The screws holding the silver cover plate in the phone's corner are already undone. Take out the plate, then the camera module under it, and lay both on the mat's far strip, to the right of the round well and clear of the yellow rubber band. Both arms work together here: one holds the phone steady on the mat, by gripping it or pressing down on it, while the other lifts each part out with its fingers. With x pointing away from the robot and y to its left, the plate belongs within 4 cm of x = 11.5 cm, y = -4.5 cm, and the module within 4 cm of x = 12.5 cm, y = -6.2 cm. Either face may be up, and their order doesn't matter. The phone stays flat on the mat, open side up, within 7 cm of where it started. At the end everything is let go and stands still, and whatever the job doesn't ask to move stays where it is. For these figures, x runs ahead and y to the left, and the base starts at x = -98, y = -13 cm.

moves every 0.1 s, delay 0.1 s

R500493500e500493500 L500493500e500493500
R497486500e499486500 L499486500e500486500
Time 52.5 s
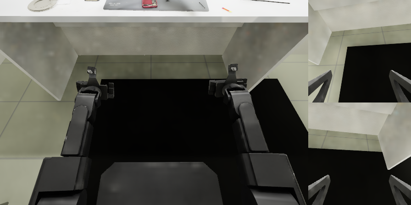C560 R579629354512551585599484496100e581606236 L435630351489553584599514504099e432606233

R498479500e499479500 L499479500e500479500
R498474500e499474500 L499474500e500474500
R498470500e499470499 L499470500e500470500
R499466500e499466499 L499466500e500466500
R498462500e499462500 L499461501e500462500
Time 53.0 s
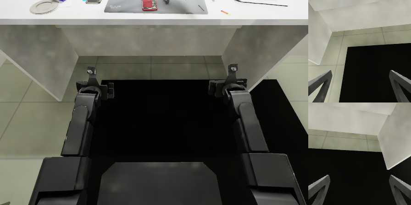C561 R579631353512552584599484495100e580608235 L434632351490553584599514503099e431608233

R498458501e499458499 L499458501e500458500
R499456501e499454499 L499457501e501454500
R500457501e499450499 L499457502e501450500
R499456502e498447499 L501458502e503447500
R498457502e496443499 L501458502e504443499
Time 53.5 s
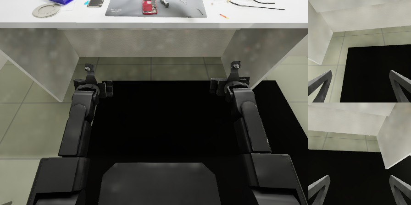C561 R580624351513553584599485494100e582605233 L435625349490554584599514503099e430605232

R497456502e495439499 L500457502e505439499
R498455503e495436499 L500456502e506436499
R498462503e493439499 L500463503e507439499
R498469503e492443498 L501470503e508442499
R498468501e491439497 L501468503e509439499
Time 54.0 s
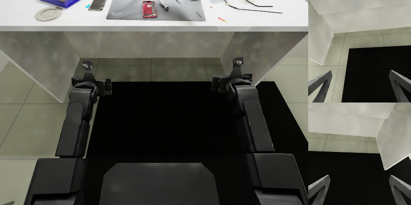C561 R581619351512552584599485495100e585604234 L437621348489554584599514504099e432604231

R498472500e491442497 L500471502e509442499
R498468501e491438497 L500468502e509438499
R498471501e491441497 L500471502e509440499
R498466501e491437497 L500466503e509436499
R498470501e491440497 L500470502e509439499
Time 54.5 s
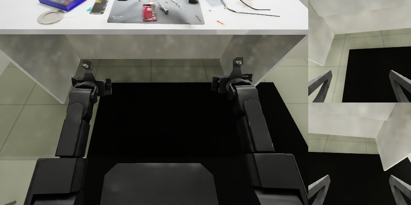C560 R581623352513552584599485494100e584608235 L436625350490554584599514503099e430608233

R498472501e491443497 L500472503e509442499
R498469501e491439497 L500468503e509438499
R498472500e491442497 L500471502e509442499
R498468501e491438497 L500468502e509437499
R498472501e491441497 L500471502e509440499
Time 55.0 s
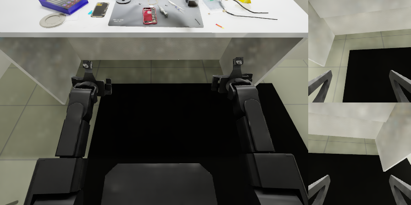C560 R580619351513552584599485494100e584604234 L436621349490554584599514503099e430605232

R498467501e491437497 L500467502e509437499
R498470501e491440497 L500470502e509439499
R498473501e491443497 L500472503e509443499
R498469501e491439497 L500469502e509439499
R498472500e491442497 L500471502e509441499
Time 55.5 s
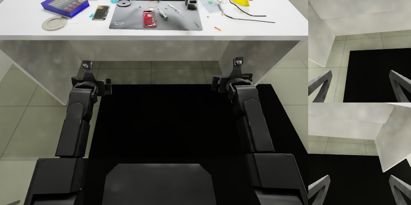C560 R581619350512552585599485495100e586603233 L437621347489553584599514504099e432604230

R498468501e491438497 L500468502e509437499
R498472501e491441497 L500471502e509440499
R498467501e491437497 L500467503e509437499
R498470501e491440497 L500470502e509440499
R498473501e491443497 L500472503e509443499
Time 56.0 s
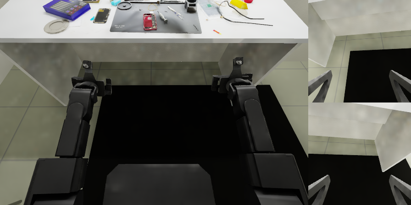C561 R580622350513552584599485494100e583607233 L435624348490554584599514503099e429607231

R498469501e491439497 L500469502e509438499
R498472501e491442497 L500471502e509441499
R498469501e491438497 L500468502e509437499
R498471501e491441497 L500471502e509440499
R498467501e491437497 L500467502e509437499
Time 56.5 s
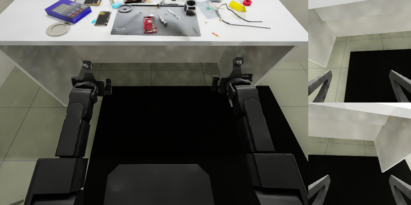C561 R583623348513552584599485494100e586608230 L438625346490554584599514503099e432608229

R498471501e491440497 L500470502e509440499
R498473501e491443497 L500472503e509442499
R498469501e491439497 L500469502e509438499
R498472500e491442497 L500472502e509441499
R498469501e491438497 L500468502e509437499
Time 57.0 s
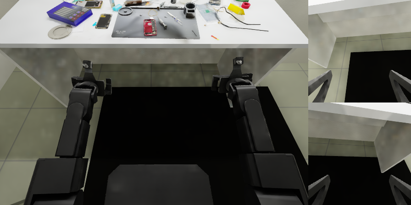C561 R580620350513552585599485494100e584605233 L436622347489553584599514504099e430606230

R498472501e491441497 L500471502e509440499
R498467501e491437497 L500467502e509436499
R498471501e491440497 L500470502e509439499
R498473501e491443497 L500472503e509442499
R498469501e491439497 L500469502e509439499
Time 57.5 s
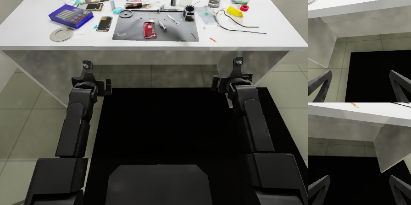C560 R581618351513552584599485494100e585603233 L437620348490554584599514503099e431604231

R498472501e491442497 L500471502e509441499
R498469501e491438497 L500468502e509437499
R498471501e491441497 L500471502e509440499
R498468501e491437497 L500467502e509437499
R498471501e491440497 L500470502e509439499
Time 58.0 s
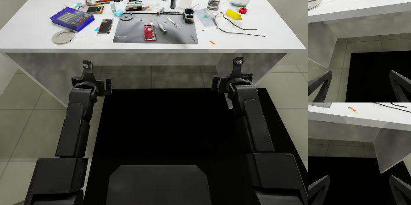C560 R582619354513552584599485495100e586604237 L437621351489554584599514504099e432604234

R498473501e491443497 L500472503e509442499
R498470501e491439497 L500469502e509438499
R498472501e491442497 L500472502e509441499
R498468501e491438497 L500468502e509437499
R498472501e491441497 L500471502e509441499
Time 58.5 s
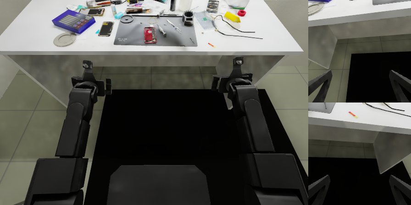C561 R579619350513552584599485494100e583604232 L434621347489553584599514503099e429604230

R498468501e491437497 L500467502e509437499
R498470501e491440497 L500470502e509439499
R498473501e491443497 L500472503e509442499
R498469501e491439497 L500469502e509438499
R498472500e491442497 L500472502e509441499
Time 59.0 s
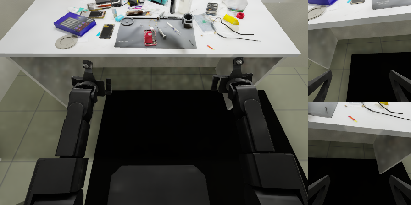C560 R580623351513552585599485495100e584607234 L435625348489553584599514504099e430608231

R498469501e491438497 L500468502e509438499
R498472501e491441497 L500471502e509440499
R498468501e491437497 L500467502e509437499
R498471501e491440497 L500470502e509439499
R498473501e491443497 L500473503e509443499
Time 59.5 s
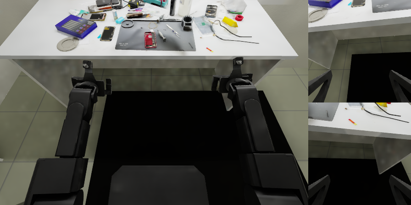C560 R580618353513552584599485495100e584603236 L435620350489554584599514504099e430603233

R498470501e491439497 L500469502e509439499
R498472500e491442497 L500472502e509441499
R498468501e491438497 L500468502e509437499
R498472500e491441497 L500471502e509440499
R498467501e491437497 L500467503e509437499
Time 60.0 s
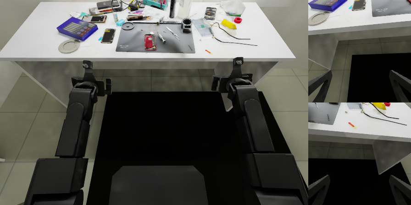C561 R582619353512552584599485495100e586604236 L437621349489554584599514504099e432605232

R498471501e491440497 L500470502e509439499
R498473501e491443497 L500473503e509443499
R498469501e491439497 L500469502e509439499
R498472501e491442497 L500472502e509441499
R498471501e491440497 L500470502e509440499
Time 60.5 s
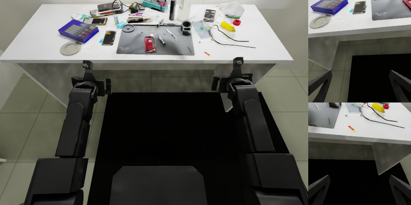C560 R583616351512552585599485495100e587601234 L438618348489553584599514504099e433602231

R498474501e491443497 L500473502e509443499
R498476501e491446497 L500476502e509446499
R498479500e491449497 L500479502e509449499
R498483500e491452497 L499483501e508452499
R498485499e491455497 L499484500e508454499
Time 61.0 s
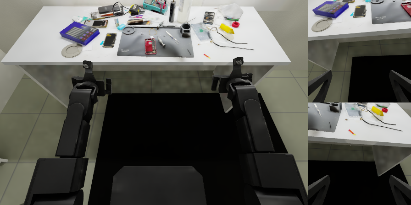C560 R580619352512551585599485495100e585604234 L436621347489552585599514504099e431604230

R499485499e492458497 L499484500e507457499
R499484499e492461498 L500484500e507460499
R498484500e492463498 L501485500e507463499
R498485499e493466498 L502484500e507466499
R498485499e494469498 L500483500e506469499
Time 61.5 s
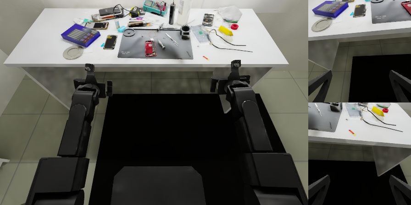C561 R579625353512551585599485496100e583606235 L435627350489553584599515503099e430606233

R500484499e495472498 L499483500e504471499
R500485499e496474498 L497483500e502474499
R501485499e498477499 L499484500e502477499
R501484499e499479499 L500484500e502479500
R501484500e499482499 L501484500e501482500
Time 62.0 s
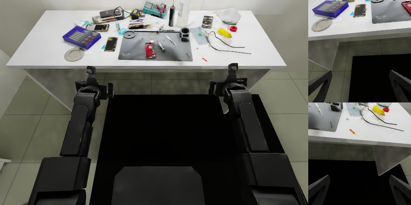C561 R579628351513552585599485495100e581606233 L435630349490553584599515502099e430606232

R501486500e499485500 L500487500e501485500
R500489500e499488500 L500489500e501488500
R500492500e499491500 L500492500
R500495500 L500495501
R500498501 L501497501
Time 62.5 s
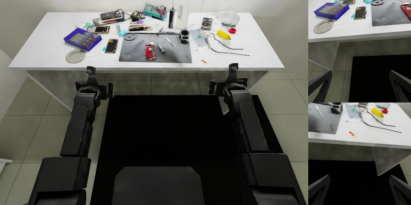C560 R576628353512552585599485495100e578606236 L432630351490553584599515503099e428606234

L501498501
hold
B505500501
B510500502
B515500503
B519500504
B520500504
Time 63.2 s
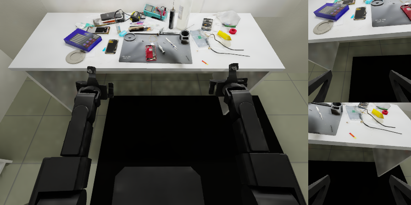C560 R580631350512551585599485495100e583609232 L436633347489553584599515503099e433610230

B520500504
B520500504
B520500504
B520500504
B520500505
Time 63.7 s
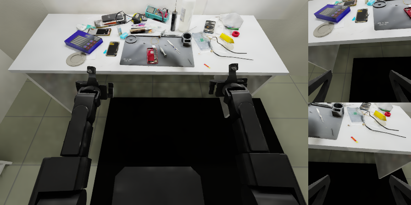C560 R580626355511551585599485496100e583603237 L435627351489553584599515504099e433604233

B520500505
B520500505
B520500504
B520500504
B520500504
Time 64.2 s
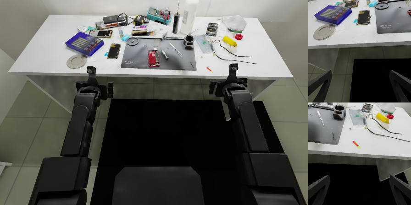C561 R583628350511551585599485496100e587606232 L439630346489553584599515504099e437607228

B520500504
B520500504
B520501504
B521501504
B521501505
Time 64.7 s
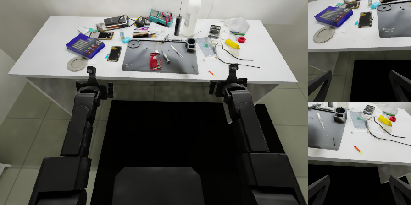C560 R579627351514551585599485493100e579605233 L435629352491553584599515501099e429605234

B521501505
B520501505
B520501504
B520501504
B520501504
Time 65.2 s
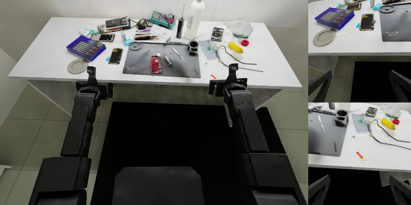C561 R578627353512551585599485495100e580604235 L434628351489553584599515503099e430605233

B520501504
B520501505
B520501504
B520501504
B520501505
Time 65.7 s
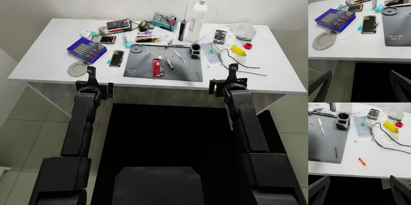C560 R582626353512551585599485495100e584604234 L437628350489553584599515503099e434604232

B520501504
B520501504
B520501504
B521501505
B521501505
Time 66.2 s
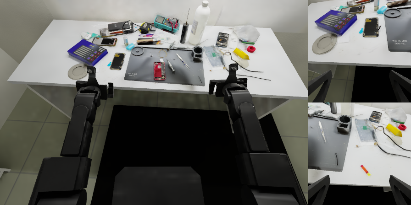C560 R581626353511551585599485496100e584604235 L437628349489553584599515504099e434605231

B521501504
B520501504
B520501504
B520501504
B520501505
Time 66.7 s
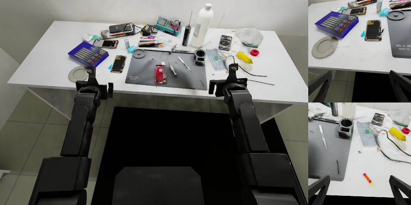C561 R579629352512551585599485496100e582607234 L435631349489553584599515503099e432607231

B520501505
B520501504
B520501504
B520501504
B520501504
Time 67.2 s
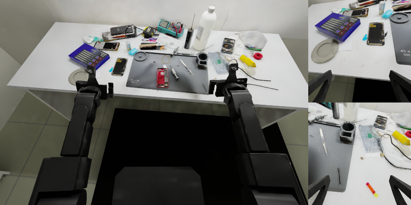C560 R580626354512551585599485496100e583604236 L436628351489553584599515504099e433604233

B521501505
B521501505
B521501504
B520501504
B520501504
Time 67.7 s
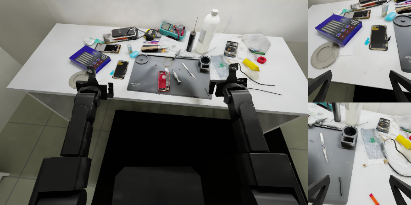C560 R581629354512551585599485495100e583607236 L437630351489553584599515503099e433607233

B520501504
B520501504
B520501505
B520501505
B520501504
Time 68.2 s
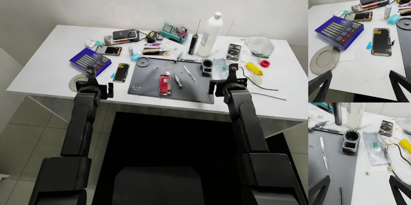C561 R578628353512551585599485495100e580606235 L434630351490553584599515503099e430607233

B520501504
B521501504
B521501504
B521501505
B520501505
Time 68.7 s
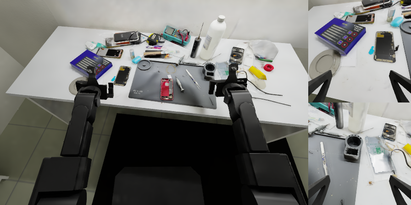C560 R575627354512551585599485496100e577605236 L431629351489553584599515503099e427606233

B520501504
B520501504
B520501504
B520501504
B520501504
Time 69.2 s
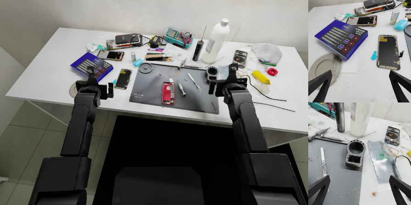C560 R580628352512551585599485495100e581606234 L435630350490553584599515503099e431607232

B520501505
B520501505
B521501504
B521501504
B521500504
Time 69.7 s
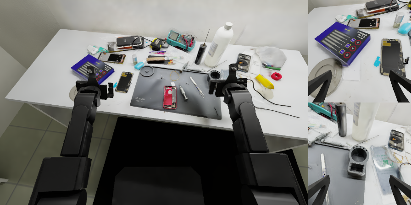C561 R578626352513551585599485494100e579604234 L433628350490553584599515502099e429604233

B521500504
B520501505
B520501505
B520501504
B520501504
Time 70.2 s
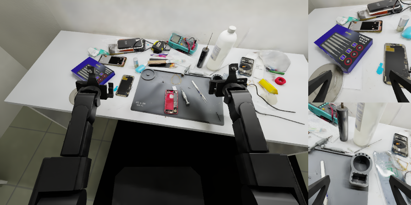C561 R581625351512551585599485495100e583603233 L437627349490553584599515503099e433603231

B520501504
B520501504
B520501504
B520501505
B521501505
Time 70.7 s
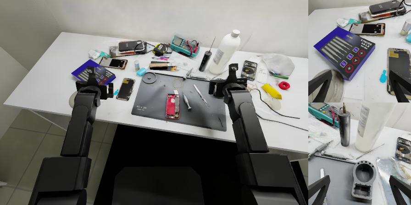C561 R581628351512551585599485495100e583606233 L437630348490553584599515503099e433607231

B521501504
B521501504
B521501504
B520501504
B520501505
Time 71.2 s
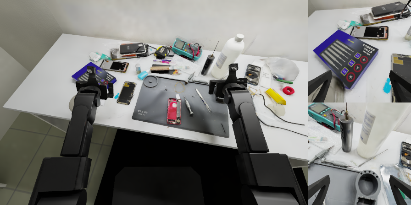C561 R581628352512551585599485495100e582605234 L437629350490553584599515503099e432606232

B520501505
B520501505
B520501504
B520500504
B515500503
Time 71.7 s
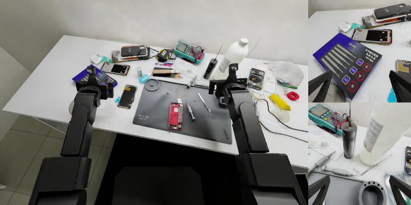C560 R578627353512551585599485495100e580605234 L434629351490553584599515503099e430606233

B511501502
B506501501
hold
hold
hold
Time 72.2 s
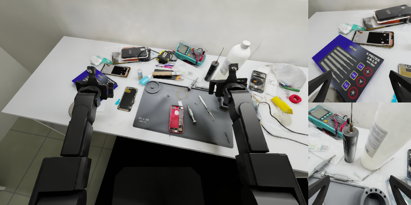C560 R577625352512551585599485495100e579602234 L433626350490553584599515503099e429603232

hold
R493500496496494497460 L506500496499500500460
R486501493492489495460 L512501493498501499460
R485498493491486493460 L523501488498502498460
R488494493492485491460 L528499484498502499461
R490493494493486492473 L536498482498503499477
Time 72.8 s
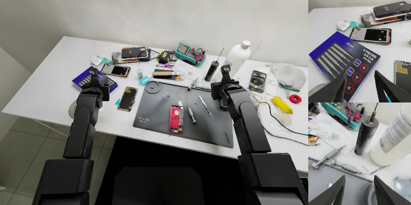C560 R571628349503564577597479514031e582601235 L437628347490556582599514502031e432604230

R487493495493486493490 L539497482498503498493
R491490499497491495500 L528496487499502498500
R492490499497491495500 L528496487499503498500
R489494495494488494500 L530496484498503499500
R493492498496490495500 L529496486498502498500
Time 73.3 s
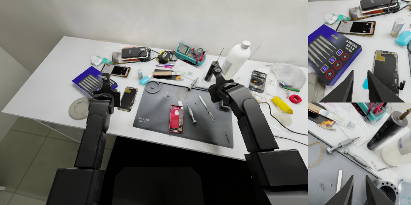C560 R564630345494574567590474536020e588599238 L451629339494561579599512499023e439605225

R493491499496490495500 L532497485498502498500
R490494496494488494500 L532496484498502499500
R492493498496491495500 L529497485498503498500
R493493498496491495500 L530497484498503498500e503499492
R489495495494488494500 L530496484498502499500e502499493
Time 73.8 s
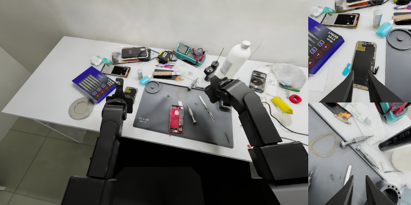C560 R559630343490581558582474550020e591596242 L463630333497565576600509497023e445606221

R493494497496490495500 L529496486499504499500
R494495497495490495500 L526498485498503498500
R493499494492488493500 L532497482498502498500
R494497498495491495500 L530496485499502498500
R495500497495492495500 L531498484498503497500e500499498
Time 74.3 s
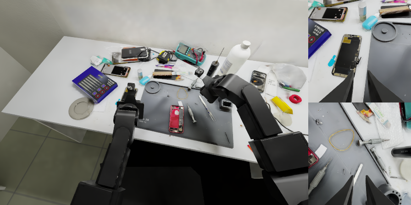C560 R553628340487587547569474568020e593594248 L475631326500568573600507494023e449606219

R494504492492489493500 L529497483497502498500e497499500
R496502495494491495500 L526497486498505500500
R497500497494492495500 L525497485499503499500
R496502493491489493500 L530498482497502498500
R495502496494491494500 L531498483497502497500e503499500
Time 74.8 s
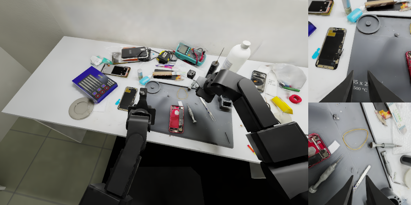C560 R547629337487593533555479581020e593592254 L487632319502572569599505491023e451606217

R495501497494491495500 L531496485498502497500e499500504
R491504491491488494500e504487521 L530499483498505500500
R493502496494492495500e506486519 L521498489499503500500
R495502496494491493500 L524501487497502498500
R497505492491489492500 L528505483496502498500e503500505
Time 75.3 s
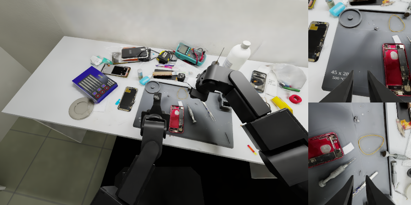C560 R541630335489597520538485591020e592587264 L500631313506574567599502489023e455606217

R498504496494492495500 L523506486497502499500e495500509
R493504497493492496500e505481524 L521507491499504501500
R488505494491489495500e503477529 L513507497
R499505498495490492500 L513506496
R504508499496496495500 L515506498e496500515
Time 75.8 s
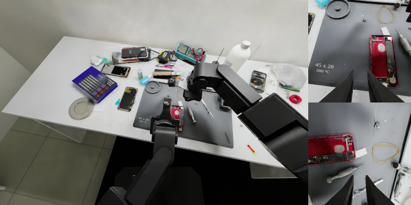C560 R535631332494600507521495598020e591581274 L508635308508577564599500488023e457606219

R500510497495496496500e502484517 L513506499e493500518
R497510496495496496500e502481520 L509506503501504502500
R501504501498495495500 L502507501
R505506501498499497500 L502507500
R503509499 L504505501e492500514
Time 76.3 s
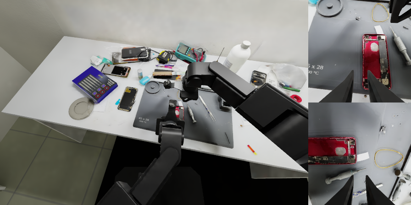C560 R533634332499600501514499599020e590576281 L513637308509577563599499488023e457607223

R501508499e503487510 L505504501e491499517
R497507499e502485513 L503502503501503502500
R503503500500498497500 L500504500
R509502500 L500503499
R509502499 Le494499507
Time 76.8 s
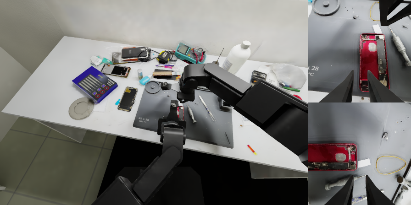C560 R530637332499600500514500599020e589573284 L515638308509577563599499488023e456607227

R509502499 Le494499507
R509502499 L498500501
R509502499 L497501500
R508501500
R506500501
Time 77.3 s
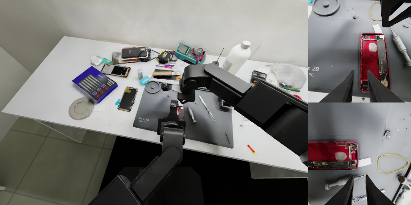C560 R531638332500600500514500599020e590573284 L515638308509577563599499487023e455607228

R502499500
hold
hold
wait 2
R498501498500499501481 L500502500
R497504495500499501481 L500505500
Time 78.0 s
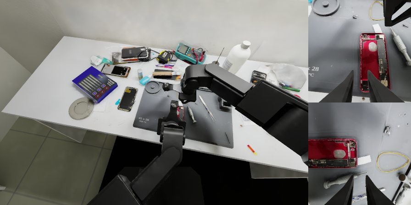C560 R532638332500600500514500599007e590573284 L515639308509577563599499486023e454607228

R497506493500500500494 L499507499
R496508491e501497502 L499507499
R496510491e501495503 L498508499e493499507
R499507494 L498509498e492499509
R498502502 L498506501
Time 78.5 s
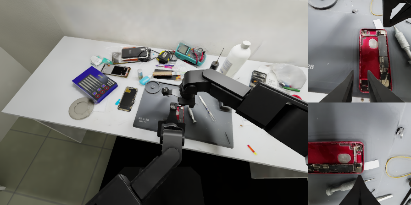C560 R531642329500600499514501599000e591572285 L515642308509578562599498487023e454607229

R499504502 L500506500
R499505500 L502505499
R500505499e499495505 L502503499
R498505499e498495505 L502502500e497499506
R501504500 L502501500e496499508
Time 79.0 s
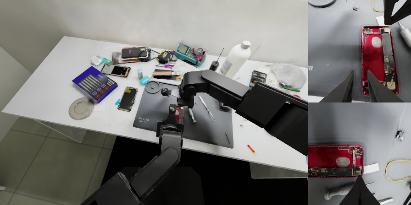C560 R530643329499600500514500599000e590572286 L514645308509578562599499487023e452606231

R502503501 L500499502
R501503500 L499501501
hold
hold
hold
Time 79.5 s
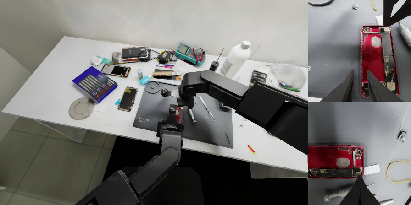C560 R530644329499600500514501599000e590571286 L514646308509577563599500487023e451606233

hold
hold
hold
hold
hold
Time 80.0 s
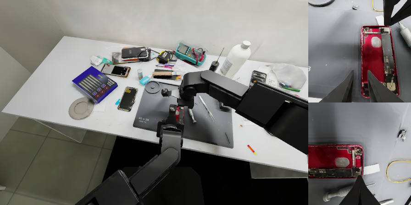C560 R531645329500600500514500599000e590571286 L514646308509577563599500487023e451606233

L501500499
L501501499
L501501499
L501502499
hold
L500502500e497499507
L500502500e496498508
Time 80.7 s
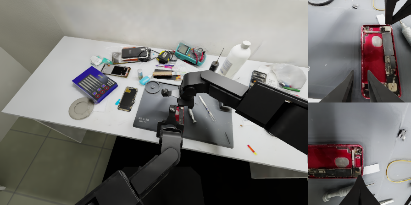C560 R531645329500600500514500599000e590571286 L514647308509578563599499487023e451606233

L501500502
L498500504
L498501502
L498501502
L498502502
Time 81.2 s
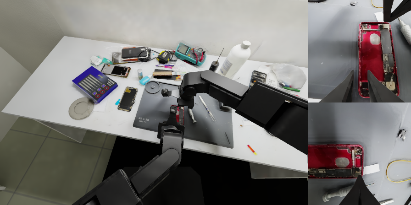C560 R531645329500600500514500599000e590571286 L515648307509577563599499487023e451606234

L498503502e496498508
L497503501e495498509
L497504501
L496505500
L500500500500500500500
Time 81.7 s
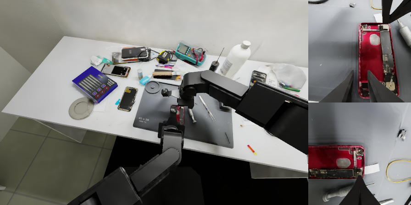C560 R531645329500600500514500599000e590571286 L516648308510577563599498487023e451606236

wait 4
L500499500
hold
L500498500
L500498500500500500495
L500498500500500500495
L500498500500500500490
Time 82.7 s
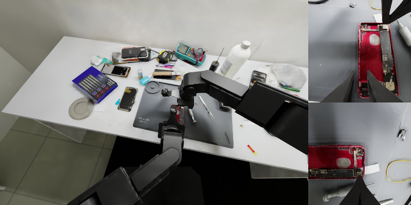C560 R531645329500600500514500599000e590571286 L516648308510577563599498487020e451606236

L499498501500500500491
L499498501501500500493
L499498501501500500495
L499499500500500500495
hold
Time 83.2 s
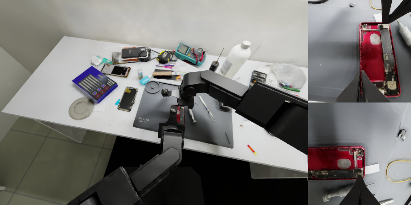C560 R531645329500600500514500599000e590571286 L516648308510577563599498487002e451606236

hold
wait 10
R501500500
R502501500
R503502500
R504502500
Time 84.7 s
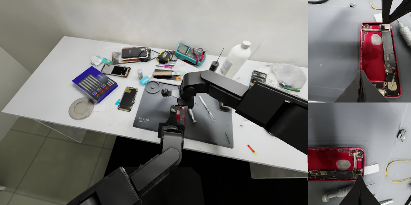C560 R531645329499600500514500599000e590571286 L516648308510577563599498487001e450606236

R503502499
R503501499
R502501499
R502501499
R502501499
R502500499
R502500499
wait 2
R500500499
R500501498
R500502498
R501501498
R501501499
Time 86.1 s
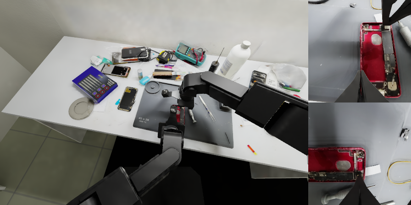C560 R531646329499600500514500599000e590571286 L516648308510577563599498487001e450606236

hold
R501501500
hold
R501502500
Re500495504
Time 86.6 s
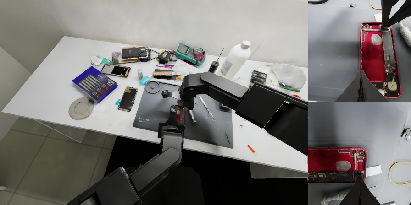C560 R531647329499600500514500599000e590571286 L516648308510577563599498487001e450606236

Re501495504
hold
R502499500
R502500500
R502499500
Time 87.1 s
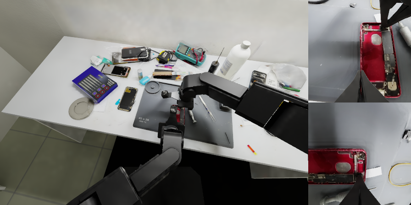C560 R531647329500600500513500599000e590571287 L516648308510577563599498487001e450606236

R502500500
R503500500
R503500501
R503500501
R503499501
R503500500
R502500500
hold
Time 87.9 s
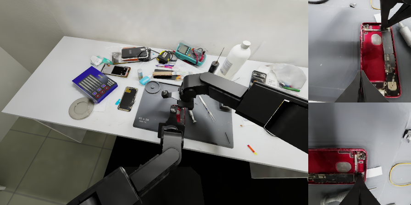C560 R531647329499600500514500599000e590571287 L516648308510577563599498487001e450606236

hold
R501500499
R500500497
R499500495
R498501493
R497501491
R497501490
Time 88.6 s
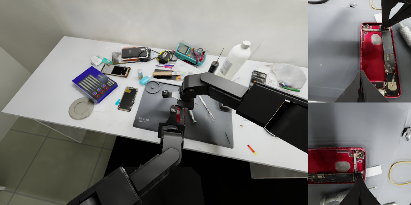C560 R532647329500600501515499599000e590571286 L516648308510577563599498487001e450606236

R497501489
R496501488
R496501490
R495501492
R495501493
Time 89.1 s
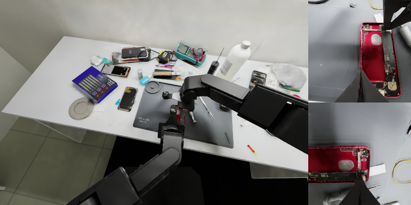C560 R532647327500600501515499599000e591571286 L516648308510577563599498487001e450606236

R495501493
R495501493
R495501493
R496501494
R497501496
R497500496
R497500496
R497501495
R497501494
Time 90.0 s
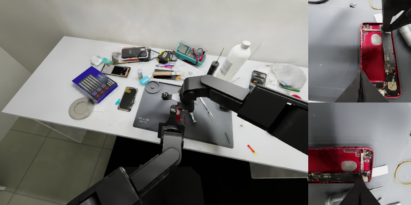C560 R531647326500600501514499599000e591571285 L516648308510577563599498487001e450606236

R496501493
R496501493
R497501494
R497501495
R497501496
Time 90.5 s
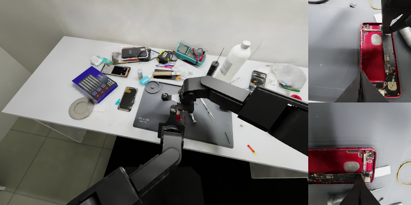C560 R531647325500600501515499599000e592572285 L516648308510577563599498487001e450606236

R497501496
R497501496
R497501496
R497501496
R497501496
R497500496
R497499496
R497497497
R498494497
R498490502500499501521
R498486508501499501521
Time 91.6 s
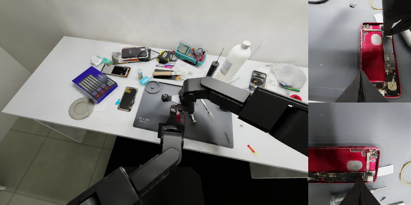C560 R532647324501600499514500599003e592572284 L516648308510577563599498487001e450606236

R497484512502500501516
R497483514e502485511
R496484513502500502500e502486511
R498487511503499501500
R495491506
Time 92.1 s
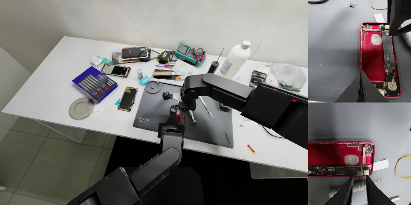C560 R533644326502600499515501599021e593569286 L516648308510577563599498487001e450606236

R494492505
R494492505
R494492505
R495493504
R496495504
R497496504
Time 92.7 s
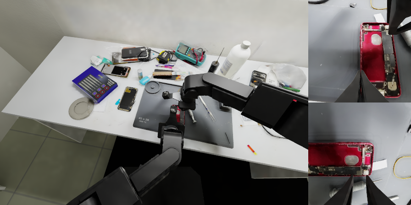C560 R532644326501600500514500599021e593569286 L516648308510577563599498487001e450606236

R498496503
R498497502
R498498501
R498498501
R499498501
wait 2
R499502499500500500480
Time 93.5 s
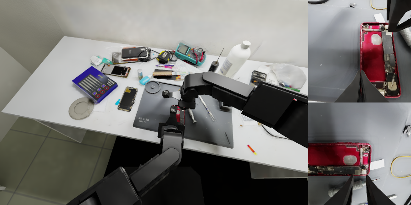C560 R532643326501600500514500599021e593568287 L516648308510577563599498487001e450606236

R500505498500500500480
R502506497500500500493
R503507495
R504507495
R503508495
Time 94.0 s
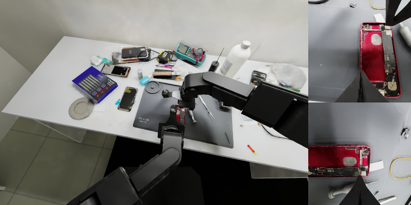C560 R531643327499600501514499599000e593568287 L516648308510577563599498487001e450606236

R503508495e499498502
R503508495e499497503
R505508495499498497500
R505506497
R505505498
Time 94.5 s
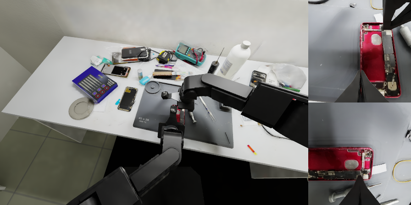C560 R530644326498600501514499599000e593568287 L516648308510577563599498487001e450606236

R505507497
R505507497
R505508497
R506508497
R507508497
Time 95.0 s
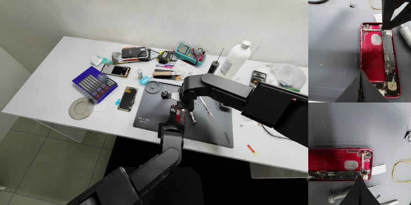C560 R530645326498600501514499599000e593568287 L516648308510577563599498487001e450606236

R506508497
R506509497
R506509496
R506509496499500497500
R506509496
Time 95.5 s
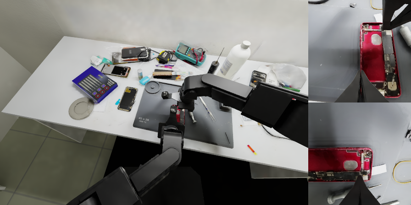C560 R531645326498600501514499599000e593568287 L516648308510577563599498487001e450606236

R505509496
R505508496
R504508496
R504508496
R504508496
R501505497
R500503498
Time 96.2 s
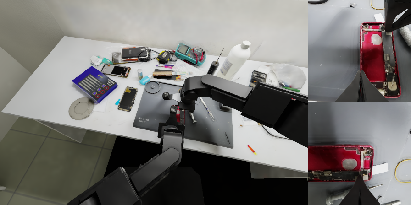C560 R532647326500600501514499599000e593568287 L516648308510577563599498487001e450606236

R498502498
R499501498
R499501498
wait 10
R499501498
R498501496
R497501495
R496501493
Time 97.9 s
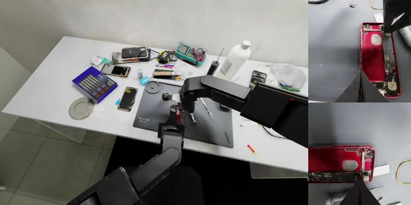C560 R532647326500600501515499599000e592568287 L516648308510577563599498487001e450606236

R495501492
R494501491
R494502490
R494502490
R495502490
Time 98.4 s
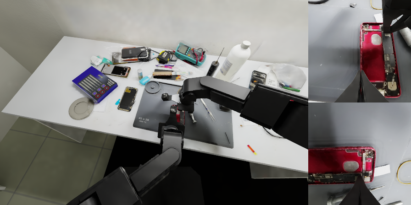C560 R531647325501600502515498599000e592569287 L516648308510577563599498487001e450606236

R496502492
R496502493
R497502493
R497501493
R497501493
R497501494
R497502494
R497501494
R497499494
R497497494
R497495494
R499491498499499501521
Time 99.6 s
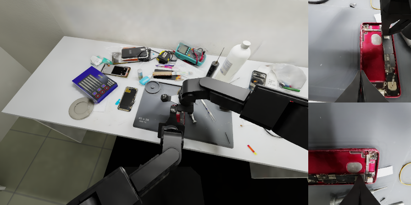C560 R531647324501600501515499599000e592569287 L516648308510577563599498487001e450606236

R501488502499500501521
R503486506501500501516
R503485510
R502486509e506488506
R504487510e506488506
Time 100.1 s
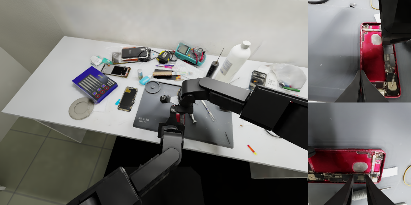C560 R530646322501600499513501599021e592569287 L516648308510577563599498487001e450606236

R506488510
R506490508
R506490507
R506490507
R504492507
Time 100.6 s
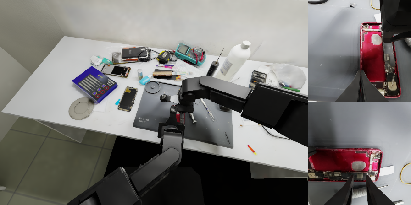C560 R530645323501600499513500599021e592568288 L516648308510577563599498487001e450606236

R501494504
R499496502
R500497502
R501498502
R502499501
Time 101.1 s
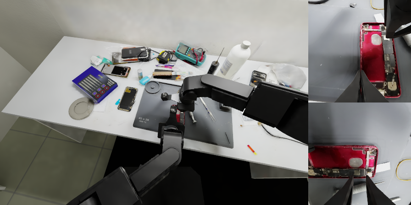C560 R531644324501600500513500599021e593567288 L516648308510577563599498487001e450606236

hold
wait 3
R499500498
R498502496
R498504494
R498505493
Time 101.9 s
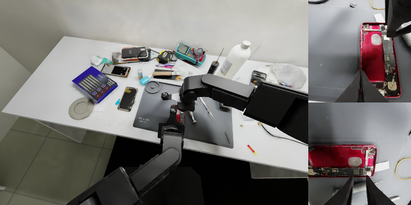C560 R531643324500600501514499599021e593567288 L516648308510577563599498487001e450606236

R499506493
R499506494
R500505496
R500506496
R500506496e499498502
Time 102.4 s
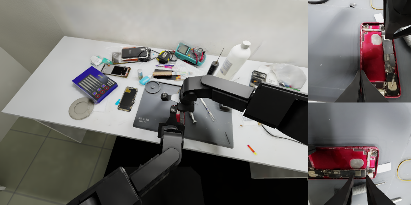C560 R530644324500600501514499599021e593567288 L516648308510577563599498487001e450606236

R501507495e498498503
R502507495
R502504499
R502503500
R502503499
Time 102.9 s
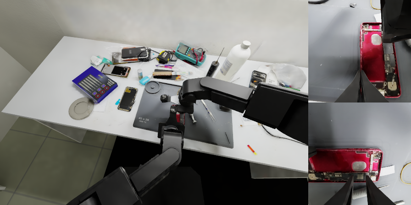C560 R530645323499600501514499599021e593567288 L516648308510577563599498487001e450606236

R502503499
R502503499
R502503499
R502502500
hold
hold
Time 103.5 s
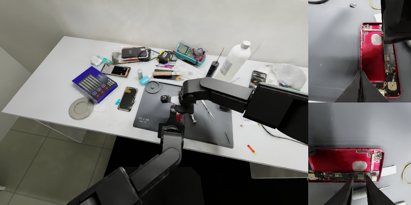C560 R530646322500600501513499599021e593567288 L516648308510577563599498487001e450606236

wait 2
R499500500
R499501500
hold
R500501500
hold
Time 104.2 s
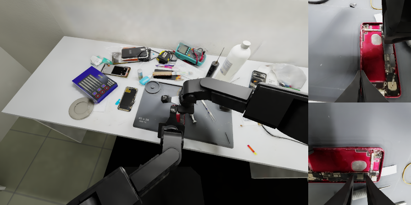C560 R531647323500600500514500599021e593567288 L516648308510577563599498487001e450606236

R500501500
R500501500
R500501500
R499501500
R499502499
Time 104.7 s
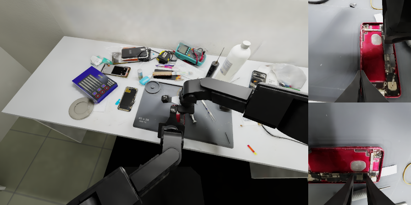C560 R531647323500600500514500599021e593567288 L516648308510577563599498487001e450606236

R499502499
R498502499
R498502499
R498502499
R498501499
R498501499
R498501499
R498501499
R499501499
hold
R499500499500500500495
R498500499500500500495
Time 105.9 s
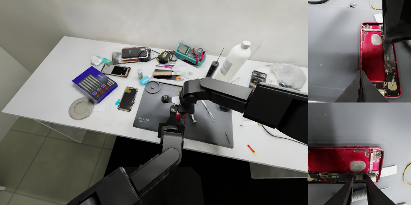C560 R531647323500600500514500599021e593567288 L516648308510577563599498487001e450606236

R499500500500500500495
R499500500500500500495
R499500500500500500495
R499501499500501500495
R499501499500501500495
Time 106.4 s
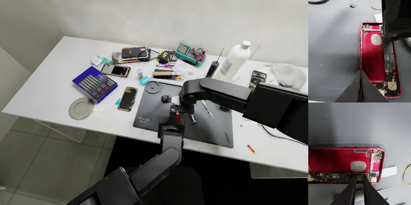C560 R531647323500600500514500599011e593567288 L516648308510577564599498487001e450606236

R499500499500500500495
R500500499500500500495
R500500499500500500495
R500500499499500500509
hold
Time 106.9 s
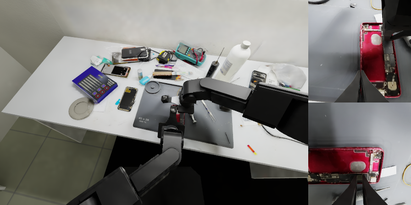C560 R531647323500600501514499599009e593567288 L516648308510577564599498487001e450606236

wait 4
R499499500
R499497500
R499496501
R500494502
R499493502
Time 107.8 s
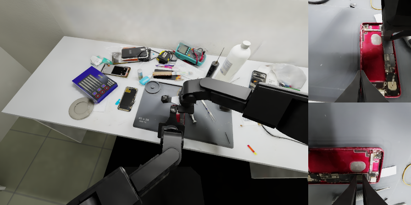C560 R531647323501600501514499599009e593567288 L516648308510577564599498487001e450606236

R499491502
R499489502
R498489503
R498490503
R497491502
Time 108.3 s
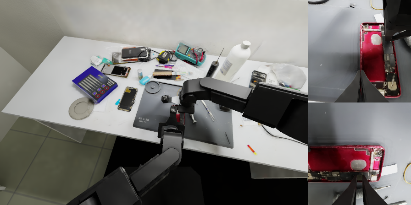C560 R532647323502600499514500599009e593567288 L516648308510577563599498487001e450606236

R497491502
R499493502
R501496502
R502498501
R503498501
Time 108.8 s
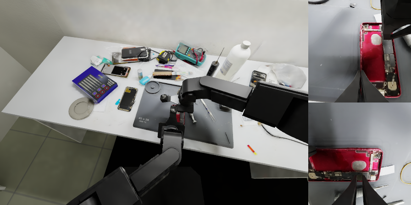C560 R530645323500600500513500599009e593566289 L516648308510577563599498487001e450606236

R502499501
hold
hold
hold
R498495505
R497491509
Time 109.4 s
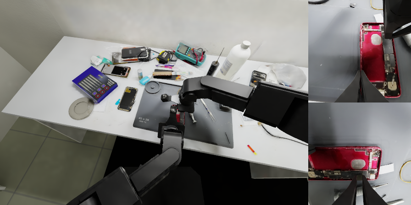C560 R530645323500600500514500599009e593566289 L516648308510577563599498487001e450606236

R492489520
R487491525
R483496532
R478499533
R484502524
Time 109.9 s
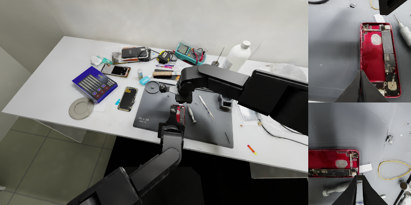C560 R528640334500600500513500599009e588562294 L516648308510577563599498487001e450606236

R487503524
R487505527
R487503524
R488502523
R490506522
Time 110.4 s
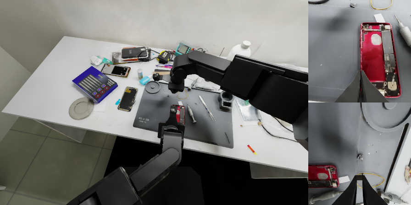C560 R521639347497600500514500599009e575558302 L516648308510577563599498487001e450606236

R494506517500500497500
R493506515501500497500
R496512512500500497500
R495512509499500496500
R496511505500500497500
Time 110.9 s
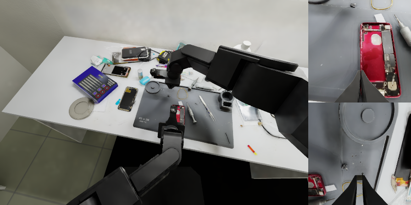C560 R518642355497600500515500599009e563554306 L516648308510577563599498487001e450606236

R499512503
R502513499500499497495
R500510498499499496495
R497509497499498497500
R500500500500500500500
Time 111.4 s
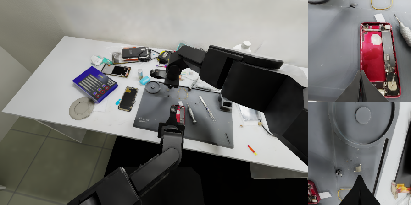C560 R518646356498600500515501599000e555554307 L516648308510577563599498487001e450606236

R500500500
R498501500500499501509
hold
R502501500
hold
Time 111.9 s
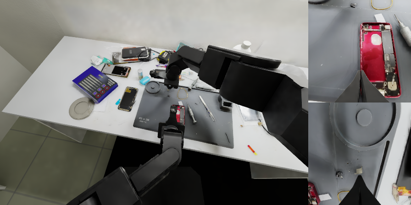C560 R517646356496600499515501599000e554554307 L516648308510577563599498487001e450606236

hold
hold
hold
hold
R498501499500499499521
R498502499500499498521
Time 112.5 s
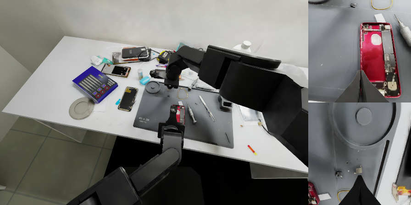C560 R517646356498600500515501599009e553554307 L516648308510577563599498487001e450606236

R498502500500500498512
R499502500500500498500
R500502501501500498500
R500501501501500498500
R500502499
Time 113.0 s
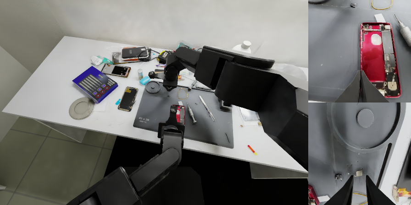C560 R517647356501600500514500599021e551553307 L516648308510577563599498487001e450606236

R499502499
R500503499
R501503499
R500502499
hold
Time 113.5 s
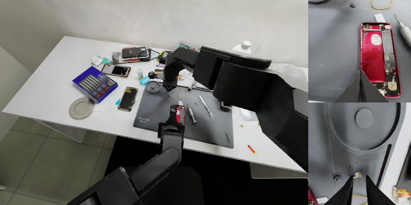C560 R517648357501600501515499599021e549553307 L516648308510577563599498487001e450606236

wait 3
R500501498
R499501498
R498501498
R498501498
R498502497
R498502497
R498503497
R498503497
R498504497
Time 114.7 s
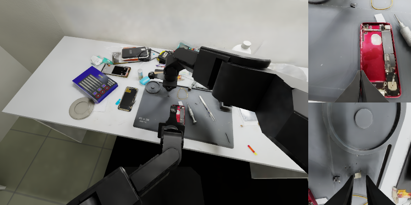C560 R516648357501600501514499599021e549553307 L516648308510577563599498487001e450606236

R500504497
R502504497
R501504497
R502504498
R501504497
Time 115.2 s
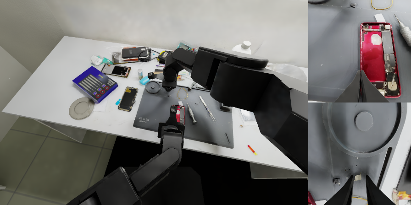C560 R516649357501600501514499599021e547553307 L516648308510577563599498487001e450606236

R501504497
R501504498
R501504497
R501504497
R501503496
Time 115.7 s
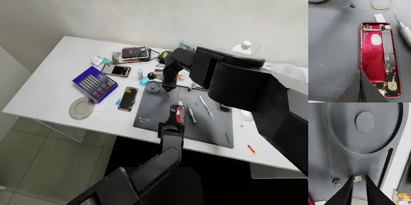C560 R516649357501600501514499599021e545553307 L516648308510577563599498487001e450606237

R501503497
R501504496e498501499
R501503496
R502504497
R502503496
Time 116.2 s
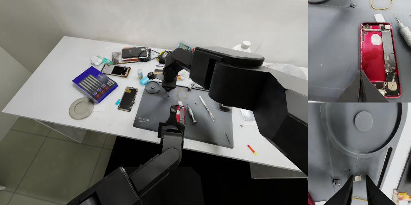C560 R516649357501600501515499599021e545553307 L516648308510577563599498487001e450606237

R502503497
R502503496
R502503496
R501503496
R500503496
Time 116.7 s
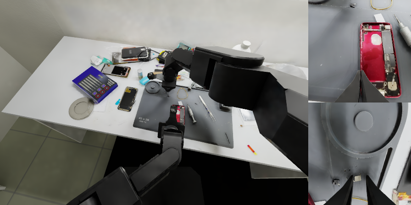C560 R516649357502600501514498599021e545553307 L516648308510577563599498487001e450606236

R500503496
R501503496
R501503495
R501502495
R500502494
R501502495
R501502495
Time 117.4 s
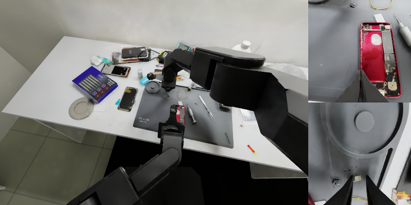C560 R516649357503600502514497599021e546553307 L516648308510577563599498487001e450606236

R501502495
R501502496
R501502496
R502502496
R502502496
R502502496
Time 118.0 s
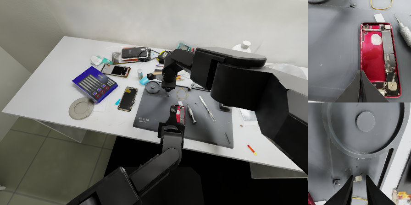C560 R516649357503600502514498599021e546553307 L516648308510577563599498487001e450606236

R501502497
R501502497499500500495
R501502497499500500495
R501502498499500500495
R501502499500501500495
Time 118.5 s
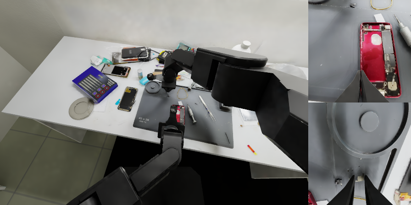C560 R516649356502600501513499599016e547553307 L516648308510577563599498487001e450606236

R502502500500501500495
R500502500500501500495
R501501500500501499495
R503502500500501499495
R503502500500501499495
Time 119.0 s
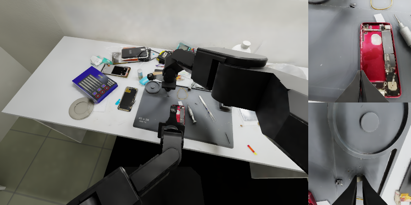C560 R515649356501600501513499599009e547553307 L516648308510577563599498487001e450606236

R503502500500501499495
R503502500500501499509
R503502500
R503501500
R503501500
R502502500
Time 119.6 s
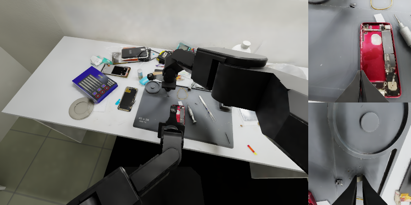C560 R515649356501600501513499599009e547553307 L516648308510577563599498487001e450606236

hold
R503502500
R503501500
R502500500
R502499500
R501498499
R501496500
R503495500
R504494501
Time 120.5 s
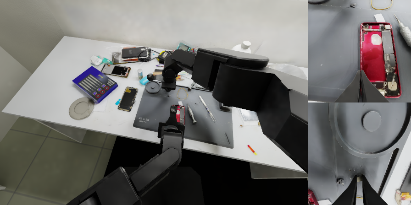C560 R516649355503600500513499599009e548553307 L516648308510577563599498487001e450606236

R506494502
R507494503
R506494505
R506495505
R505496506
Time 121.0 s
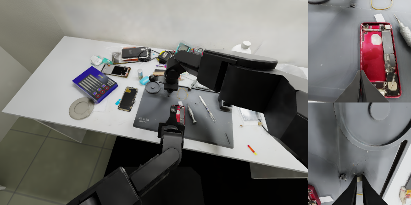C560 R518649354503600499512500599009e553554307 L516648308510577563599498487001e450606237

R505497506
R505497506
R504498506
R504498506
R504499506
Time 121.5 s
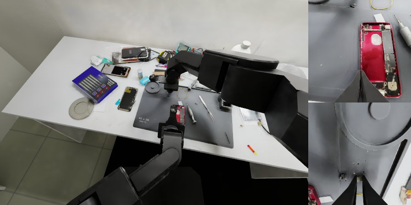C560 R518649353501600499512501599009e554554307 L516648308510577563599498487001e450606236

R504499505
R505499505
R505499506
R504499506
R506499506
R506499506
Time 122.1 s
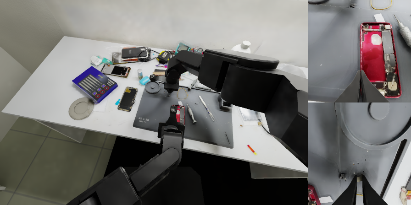C560 R518649354500600499512501599009e554554307 L516648308510577563599498487001e450606236

R506499506
R506499506
R506499506
R506499506
R506499506502502498514
R506499506502502498509
R504499506502502499505
R500500500500500500500 B500500500
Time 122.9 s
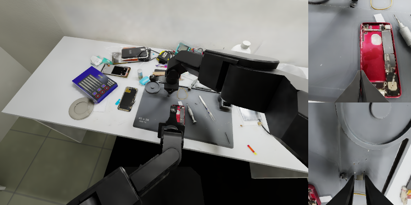C560 R518649353501600499512501599018e554554307 L516648308510577563599498487001e450606237

R500500500
hold
R501499502
R503498502
R503497502
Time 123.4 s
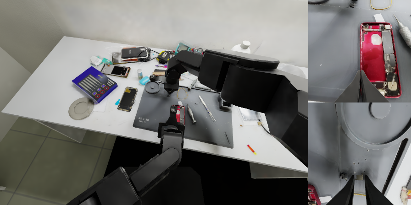C560 R518649353500600499512501599018e554554307 L516648308510577563599498487001e450606236

R501497502
R501498502
R501498502
R502493506502502500500
R503487510503502501500
R505480505503501502500
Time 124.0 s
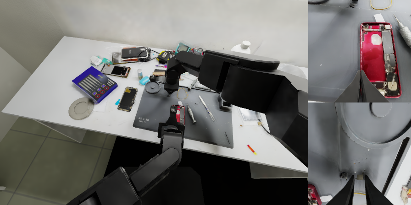C560 R518649353502600499513501599018e556555306 L516648308510577563599498487001e450606236

R506474501
R506475490502499502500
R505479480501499503500
R506486472501498503495
R509490472502498502495
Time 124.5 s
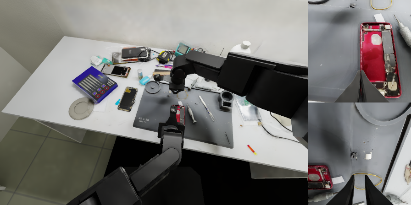C560 R525642347503600500516500599017e573556303 L516648308510577563599498487001e450606236

R508491474501498503495
R505491479501499503495
R503490491502500502495
R502491494502499502495
R504491495
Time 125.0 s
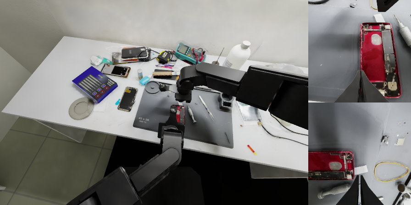C560 R529642334501600500514500599001e587559297 L516648308510577563599498487001e450606236

R507493494
R504494499
R502493501
R502493502502500500509
R504494500
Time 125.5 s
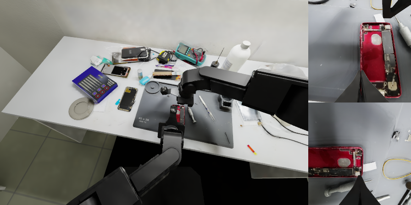C560 R530642330500600500513500599000e590560294 L516648308510577563599498487001e450606236

R505495501
R504497503
R503500505
R503499506
R503497506
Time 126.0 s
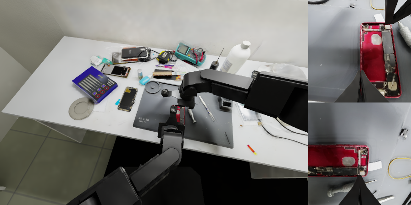C560 R531643327500600499513501599000e592561293 L516648308510577563599498487001e450606236

R503496507
R504496508
R504496508
R503496508
R503496507
R502496505
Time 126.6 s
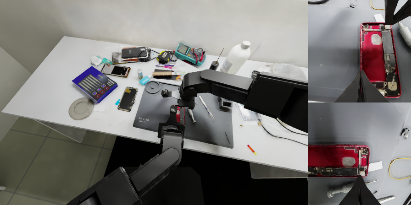C560 R531643327501600500513500599000e592561293 L516648308510577563599498487001e450606236

R502496505
R501497504
R501498502
hold
hold
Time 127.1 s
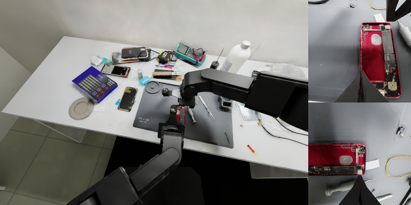C560 R532642329501600501514499599000e592561293 L516648308510577563599498487001e450606236

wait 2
R499502501500501500514
R499505501500501500512
R499506500500500501506
R498506498
R498506497
R498507497
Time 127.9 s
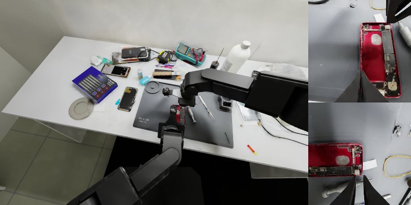C560 R532643330500600502514498599012e592560293 L516648308510577563599498487001e450606236

R497507496
R497507495
R497507494
R497507494
R496507494
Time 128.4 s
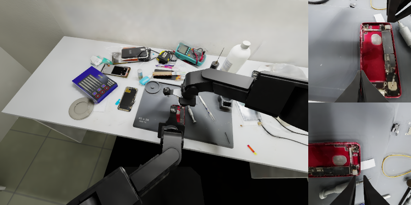C560 R533644331500600503515497599012e592561293 L516648308510577563599498487001e450606236

R496508494
R496508494
R495507493
R494506494
R494506494
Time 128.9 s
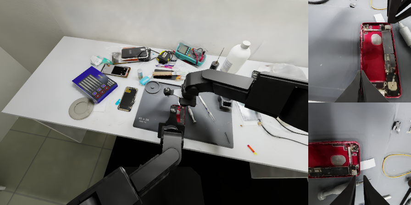C560 R534645331500600503516497599012e592561293 L516648308510577563599498487001e450606236

R494506494
R493505493
R493504494
R494502497
R498501498
hold
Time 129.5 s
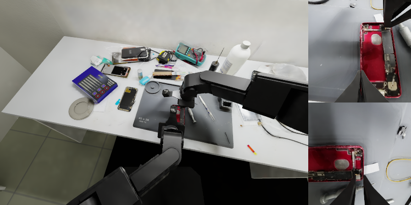C560 R532646330500600502515498599012e591562293 L516648308510577563599498487001e450606236

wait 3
R499501498
R499501498
R499501498
R498500499
R498499499
R498499499
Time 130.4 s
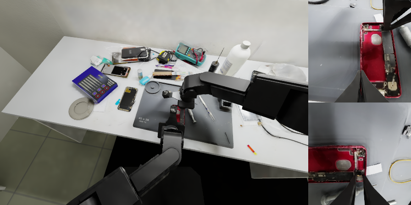C560 R532647329500600501515499599012e591562293 L516648308510577563599498487001e450606236

R498499499
R498499499
R498499499
R498499500
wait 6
R500500500
hold
R500501500
hold
R500501500
R500502500
R500502500
R501502500
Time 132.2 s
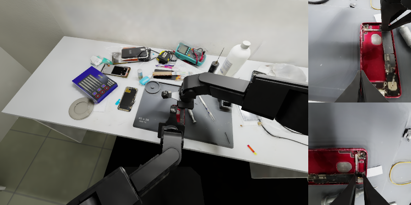C560 R531647328500600502514498599012e590562293 L516648308510577563599498487001e450606236

R502503500
R503503500
R503503500
R502502500
R502501500
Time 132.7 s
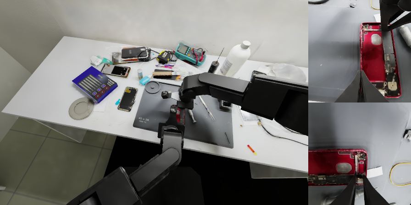C560 R531647329500600502514498599012e590563293 L516648308510577563599498487001e450606236

R502501499
R502501499
R502501499
R502501499
R502501499
R502501499
R502501499
R502501499
R502501499
R502501499
R502501500
R502501500
R502501500
hold
hold
R502501500
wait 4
R501501500500500499495
R502501500500500499495
R501501500500500500495
hold
hold
hold
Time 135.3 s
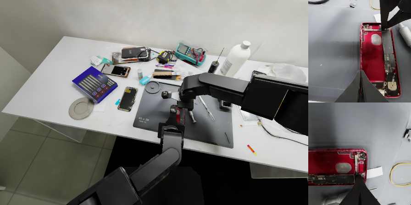C560 R531648329500600502514498599000e590563293 L516648308510577563599498487001e450606236

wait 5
R501500500500500499506
R501499500500500499506
R501498500499500500508
R500497501499500500508
R501496502500501500506
R501494503500501500505
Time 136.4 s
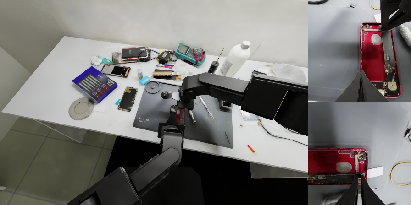C560 R531648328500600501514499599005e590563293 L516648308510577563599498487001e450606236

R501492502500500500507
R500489503501500500506
R498488503
R498488503
R498489503
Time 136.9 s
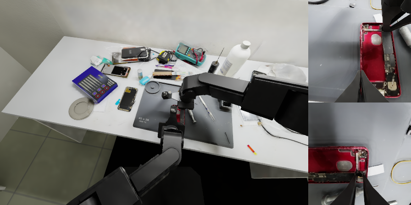C560 R532647328502600501514499599012e590563293 L516648308510577563599498486001e450606236

R499491504
R500493504
R500493504
R500494503
R500495503
R500495502
R500495502
R500495502
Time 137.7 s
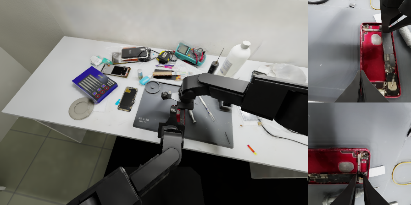C560 R531647328502600501514499599012e590563293 L516648308510577563599498486001e450606236

R500495503
R500495503
R500495503
R500495503
R500495503
R500495503
R501496503
R501497502
R501497501
R500497501
R500497501
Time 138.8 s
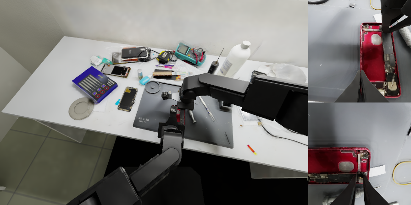C560 R532647327501600501514499599012e591563292 L516648308510577563599498486001e450606236

R499498502
R499498502
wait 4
R500500500
R501500501
hold
R502500501
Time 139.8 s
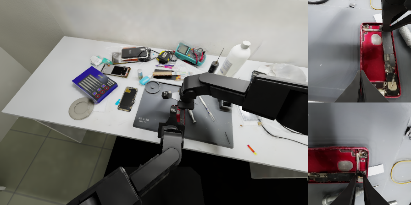C560 R532647328501600501514499599012e591562293 L516648308510577563599498486001e450606236

hold
R502501501
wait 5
R502500501
R502500501
R502500501
R502500500
hold
hold
hold
hold
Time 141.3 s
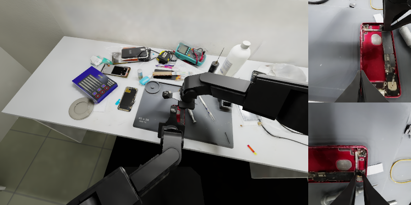C560 R532647328501600501514499599012e591562293 L516648308510577563599498486001e450606236

hold
R500500500
R500501500
hold
R500502500
R500502500
R499502499
R499503499
R500503499
R499504499
R500504499
R500504499
R499504499
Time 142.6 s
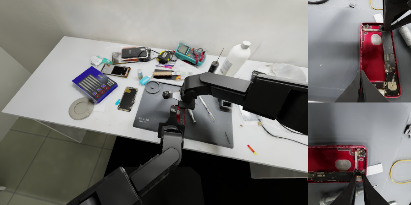C560 R532647329500600502514498599012e591562293 L516648308510577563599498486001e450606236

R499504498
R499504499
R500504499
R499504499
R499504499
R500504498
R499503498
R499501498
R499500498
R497499498
R496499497
R494498497
R493499497
R493499497
R493499497
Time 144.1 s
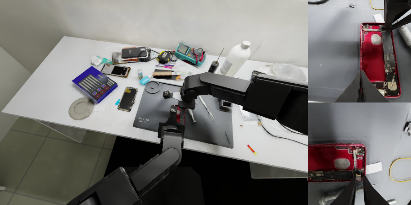C560 R533647329502600502515498599012e591562293 L516648308510577563599498486001e450606236

R493499497
R493499497
R493499497
R493500497
R495500497
R495499498
R495499499
R496499499
R496499499
R497499499
R497500499
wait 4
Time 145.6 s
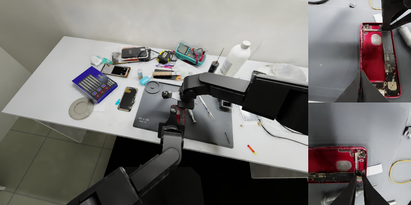C560 R532647328501600502514498599012e591562293 L516648308510577563599498486001e450606236

hold
hold
R501500499
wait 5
R500501499
R501501499
hold
R501501500
R501502500
R501502500
R501502500
R501502500
R501503500
R501503500
R501502500
R501502501
R501502501
R501502501
R501502501
R501502500
R501502500
R501502500
R501502500
R501502500502500500500
R501502500503500499500
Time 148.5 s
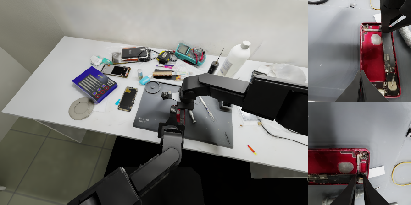C560 R531647328500600502514498599013e591563292 L516648308510577563599498487001e450606236

R502502499503501499500
R502501498503501499500
R503502497503500499500
R503502496
R503502496
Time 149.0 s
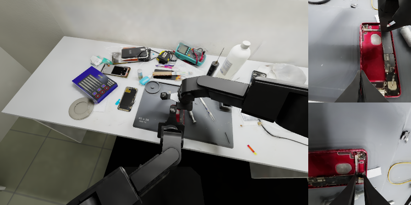C560 R530647329502600508514492599013e591564292 L515648308509577564599498487001e450606237

R503502496
R504502496
R503502496
R504502496
R504502496
R504502496
R504501495
R505499495
R505498495
R505496495498500501500
R505494497497500501495
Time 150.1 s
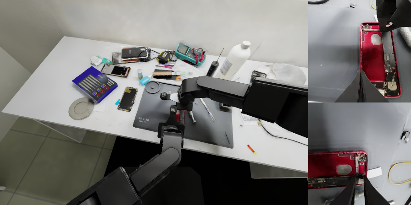C560 R530647328502600508514492599013e591564292 L516648308510577563599498487001e450606237

R506492501497501501495
R507492506497501500495
R508492509498502500500
R507493512499502500500
R505494509
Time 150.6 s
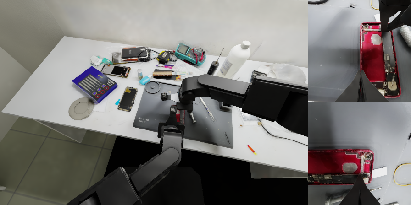C560 R531647327501600502513498599000e591563292 L516648308510577563599498487001e450606237

R504496508
R502496507
R500496506
R499497506
R499497505
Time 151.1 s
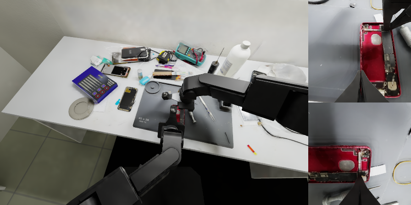C560 R532647327501600501514499599000e591563292 L516648308510577563599498487001e450606237

R498497504
R498498504
R498498504
R499498504
R500498504
R500499504
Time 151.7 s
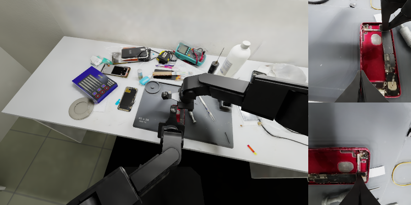C560 R532648328501600501514499599000e590563293 L516648308510577563599498487001e450606237

R500499504
R500499504
R500500504
R500500503
R500499503
R500499503
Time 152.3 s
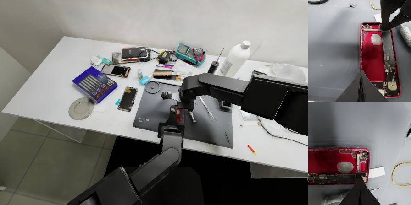C560 R531648328500600501514499599000e590563293 L516648308510577563599498487001e450606237

R500500503
R500499503
R500499503
R500499503
R500499503
R500499502
R501499501
R501499500
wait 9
R501499499
R501499498
R501499497
R501499497
R502499498
R502499498
R502499497
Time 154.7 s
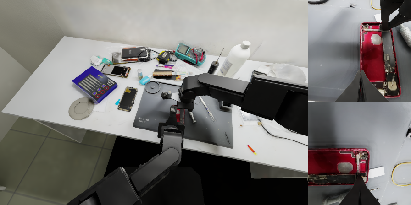C560 R531648328501600501514499599000e590563293 L516648308510577563599498487001e450606237

R502499497
R500499498
hold
R502499500
R502499500
R502499501
R502499501
R502499501
R502499501
hold
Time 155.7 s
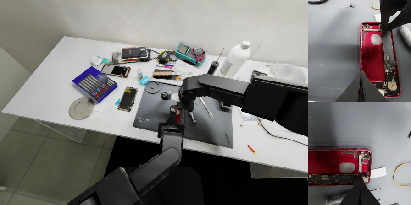C560 R531648327500600501514499599000e591563292 L516648308510577563599498487001e450606237

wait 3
R500498501
R500496502
R500494503
R500492504
R500492506
R500492509
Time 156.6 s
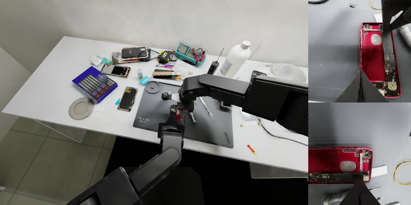C560 R532647327501600501513499599000e591563292 L516648308510577563599498487001e450606237

R501493510
R501495509
R501497509
R501499507
R500500506
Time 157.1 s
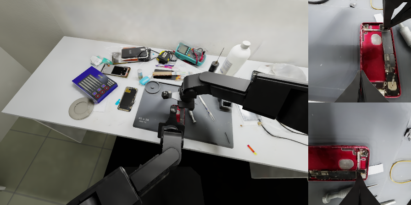C560 R532646328501600501512499599000e591562293 L516648308510577563599498487001e450606237

R499501504
R499502503
R499502502
R498502502
R498502502
R498502502
R499502502
R499502502
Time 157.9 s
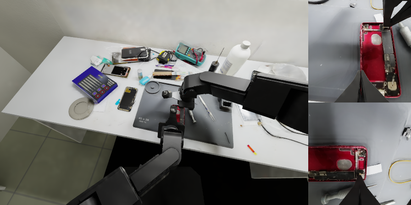C560 R532646329500600501513499599000e591562293 L516648308510577563599498487001e450606237

R499501501
R497501500
R497500500
R497500500
R497499500
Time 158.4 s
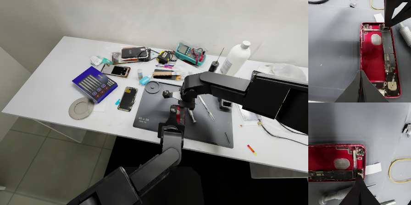C560 R533647329501600501514499599000e591562293 L516648308510577563599498487001e450606237

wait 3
R500500500
R500501500
hold
R500501500
R500501500
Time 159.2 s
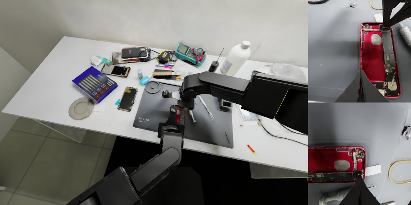C560 R532647329501600501514499599000e590562293 L516648308510577563599498487001e450606237

R500502500
hold
R500501500
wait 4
R500501499
hold
R499501498
R499501497
R499501497
R499501496
R499501496
R499501496
R499501496
R499501496
R499501496
R499501496
R498501496
R499501496
R499501496
R498501495
R498500495
R498500495
R498501495
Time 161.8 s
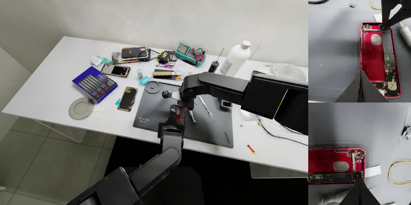C560 R532648329501600502515498599000e590562293 L516648308510577563599498487001e450606237

R499501496
R499501496
R499501495
R499500495
R498500495
R499500496
R499500496
R499500496
R498499496
R499499496
R499500496
R499500496
R499500496
R499500496
R499500496
R499500496
R499499496
R498499495
R498500494
R499500494
R499500493
R499500493
R499500493
R499500494
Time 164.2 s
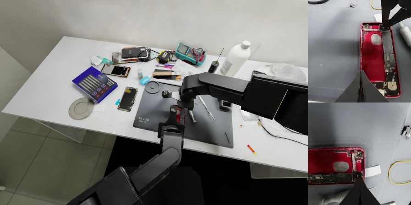C560 R532648329501600502515498599000e590563293 L516648308510577563599498487001e450606237

R499500494
R500500495
R500500495
R500500495
R500500495
R500500494
R500500494
R500501493
R501501494
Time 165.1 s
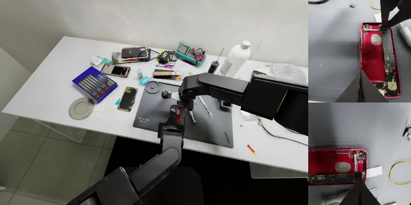C560 R531648329501600502515498599000e590563293 L516648308510577563599498487001e450606237

R501501494
R500500494
R500500494
R500500494
R500501495
R501500495
R501500495
R501500495
R501500497
R502500499
R502499499499500500506
R503499500499501500506
R504497501500501500507
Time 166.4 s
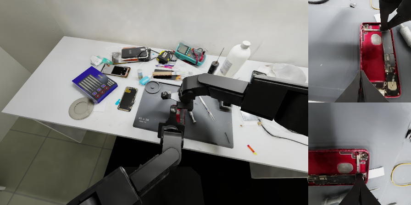C560 R531648328501600502514498599000e590563293 L516648308510577563599498487001e450606237

R504497502500501500507
R504495502500500500507
R503494502500501500506
R503491503500501500507
R503489503500500500506
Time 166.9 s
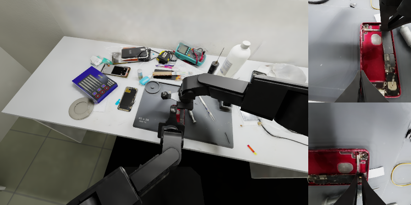C560 R531647328501600501514498599008e590563293 L516648308510577563599498487001e450606237

R502488505
R503488505
R504489506
R504489507
R506490508
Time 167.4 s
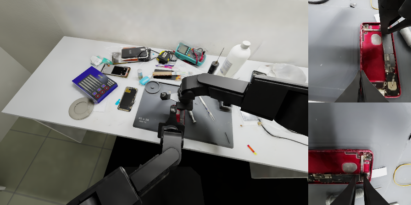C560 R530647327501600500513500599012e590563293 L516648308510577563599498487001e450606237

R506490508
R506491508
R506491508
R505493506
R501496503
R500498501
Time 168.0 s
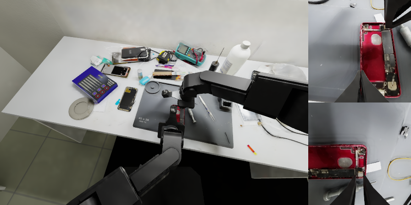C560 R532645328501600501514499599012e591561293 L516648308510577563599498487001e450606237

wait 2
R499500501500500500495
R499502501500500500495
R499504501500501500495
R499505501
R498506500
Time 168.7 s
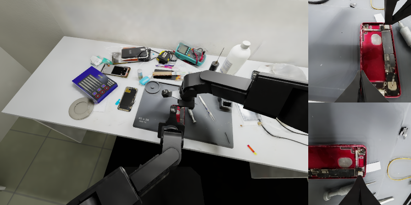C560 R532644329501600501514499599000e591561293 L516648308510577563599498487001e450606237

R500507500
R500508499
R499507499
R499507498
R498507498
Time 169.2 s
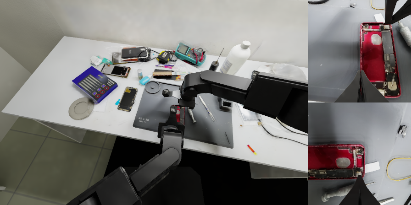C560 R532645329500600501515499599000e591561293 L516648308510577563599498487001e450606237

R498508497
R498509497
R498509496
R497509496
R496509495
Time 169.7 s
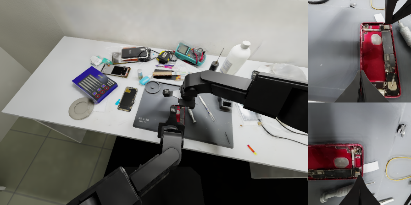C560 R533645330500600502515498599000e591561293 L516648308510577563599498487001e450606237

R496509495
R496509495
R495508496
R495507496
R495507495
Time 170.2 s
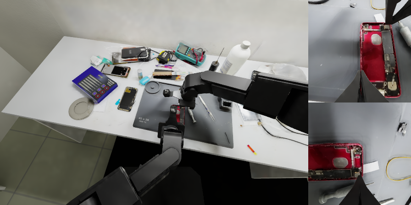C560 R533646330500600502516498599000e591562293 L516648308510577563599498487001e450606237

R495507495
R496505496
R499503498
hold
hold
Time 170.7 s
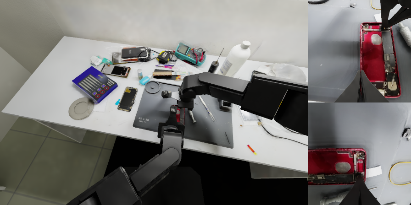C560 R531647329500600501515498599000e590563293 L516648308510577563599498487001e450606237

hold
hold
R500502499
hold
R501502499
R501502499
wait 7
R501501498
R501501498
R501500498
R501499498
R500497498
R500496498
R500494498
R500492499
R500491499500499501512
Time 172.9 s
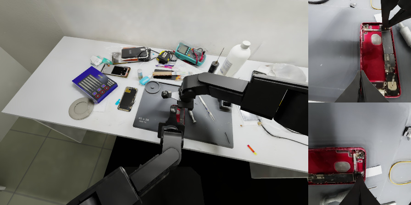C560 R532647329502600502515498599000e590563293 L516648308510577563599498487001e450606237

R499489500500499502512
R500489501500500502509
R502489503
R504490504
R504491505
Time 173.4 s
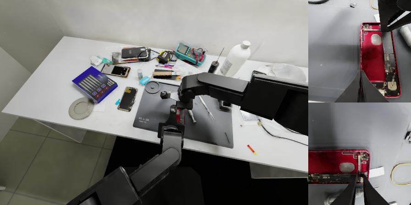C560 R530646328501600501514499599012e590563293 L516648308510577563599498487001e450606237

R505491505
R505491505
R505491505
R505491505
R504493504
R501496502
R499497501
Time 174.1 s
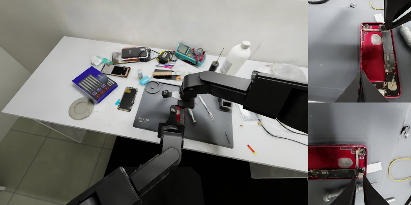C560 R532645328501600501514499599012e591562293 L516648308510577563599498487001e450606237

R499498502
R500498502
hold
hold
hold
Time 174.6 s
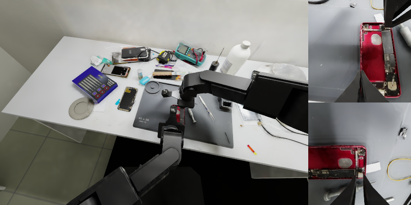C560 R531644329500600501514499599012e591561293 L516648308510577563599498487001e450606237

hold
R500501499
R500503498
R500504498
R500506497
R500507497
R500507497
R500508496
R500509496
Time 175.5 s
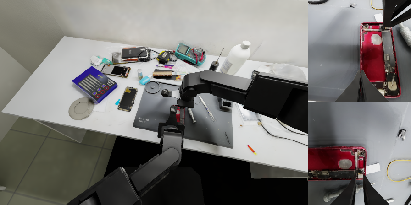C560 R531644329499600502514499599012e591561293 L516648308510577563599498487001e450606237

R501509495
R500509495
R500509495
R500510495
R500510495
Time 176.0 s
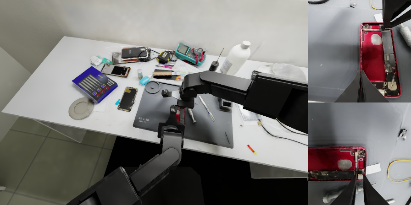C560 R531645329499600502514498599012e591562293 L516648308510577563599498487001e450606237

R500510495
R500509496
R499509496
R499508496
R499508495
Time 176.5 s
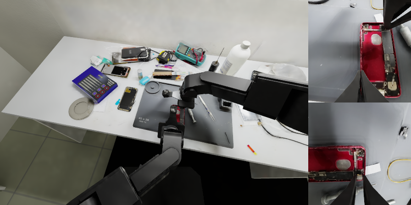C560 R532646329499600502515498599012e591562293 L516648308510577563599498487001e450606237

R498508495
R498508495
R497505495
R496503497
R496503497
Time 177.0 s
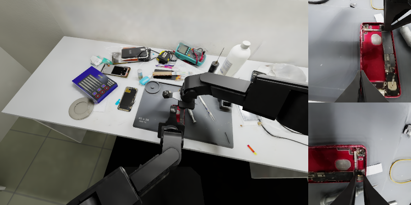C560 R532647329500600502515498599012e591562292 L516648308510577563599498487001e450606237

R497502497
R498502497
R497502496
R497501497
R497500497
R497499497
R497498497
R496498497
R496498497
R497498497
R497498498
R497498498
R497498498
R497498498
R497498498
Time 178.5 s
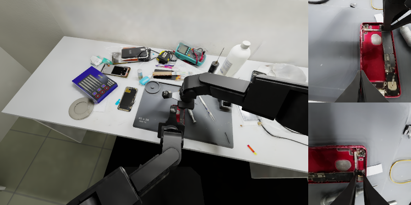C560 R532647328501600502515498599012e591563293 L516648308510577563599498487001e450606237

R498498499
R499498500
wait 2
R500499501
R500500501
hold
R500501501
hold
R501502501
R501503501
R501503501
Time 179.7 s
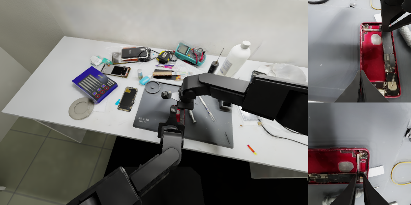C560 R531647328500600501514499599012e591563293 L516648308510577563599498487001e450606237

R501503501
R502503501
R503504501
R504503501
R503503500
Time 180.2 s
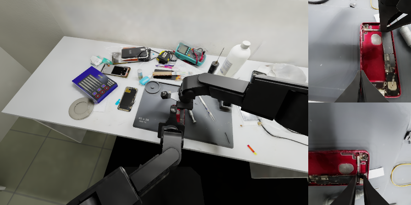C560 R530647328500600501514499599012e590563293 L516648308510577563599498487001e450606237

R502502500
R502501500
R502501500
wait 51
R501501500500500499495
R501501500500500499495
R501501501500501499495
R503501501
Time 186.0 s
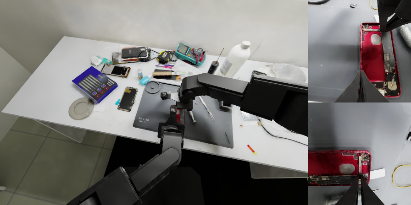C560 R530647328500600501514499599002e590563293 L516648308510577564599498487001e450606237

R503501500
R502501500
R502500500
R502501500
hold
R502500500
R502500499
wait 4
R502500500500500500512
R503500500500500500512
R504501499500500500510
R504501498
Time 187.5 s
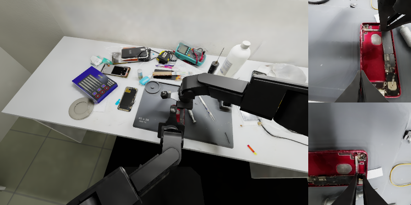C560 R531648329500600502515498599010e590563293 L516648308510577563599498487001e450606237

R503501498
R502501497
R502501497
R502501497
R502501497
R502501497
R502501497
R502501497
R502501497
R502501497
R502501497
R501500496
R502501496499500500495
R501500496499500500495
R501500496499500500495
R501501496
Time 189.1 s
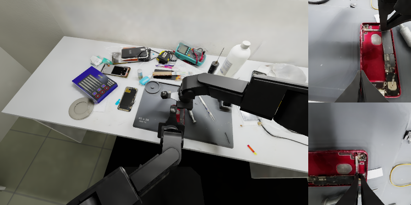C560 R531648329500600502515498599002e590563293 L516648308510577563599498487001e450606237

R501501496
R501501496
R501501496
R501500497
R501500497
R501500497
R501501497
R502501498
R501500497
R501500497
R501500497
R502501498
R502501497
R502500497
R501500495
R502500495
R503500494
R503501495
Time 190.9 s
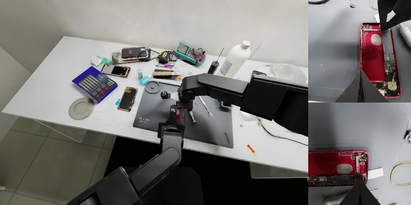C560 R531648328500600502515498599000e590563293 L516648308510577563599498487001e450606237

R503501496
R503501497
R503501497
R503500497
R503500497
R503500497
R503500497
R503500500
R504500502
R503499502
R503498503
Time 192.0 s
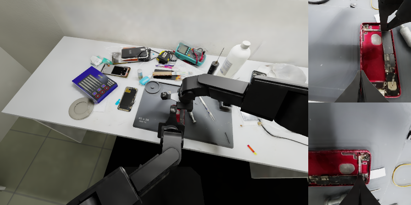C560 R531648327500600502514498599000e590563292 L516648308510577563599498487001e450606237

R503497504
R504496504
R503495505
R503493505
R503491506501500500511
R503489507501500500511
R503488507501501500509
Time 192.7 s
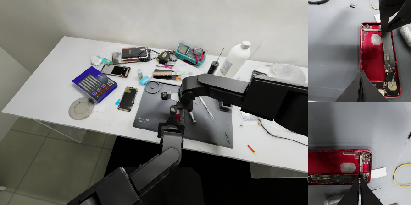C560 R531647327501600500514499599006e590563292 L516648308510577563599498487001e450606237

R502488508
R500488507
R499489508
R498489508
R499489509
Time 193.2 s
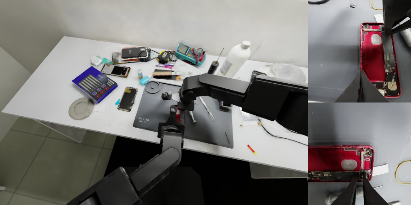C560 R532647326502600499514500599011e591563292 L516648308510577563599498487001e450606237

R499489509
R499491508
R499494505
R499497502
R500497502
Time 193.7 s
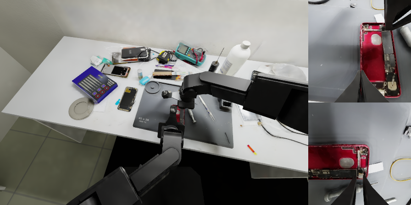C560 R532645328501600501514499599011e591562293 L516648308510577563599498487001e450606237

R500497502
R500498502
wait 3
R499501500
R500502501
R500503500
R499504500
R499505500
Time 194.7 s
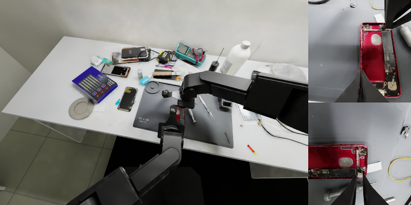C560 R532645328501600501514499599011e591562293 L516648308510577563599498487001e450606237

R499506499
R499507498
R500507498
R500507499
R500508498
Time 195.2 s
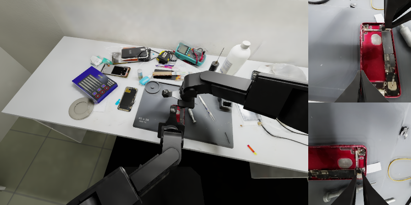C560 R532645329500600501515499599011e591562293 L516648308510577563599498487001e450606237

R500508498
R499508497
R499508496
R498508496
R498508495
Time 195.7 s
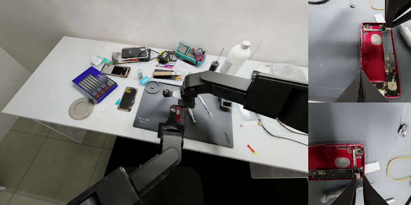C560 R532646329500600502515498599011e591562293 L516648308510577563599498487001e450606237

R498509495
R497509495
R497509495
R497508495
R496507495
R496507495
R496507496
R496506496
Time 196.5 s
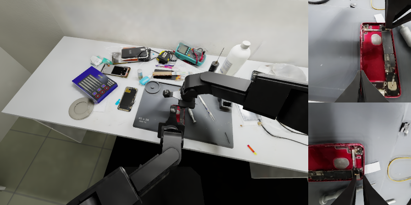C560 R533647329500600502516498599011e591562293 L516648308510577563599498487001e450606237

R497503497
R498503497
R497503497
R498501497
R498500497
R498499497
R497498497
R497498497
R498498498
R498498498
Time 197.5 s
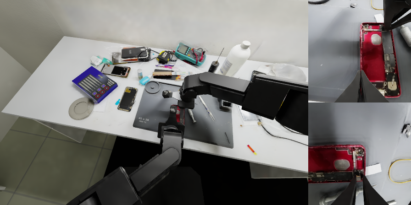C560 R532647329501600502516498599011e591562293 L516648308510577563599498487001e450606237

R498498498
R498498498
R498498498
R498498499
hold
hold
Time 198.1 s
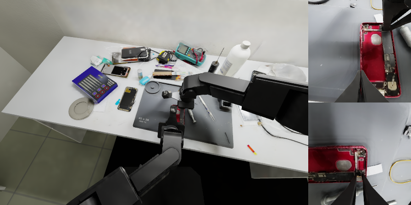C560 R532647328501600501515498599011e591562293 L516648308510577563599498487001e450606237

hold
R500500501
hold
R501501501
hold
R501502501
R501502501
R501502501
R500502501
R501503501
R501503501
R501503501
R501503501
R502503501
R503502501
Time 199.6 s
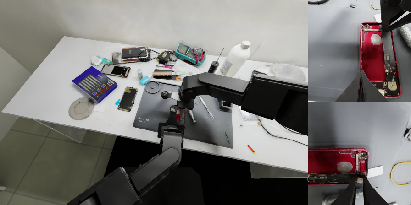C560 R531647328500600501515499599011e590563293 L516648308510577563599498487001e450606237

R502502500
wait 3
R501502500
R501502500
R501502500
R501502499
R501502499
R501502499
R501502499
R501502499
R501502499
R501502499
R501502499
R501502499
R501502499
R501503498
R500503498
R501503498
R501503498
R501503498
R501503498
R501503498
R501503498
R501503498
R501503498
R501503499
R501503500
R502503501
R502502501
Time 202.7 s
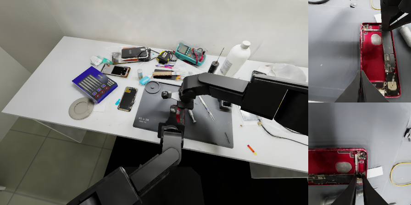C560 R531648329500600501514499599010e590563293 L516648308510577563599498487001e450606237

R502502501
R502502501
R502502501
R502502501
R502502501
R502502501
R502502501
R502502501
R502502501500500500495
R502502501500500500495
R503502501500501499495
R503502501500501499495
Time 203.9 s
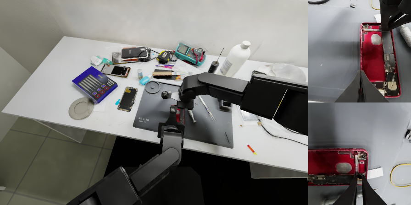C560 R531648329500600501514499599008e590563293 L516648308510577563599498487001e450606237

R503501501500501499495
R503501501500501499509
R503501501
R503501501
R503501501
R502501501
R503501501
R502502501
R502501501
R503500501
R502499501
R501498501
R501497501
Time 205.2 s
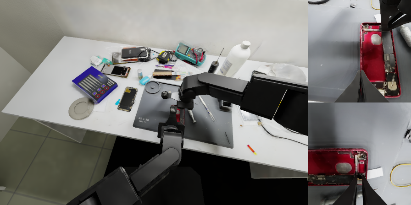C560 R531648329500600501514499599008e590563293 L516648308510577563599498487001e450606237

R501495501
R501494501
R501492502
R501491502
R500489502
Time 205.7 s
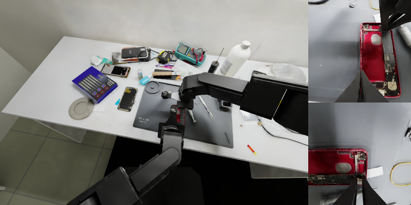C560 R532648329502600501514499599008e590563293 L516648308510577563599498486001e450606237

R499487502
R499489503
R500490504
R501491504
R501491504
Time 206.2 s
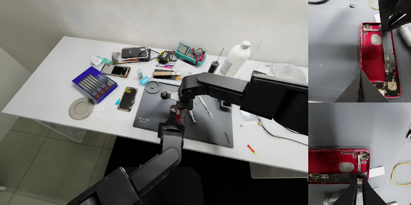C560 R531647328502600500514499599008e590562293 L516648308510577563599498487001e450606237

R501491504
R502491504
R503493504
R504496504
R501497502
R500498501
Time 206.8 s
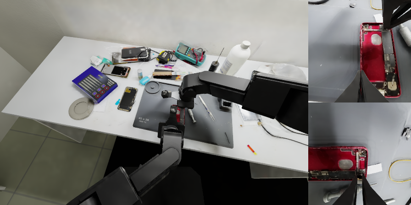C560 R531645328501600501514499599008e591562293 L516648308510577563599498487001e450606237

R500498501
hold
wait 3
R499498504
R498497508
R497497514
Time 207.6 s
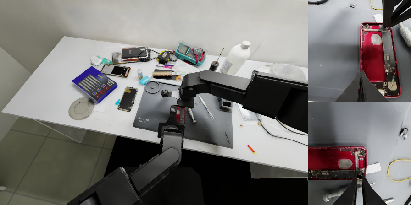C560 R531644329501600501514499599008e590561294 L516648308510577563599498487001e450606237

R495499518
R490501522
R484501524
R485502527
R489503528
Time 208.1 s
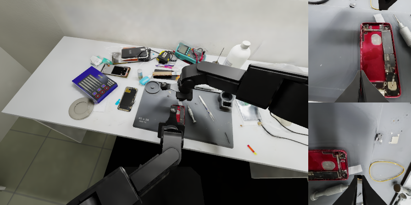C560 R530643338500600501514499599008e585558298 L516648308510577563599498487001e450606237

R491504527
R492504526
R492505522
R495506520500500497500
R498506511
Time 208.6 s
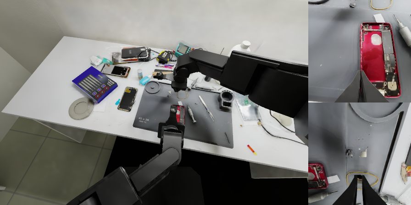C560 R525642351498600501515499599008e572555304 L516648308510577563599498487001e450606237

R499506509500500496500
R497506508
R495505508
R495505507
R498507505
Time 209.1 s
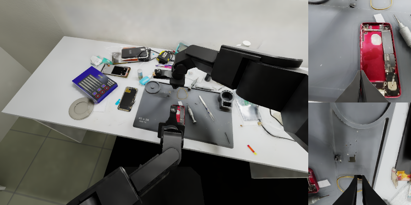C560 R524643356498600501515500599008e564553307 L516648308510577563599498487001e450606237

R499508503
R498508502
R498507502
R498506501
R498505500
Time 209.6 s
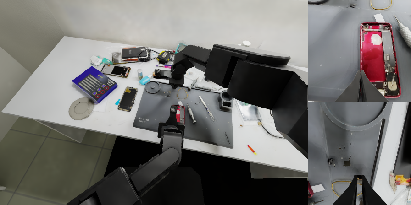C560 R524646358498600501516500599008e558552308 L516648308510577563599498487001e450606237

R498505499
R497505498
R497504498
R497503498
R497503498
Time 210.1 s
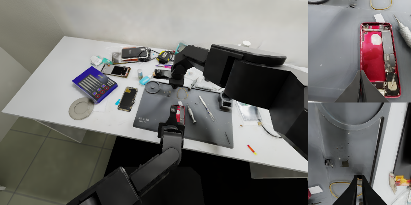C560 R524647358499600501516499599008e556552308 L516648308510577563599498487001e450606237

R496503498
R496503498
R496502498e499503499
R500502498e502503499
R496501497499503503500
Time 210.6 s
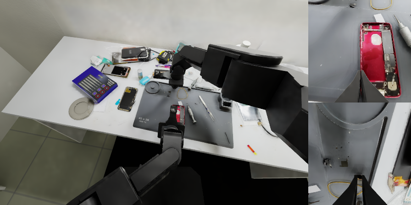C560 R524647359502600502513498599008e554552308 L516648308510577563599498487001e450606237

R502503497
R501502497
hold
hold
hold
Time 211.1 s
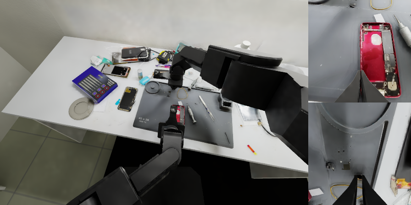C560 R523647358501600501515499599008e554553307 L516648308510577563599498487001e450606237

hold
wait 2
R502500500
R502500500
R503500501
R503500501
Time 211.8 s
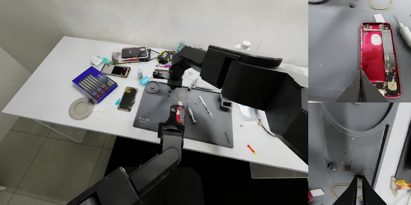C560 R522647358500600501514499599008e554553307 L516648308510577563599498487001e450606237

R503500501
R502499501
hold
hold
hold
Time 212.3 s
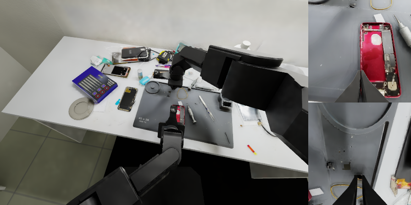C560 R523647358501600501514499599008e555553307 L516648308510577563599498487001e450606237

hold
R499500500
R499501500
R499502500
R500502500
R500502500
R499502500
R498501500
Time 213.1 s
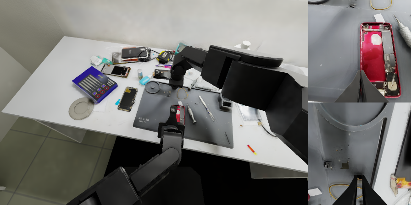C560 R524648358500600501516499599008e555553307 L516648308510577563599498487001e450606237

R495501499
R493500498
R494500499
R496500499
R498500499
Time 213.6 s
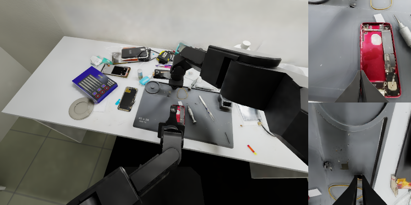C560 R523648358500600501515499599008e554553307 L516648308510577563599498487001e450606237

hold
hold
hold
R501500500500500500514 L500500500500500500512
R501500500500500500512 L500500500500500500512
R501500500500500500506 L500499500500500500509
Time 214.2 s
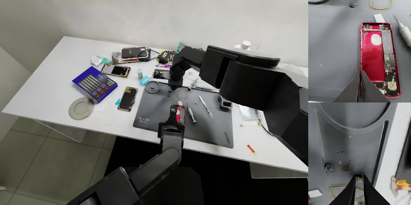C560 R523648358500600501515499599019e553553307 L516648308510577563599498487011e450606237

hold
hold
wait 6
R500494500 L500494500
R500489500 L501489500
R500479498 L501479498
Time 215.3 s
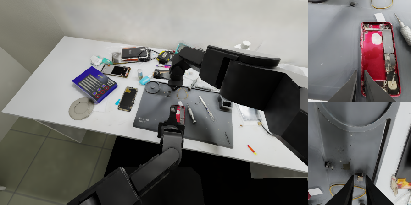C560 R523648358503600501514499599019e555553307 L515647308509577563599498487012e450606237

R504471498500501503500 L501473495
R506468495501500504500 L500469493
R505468492501499504500 L499469491
R502471490501499505500 L500472491
R502475491501499504500 L501476491
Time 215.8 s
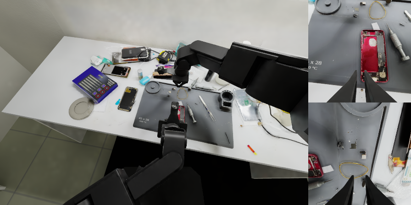C560 R528636355504600501515499599019e572552306 L515634305509577563599499488012e449606237

R502480492500499503500 L500482492
R502483495 L499486493e494499504
R500489498500501503500 L499493494e495499504
R500493500500501503500 L499496498
R499496500 L499497502
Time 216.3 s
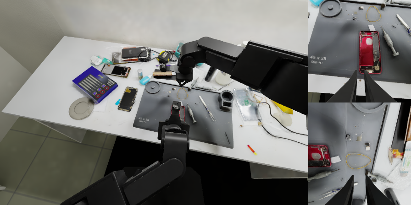C560 R530629352502600501513499599019e580551304 L515628301510578562599498487012e447606237

R500496501 L499497502
R501496501 L499498502
R501496501 L499498502
R501497501 L499498502
L500498501
hold
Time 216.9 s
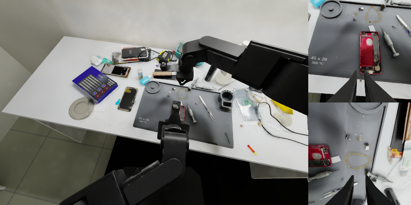C560 R530629352501600501514499599019e581551303 L515628301510577563599498487012e447606238

hold
hold
hold
hold
hold
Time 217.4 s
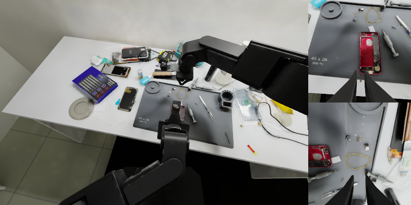C560 R530628352501600501514499599019e581551303 L515628301510577563599498487012e447606238

hold
hold
hold
hold
hold
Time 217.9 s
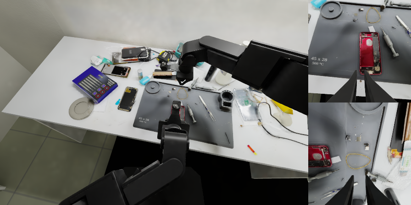C560 R530628352501600501514499599019e581551303 L515628302510577563599498487012e447605238

hold
hold
hold
hold
hold
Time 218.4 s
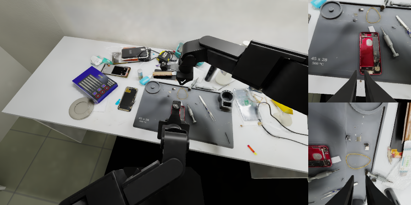C560 R530628352501600501514499599019e581551303 L515628302510577563599498487012e447605238

done
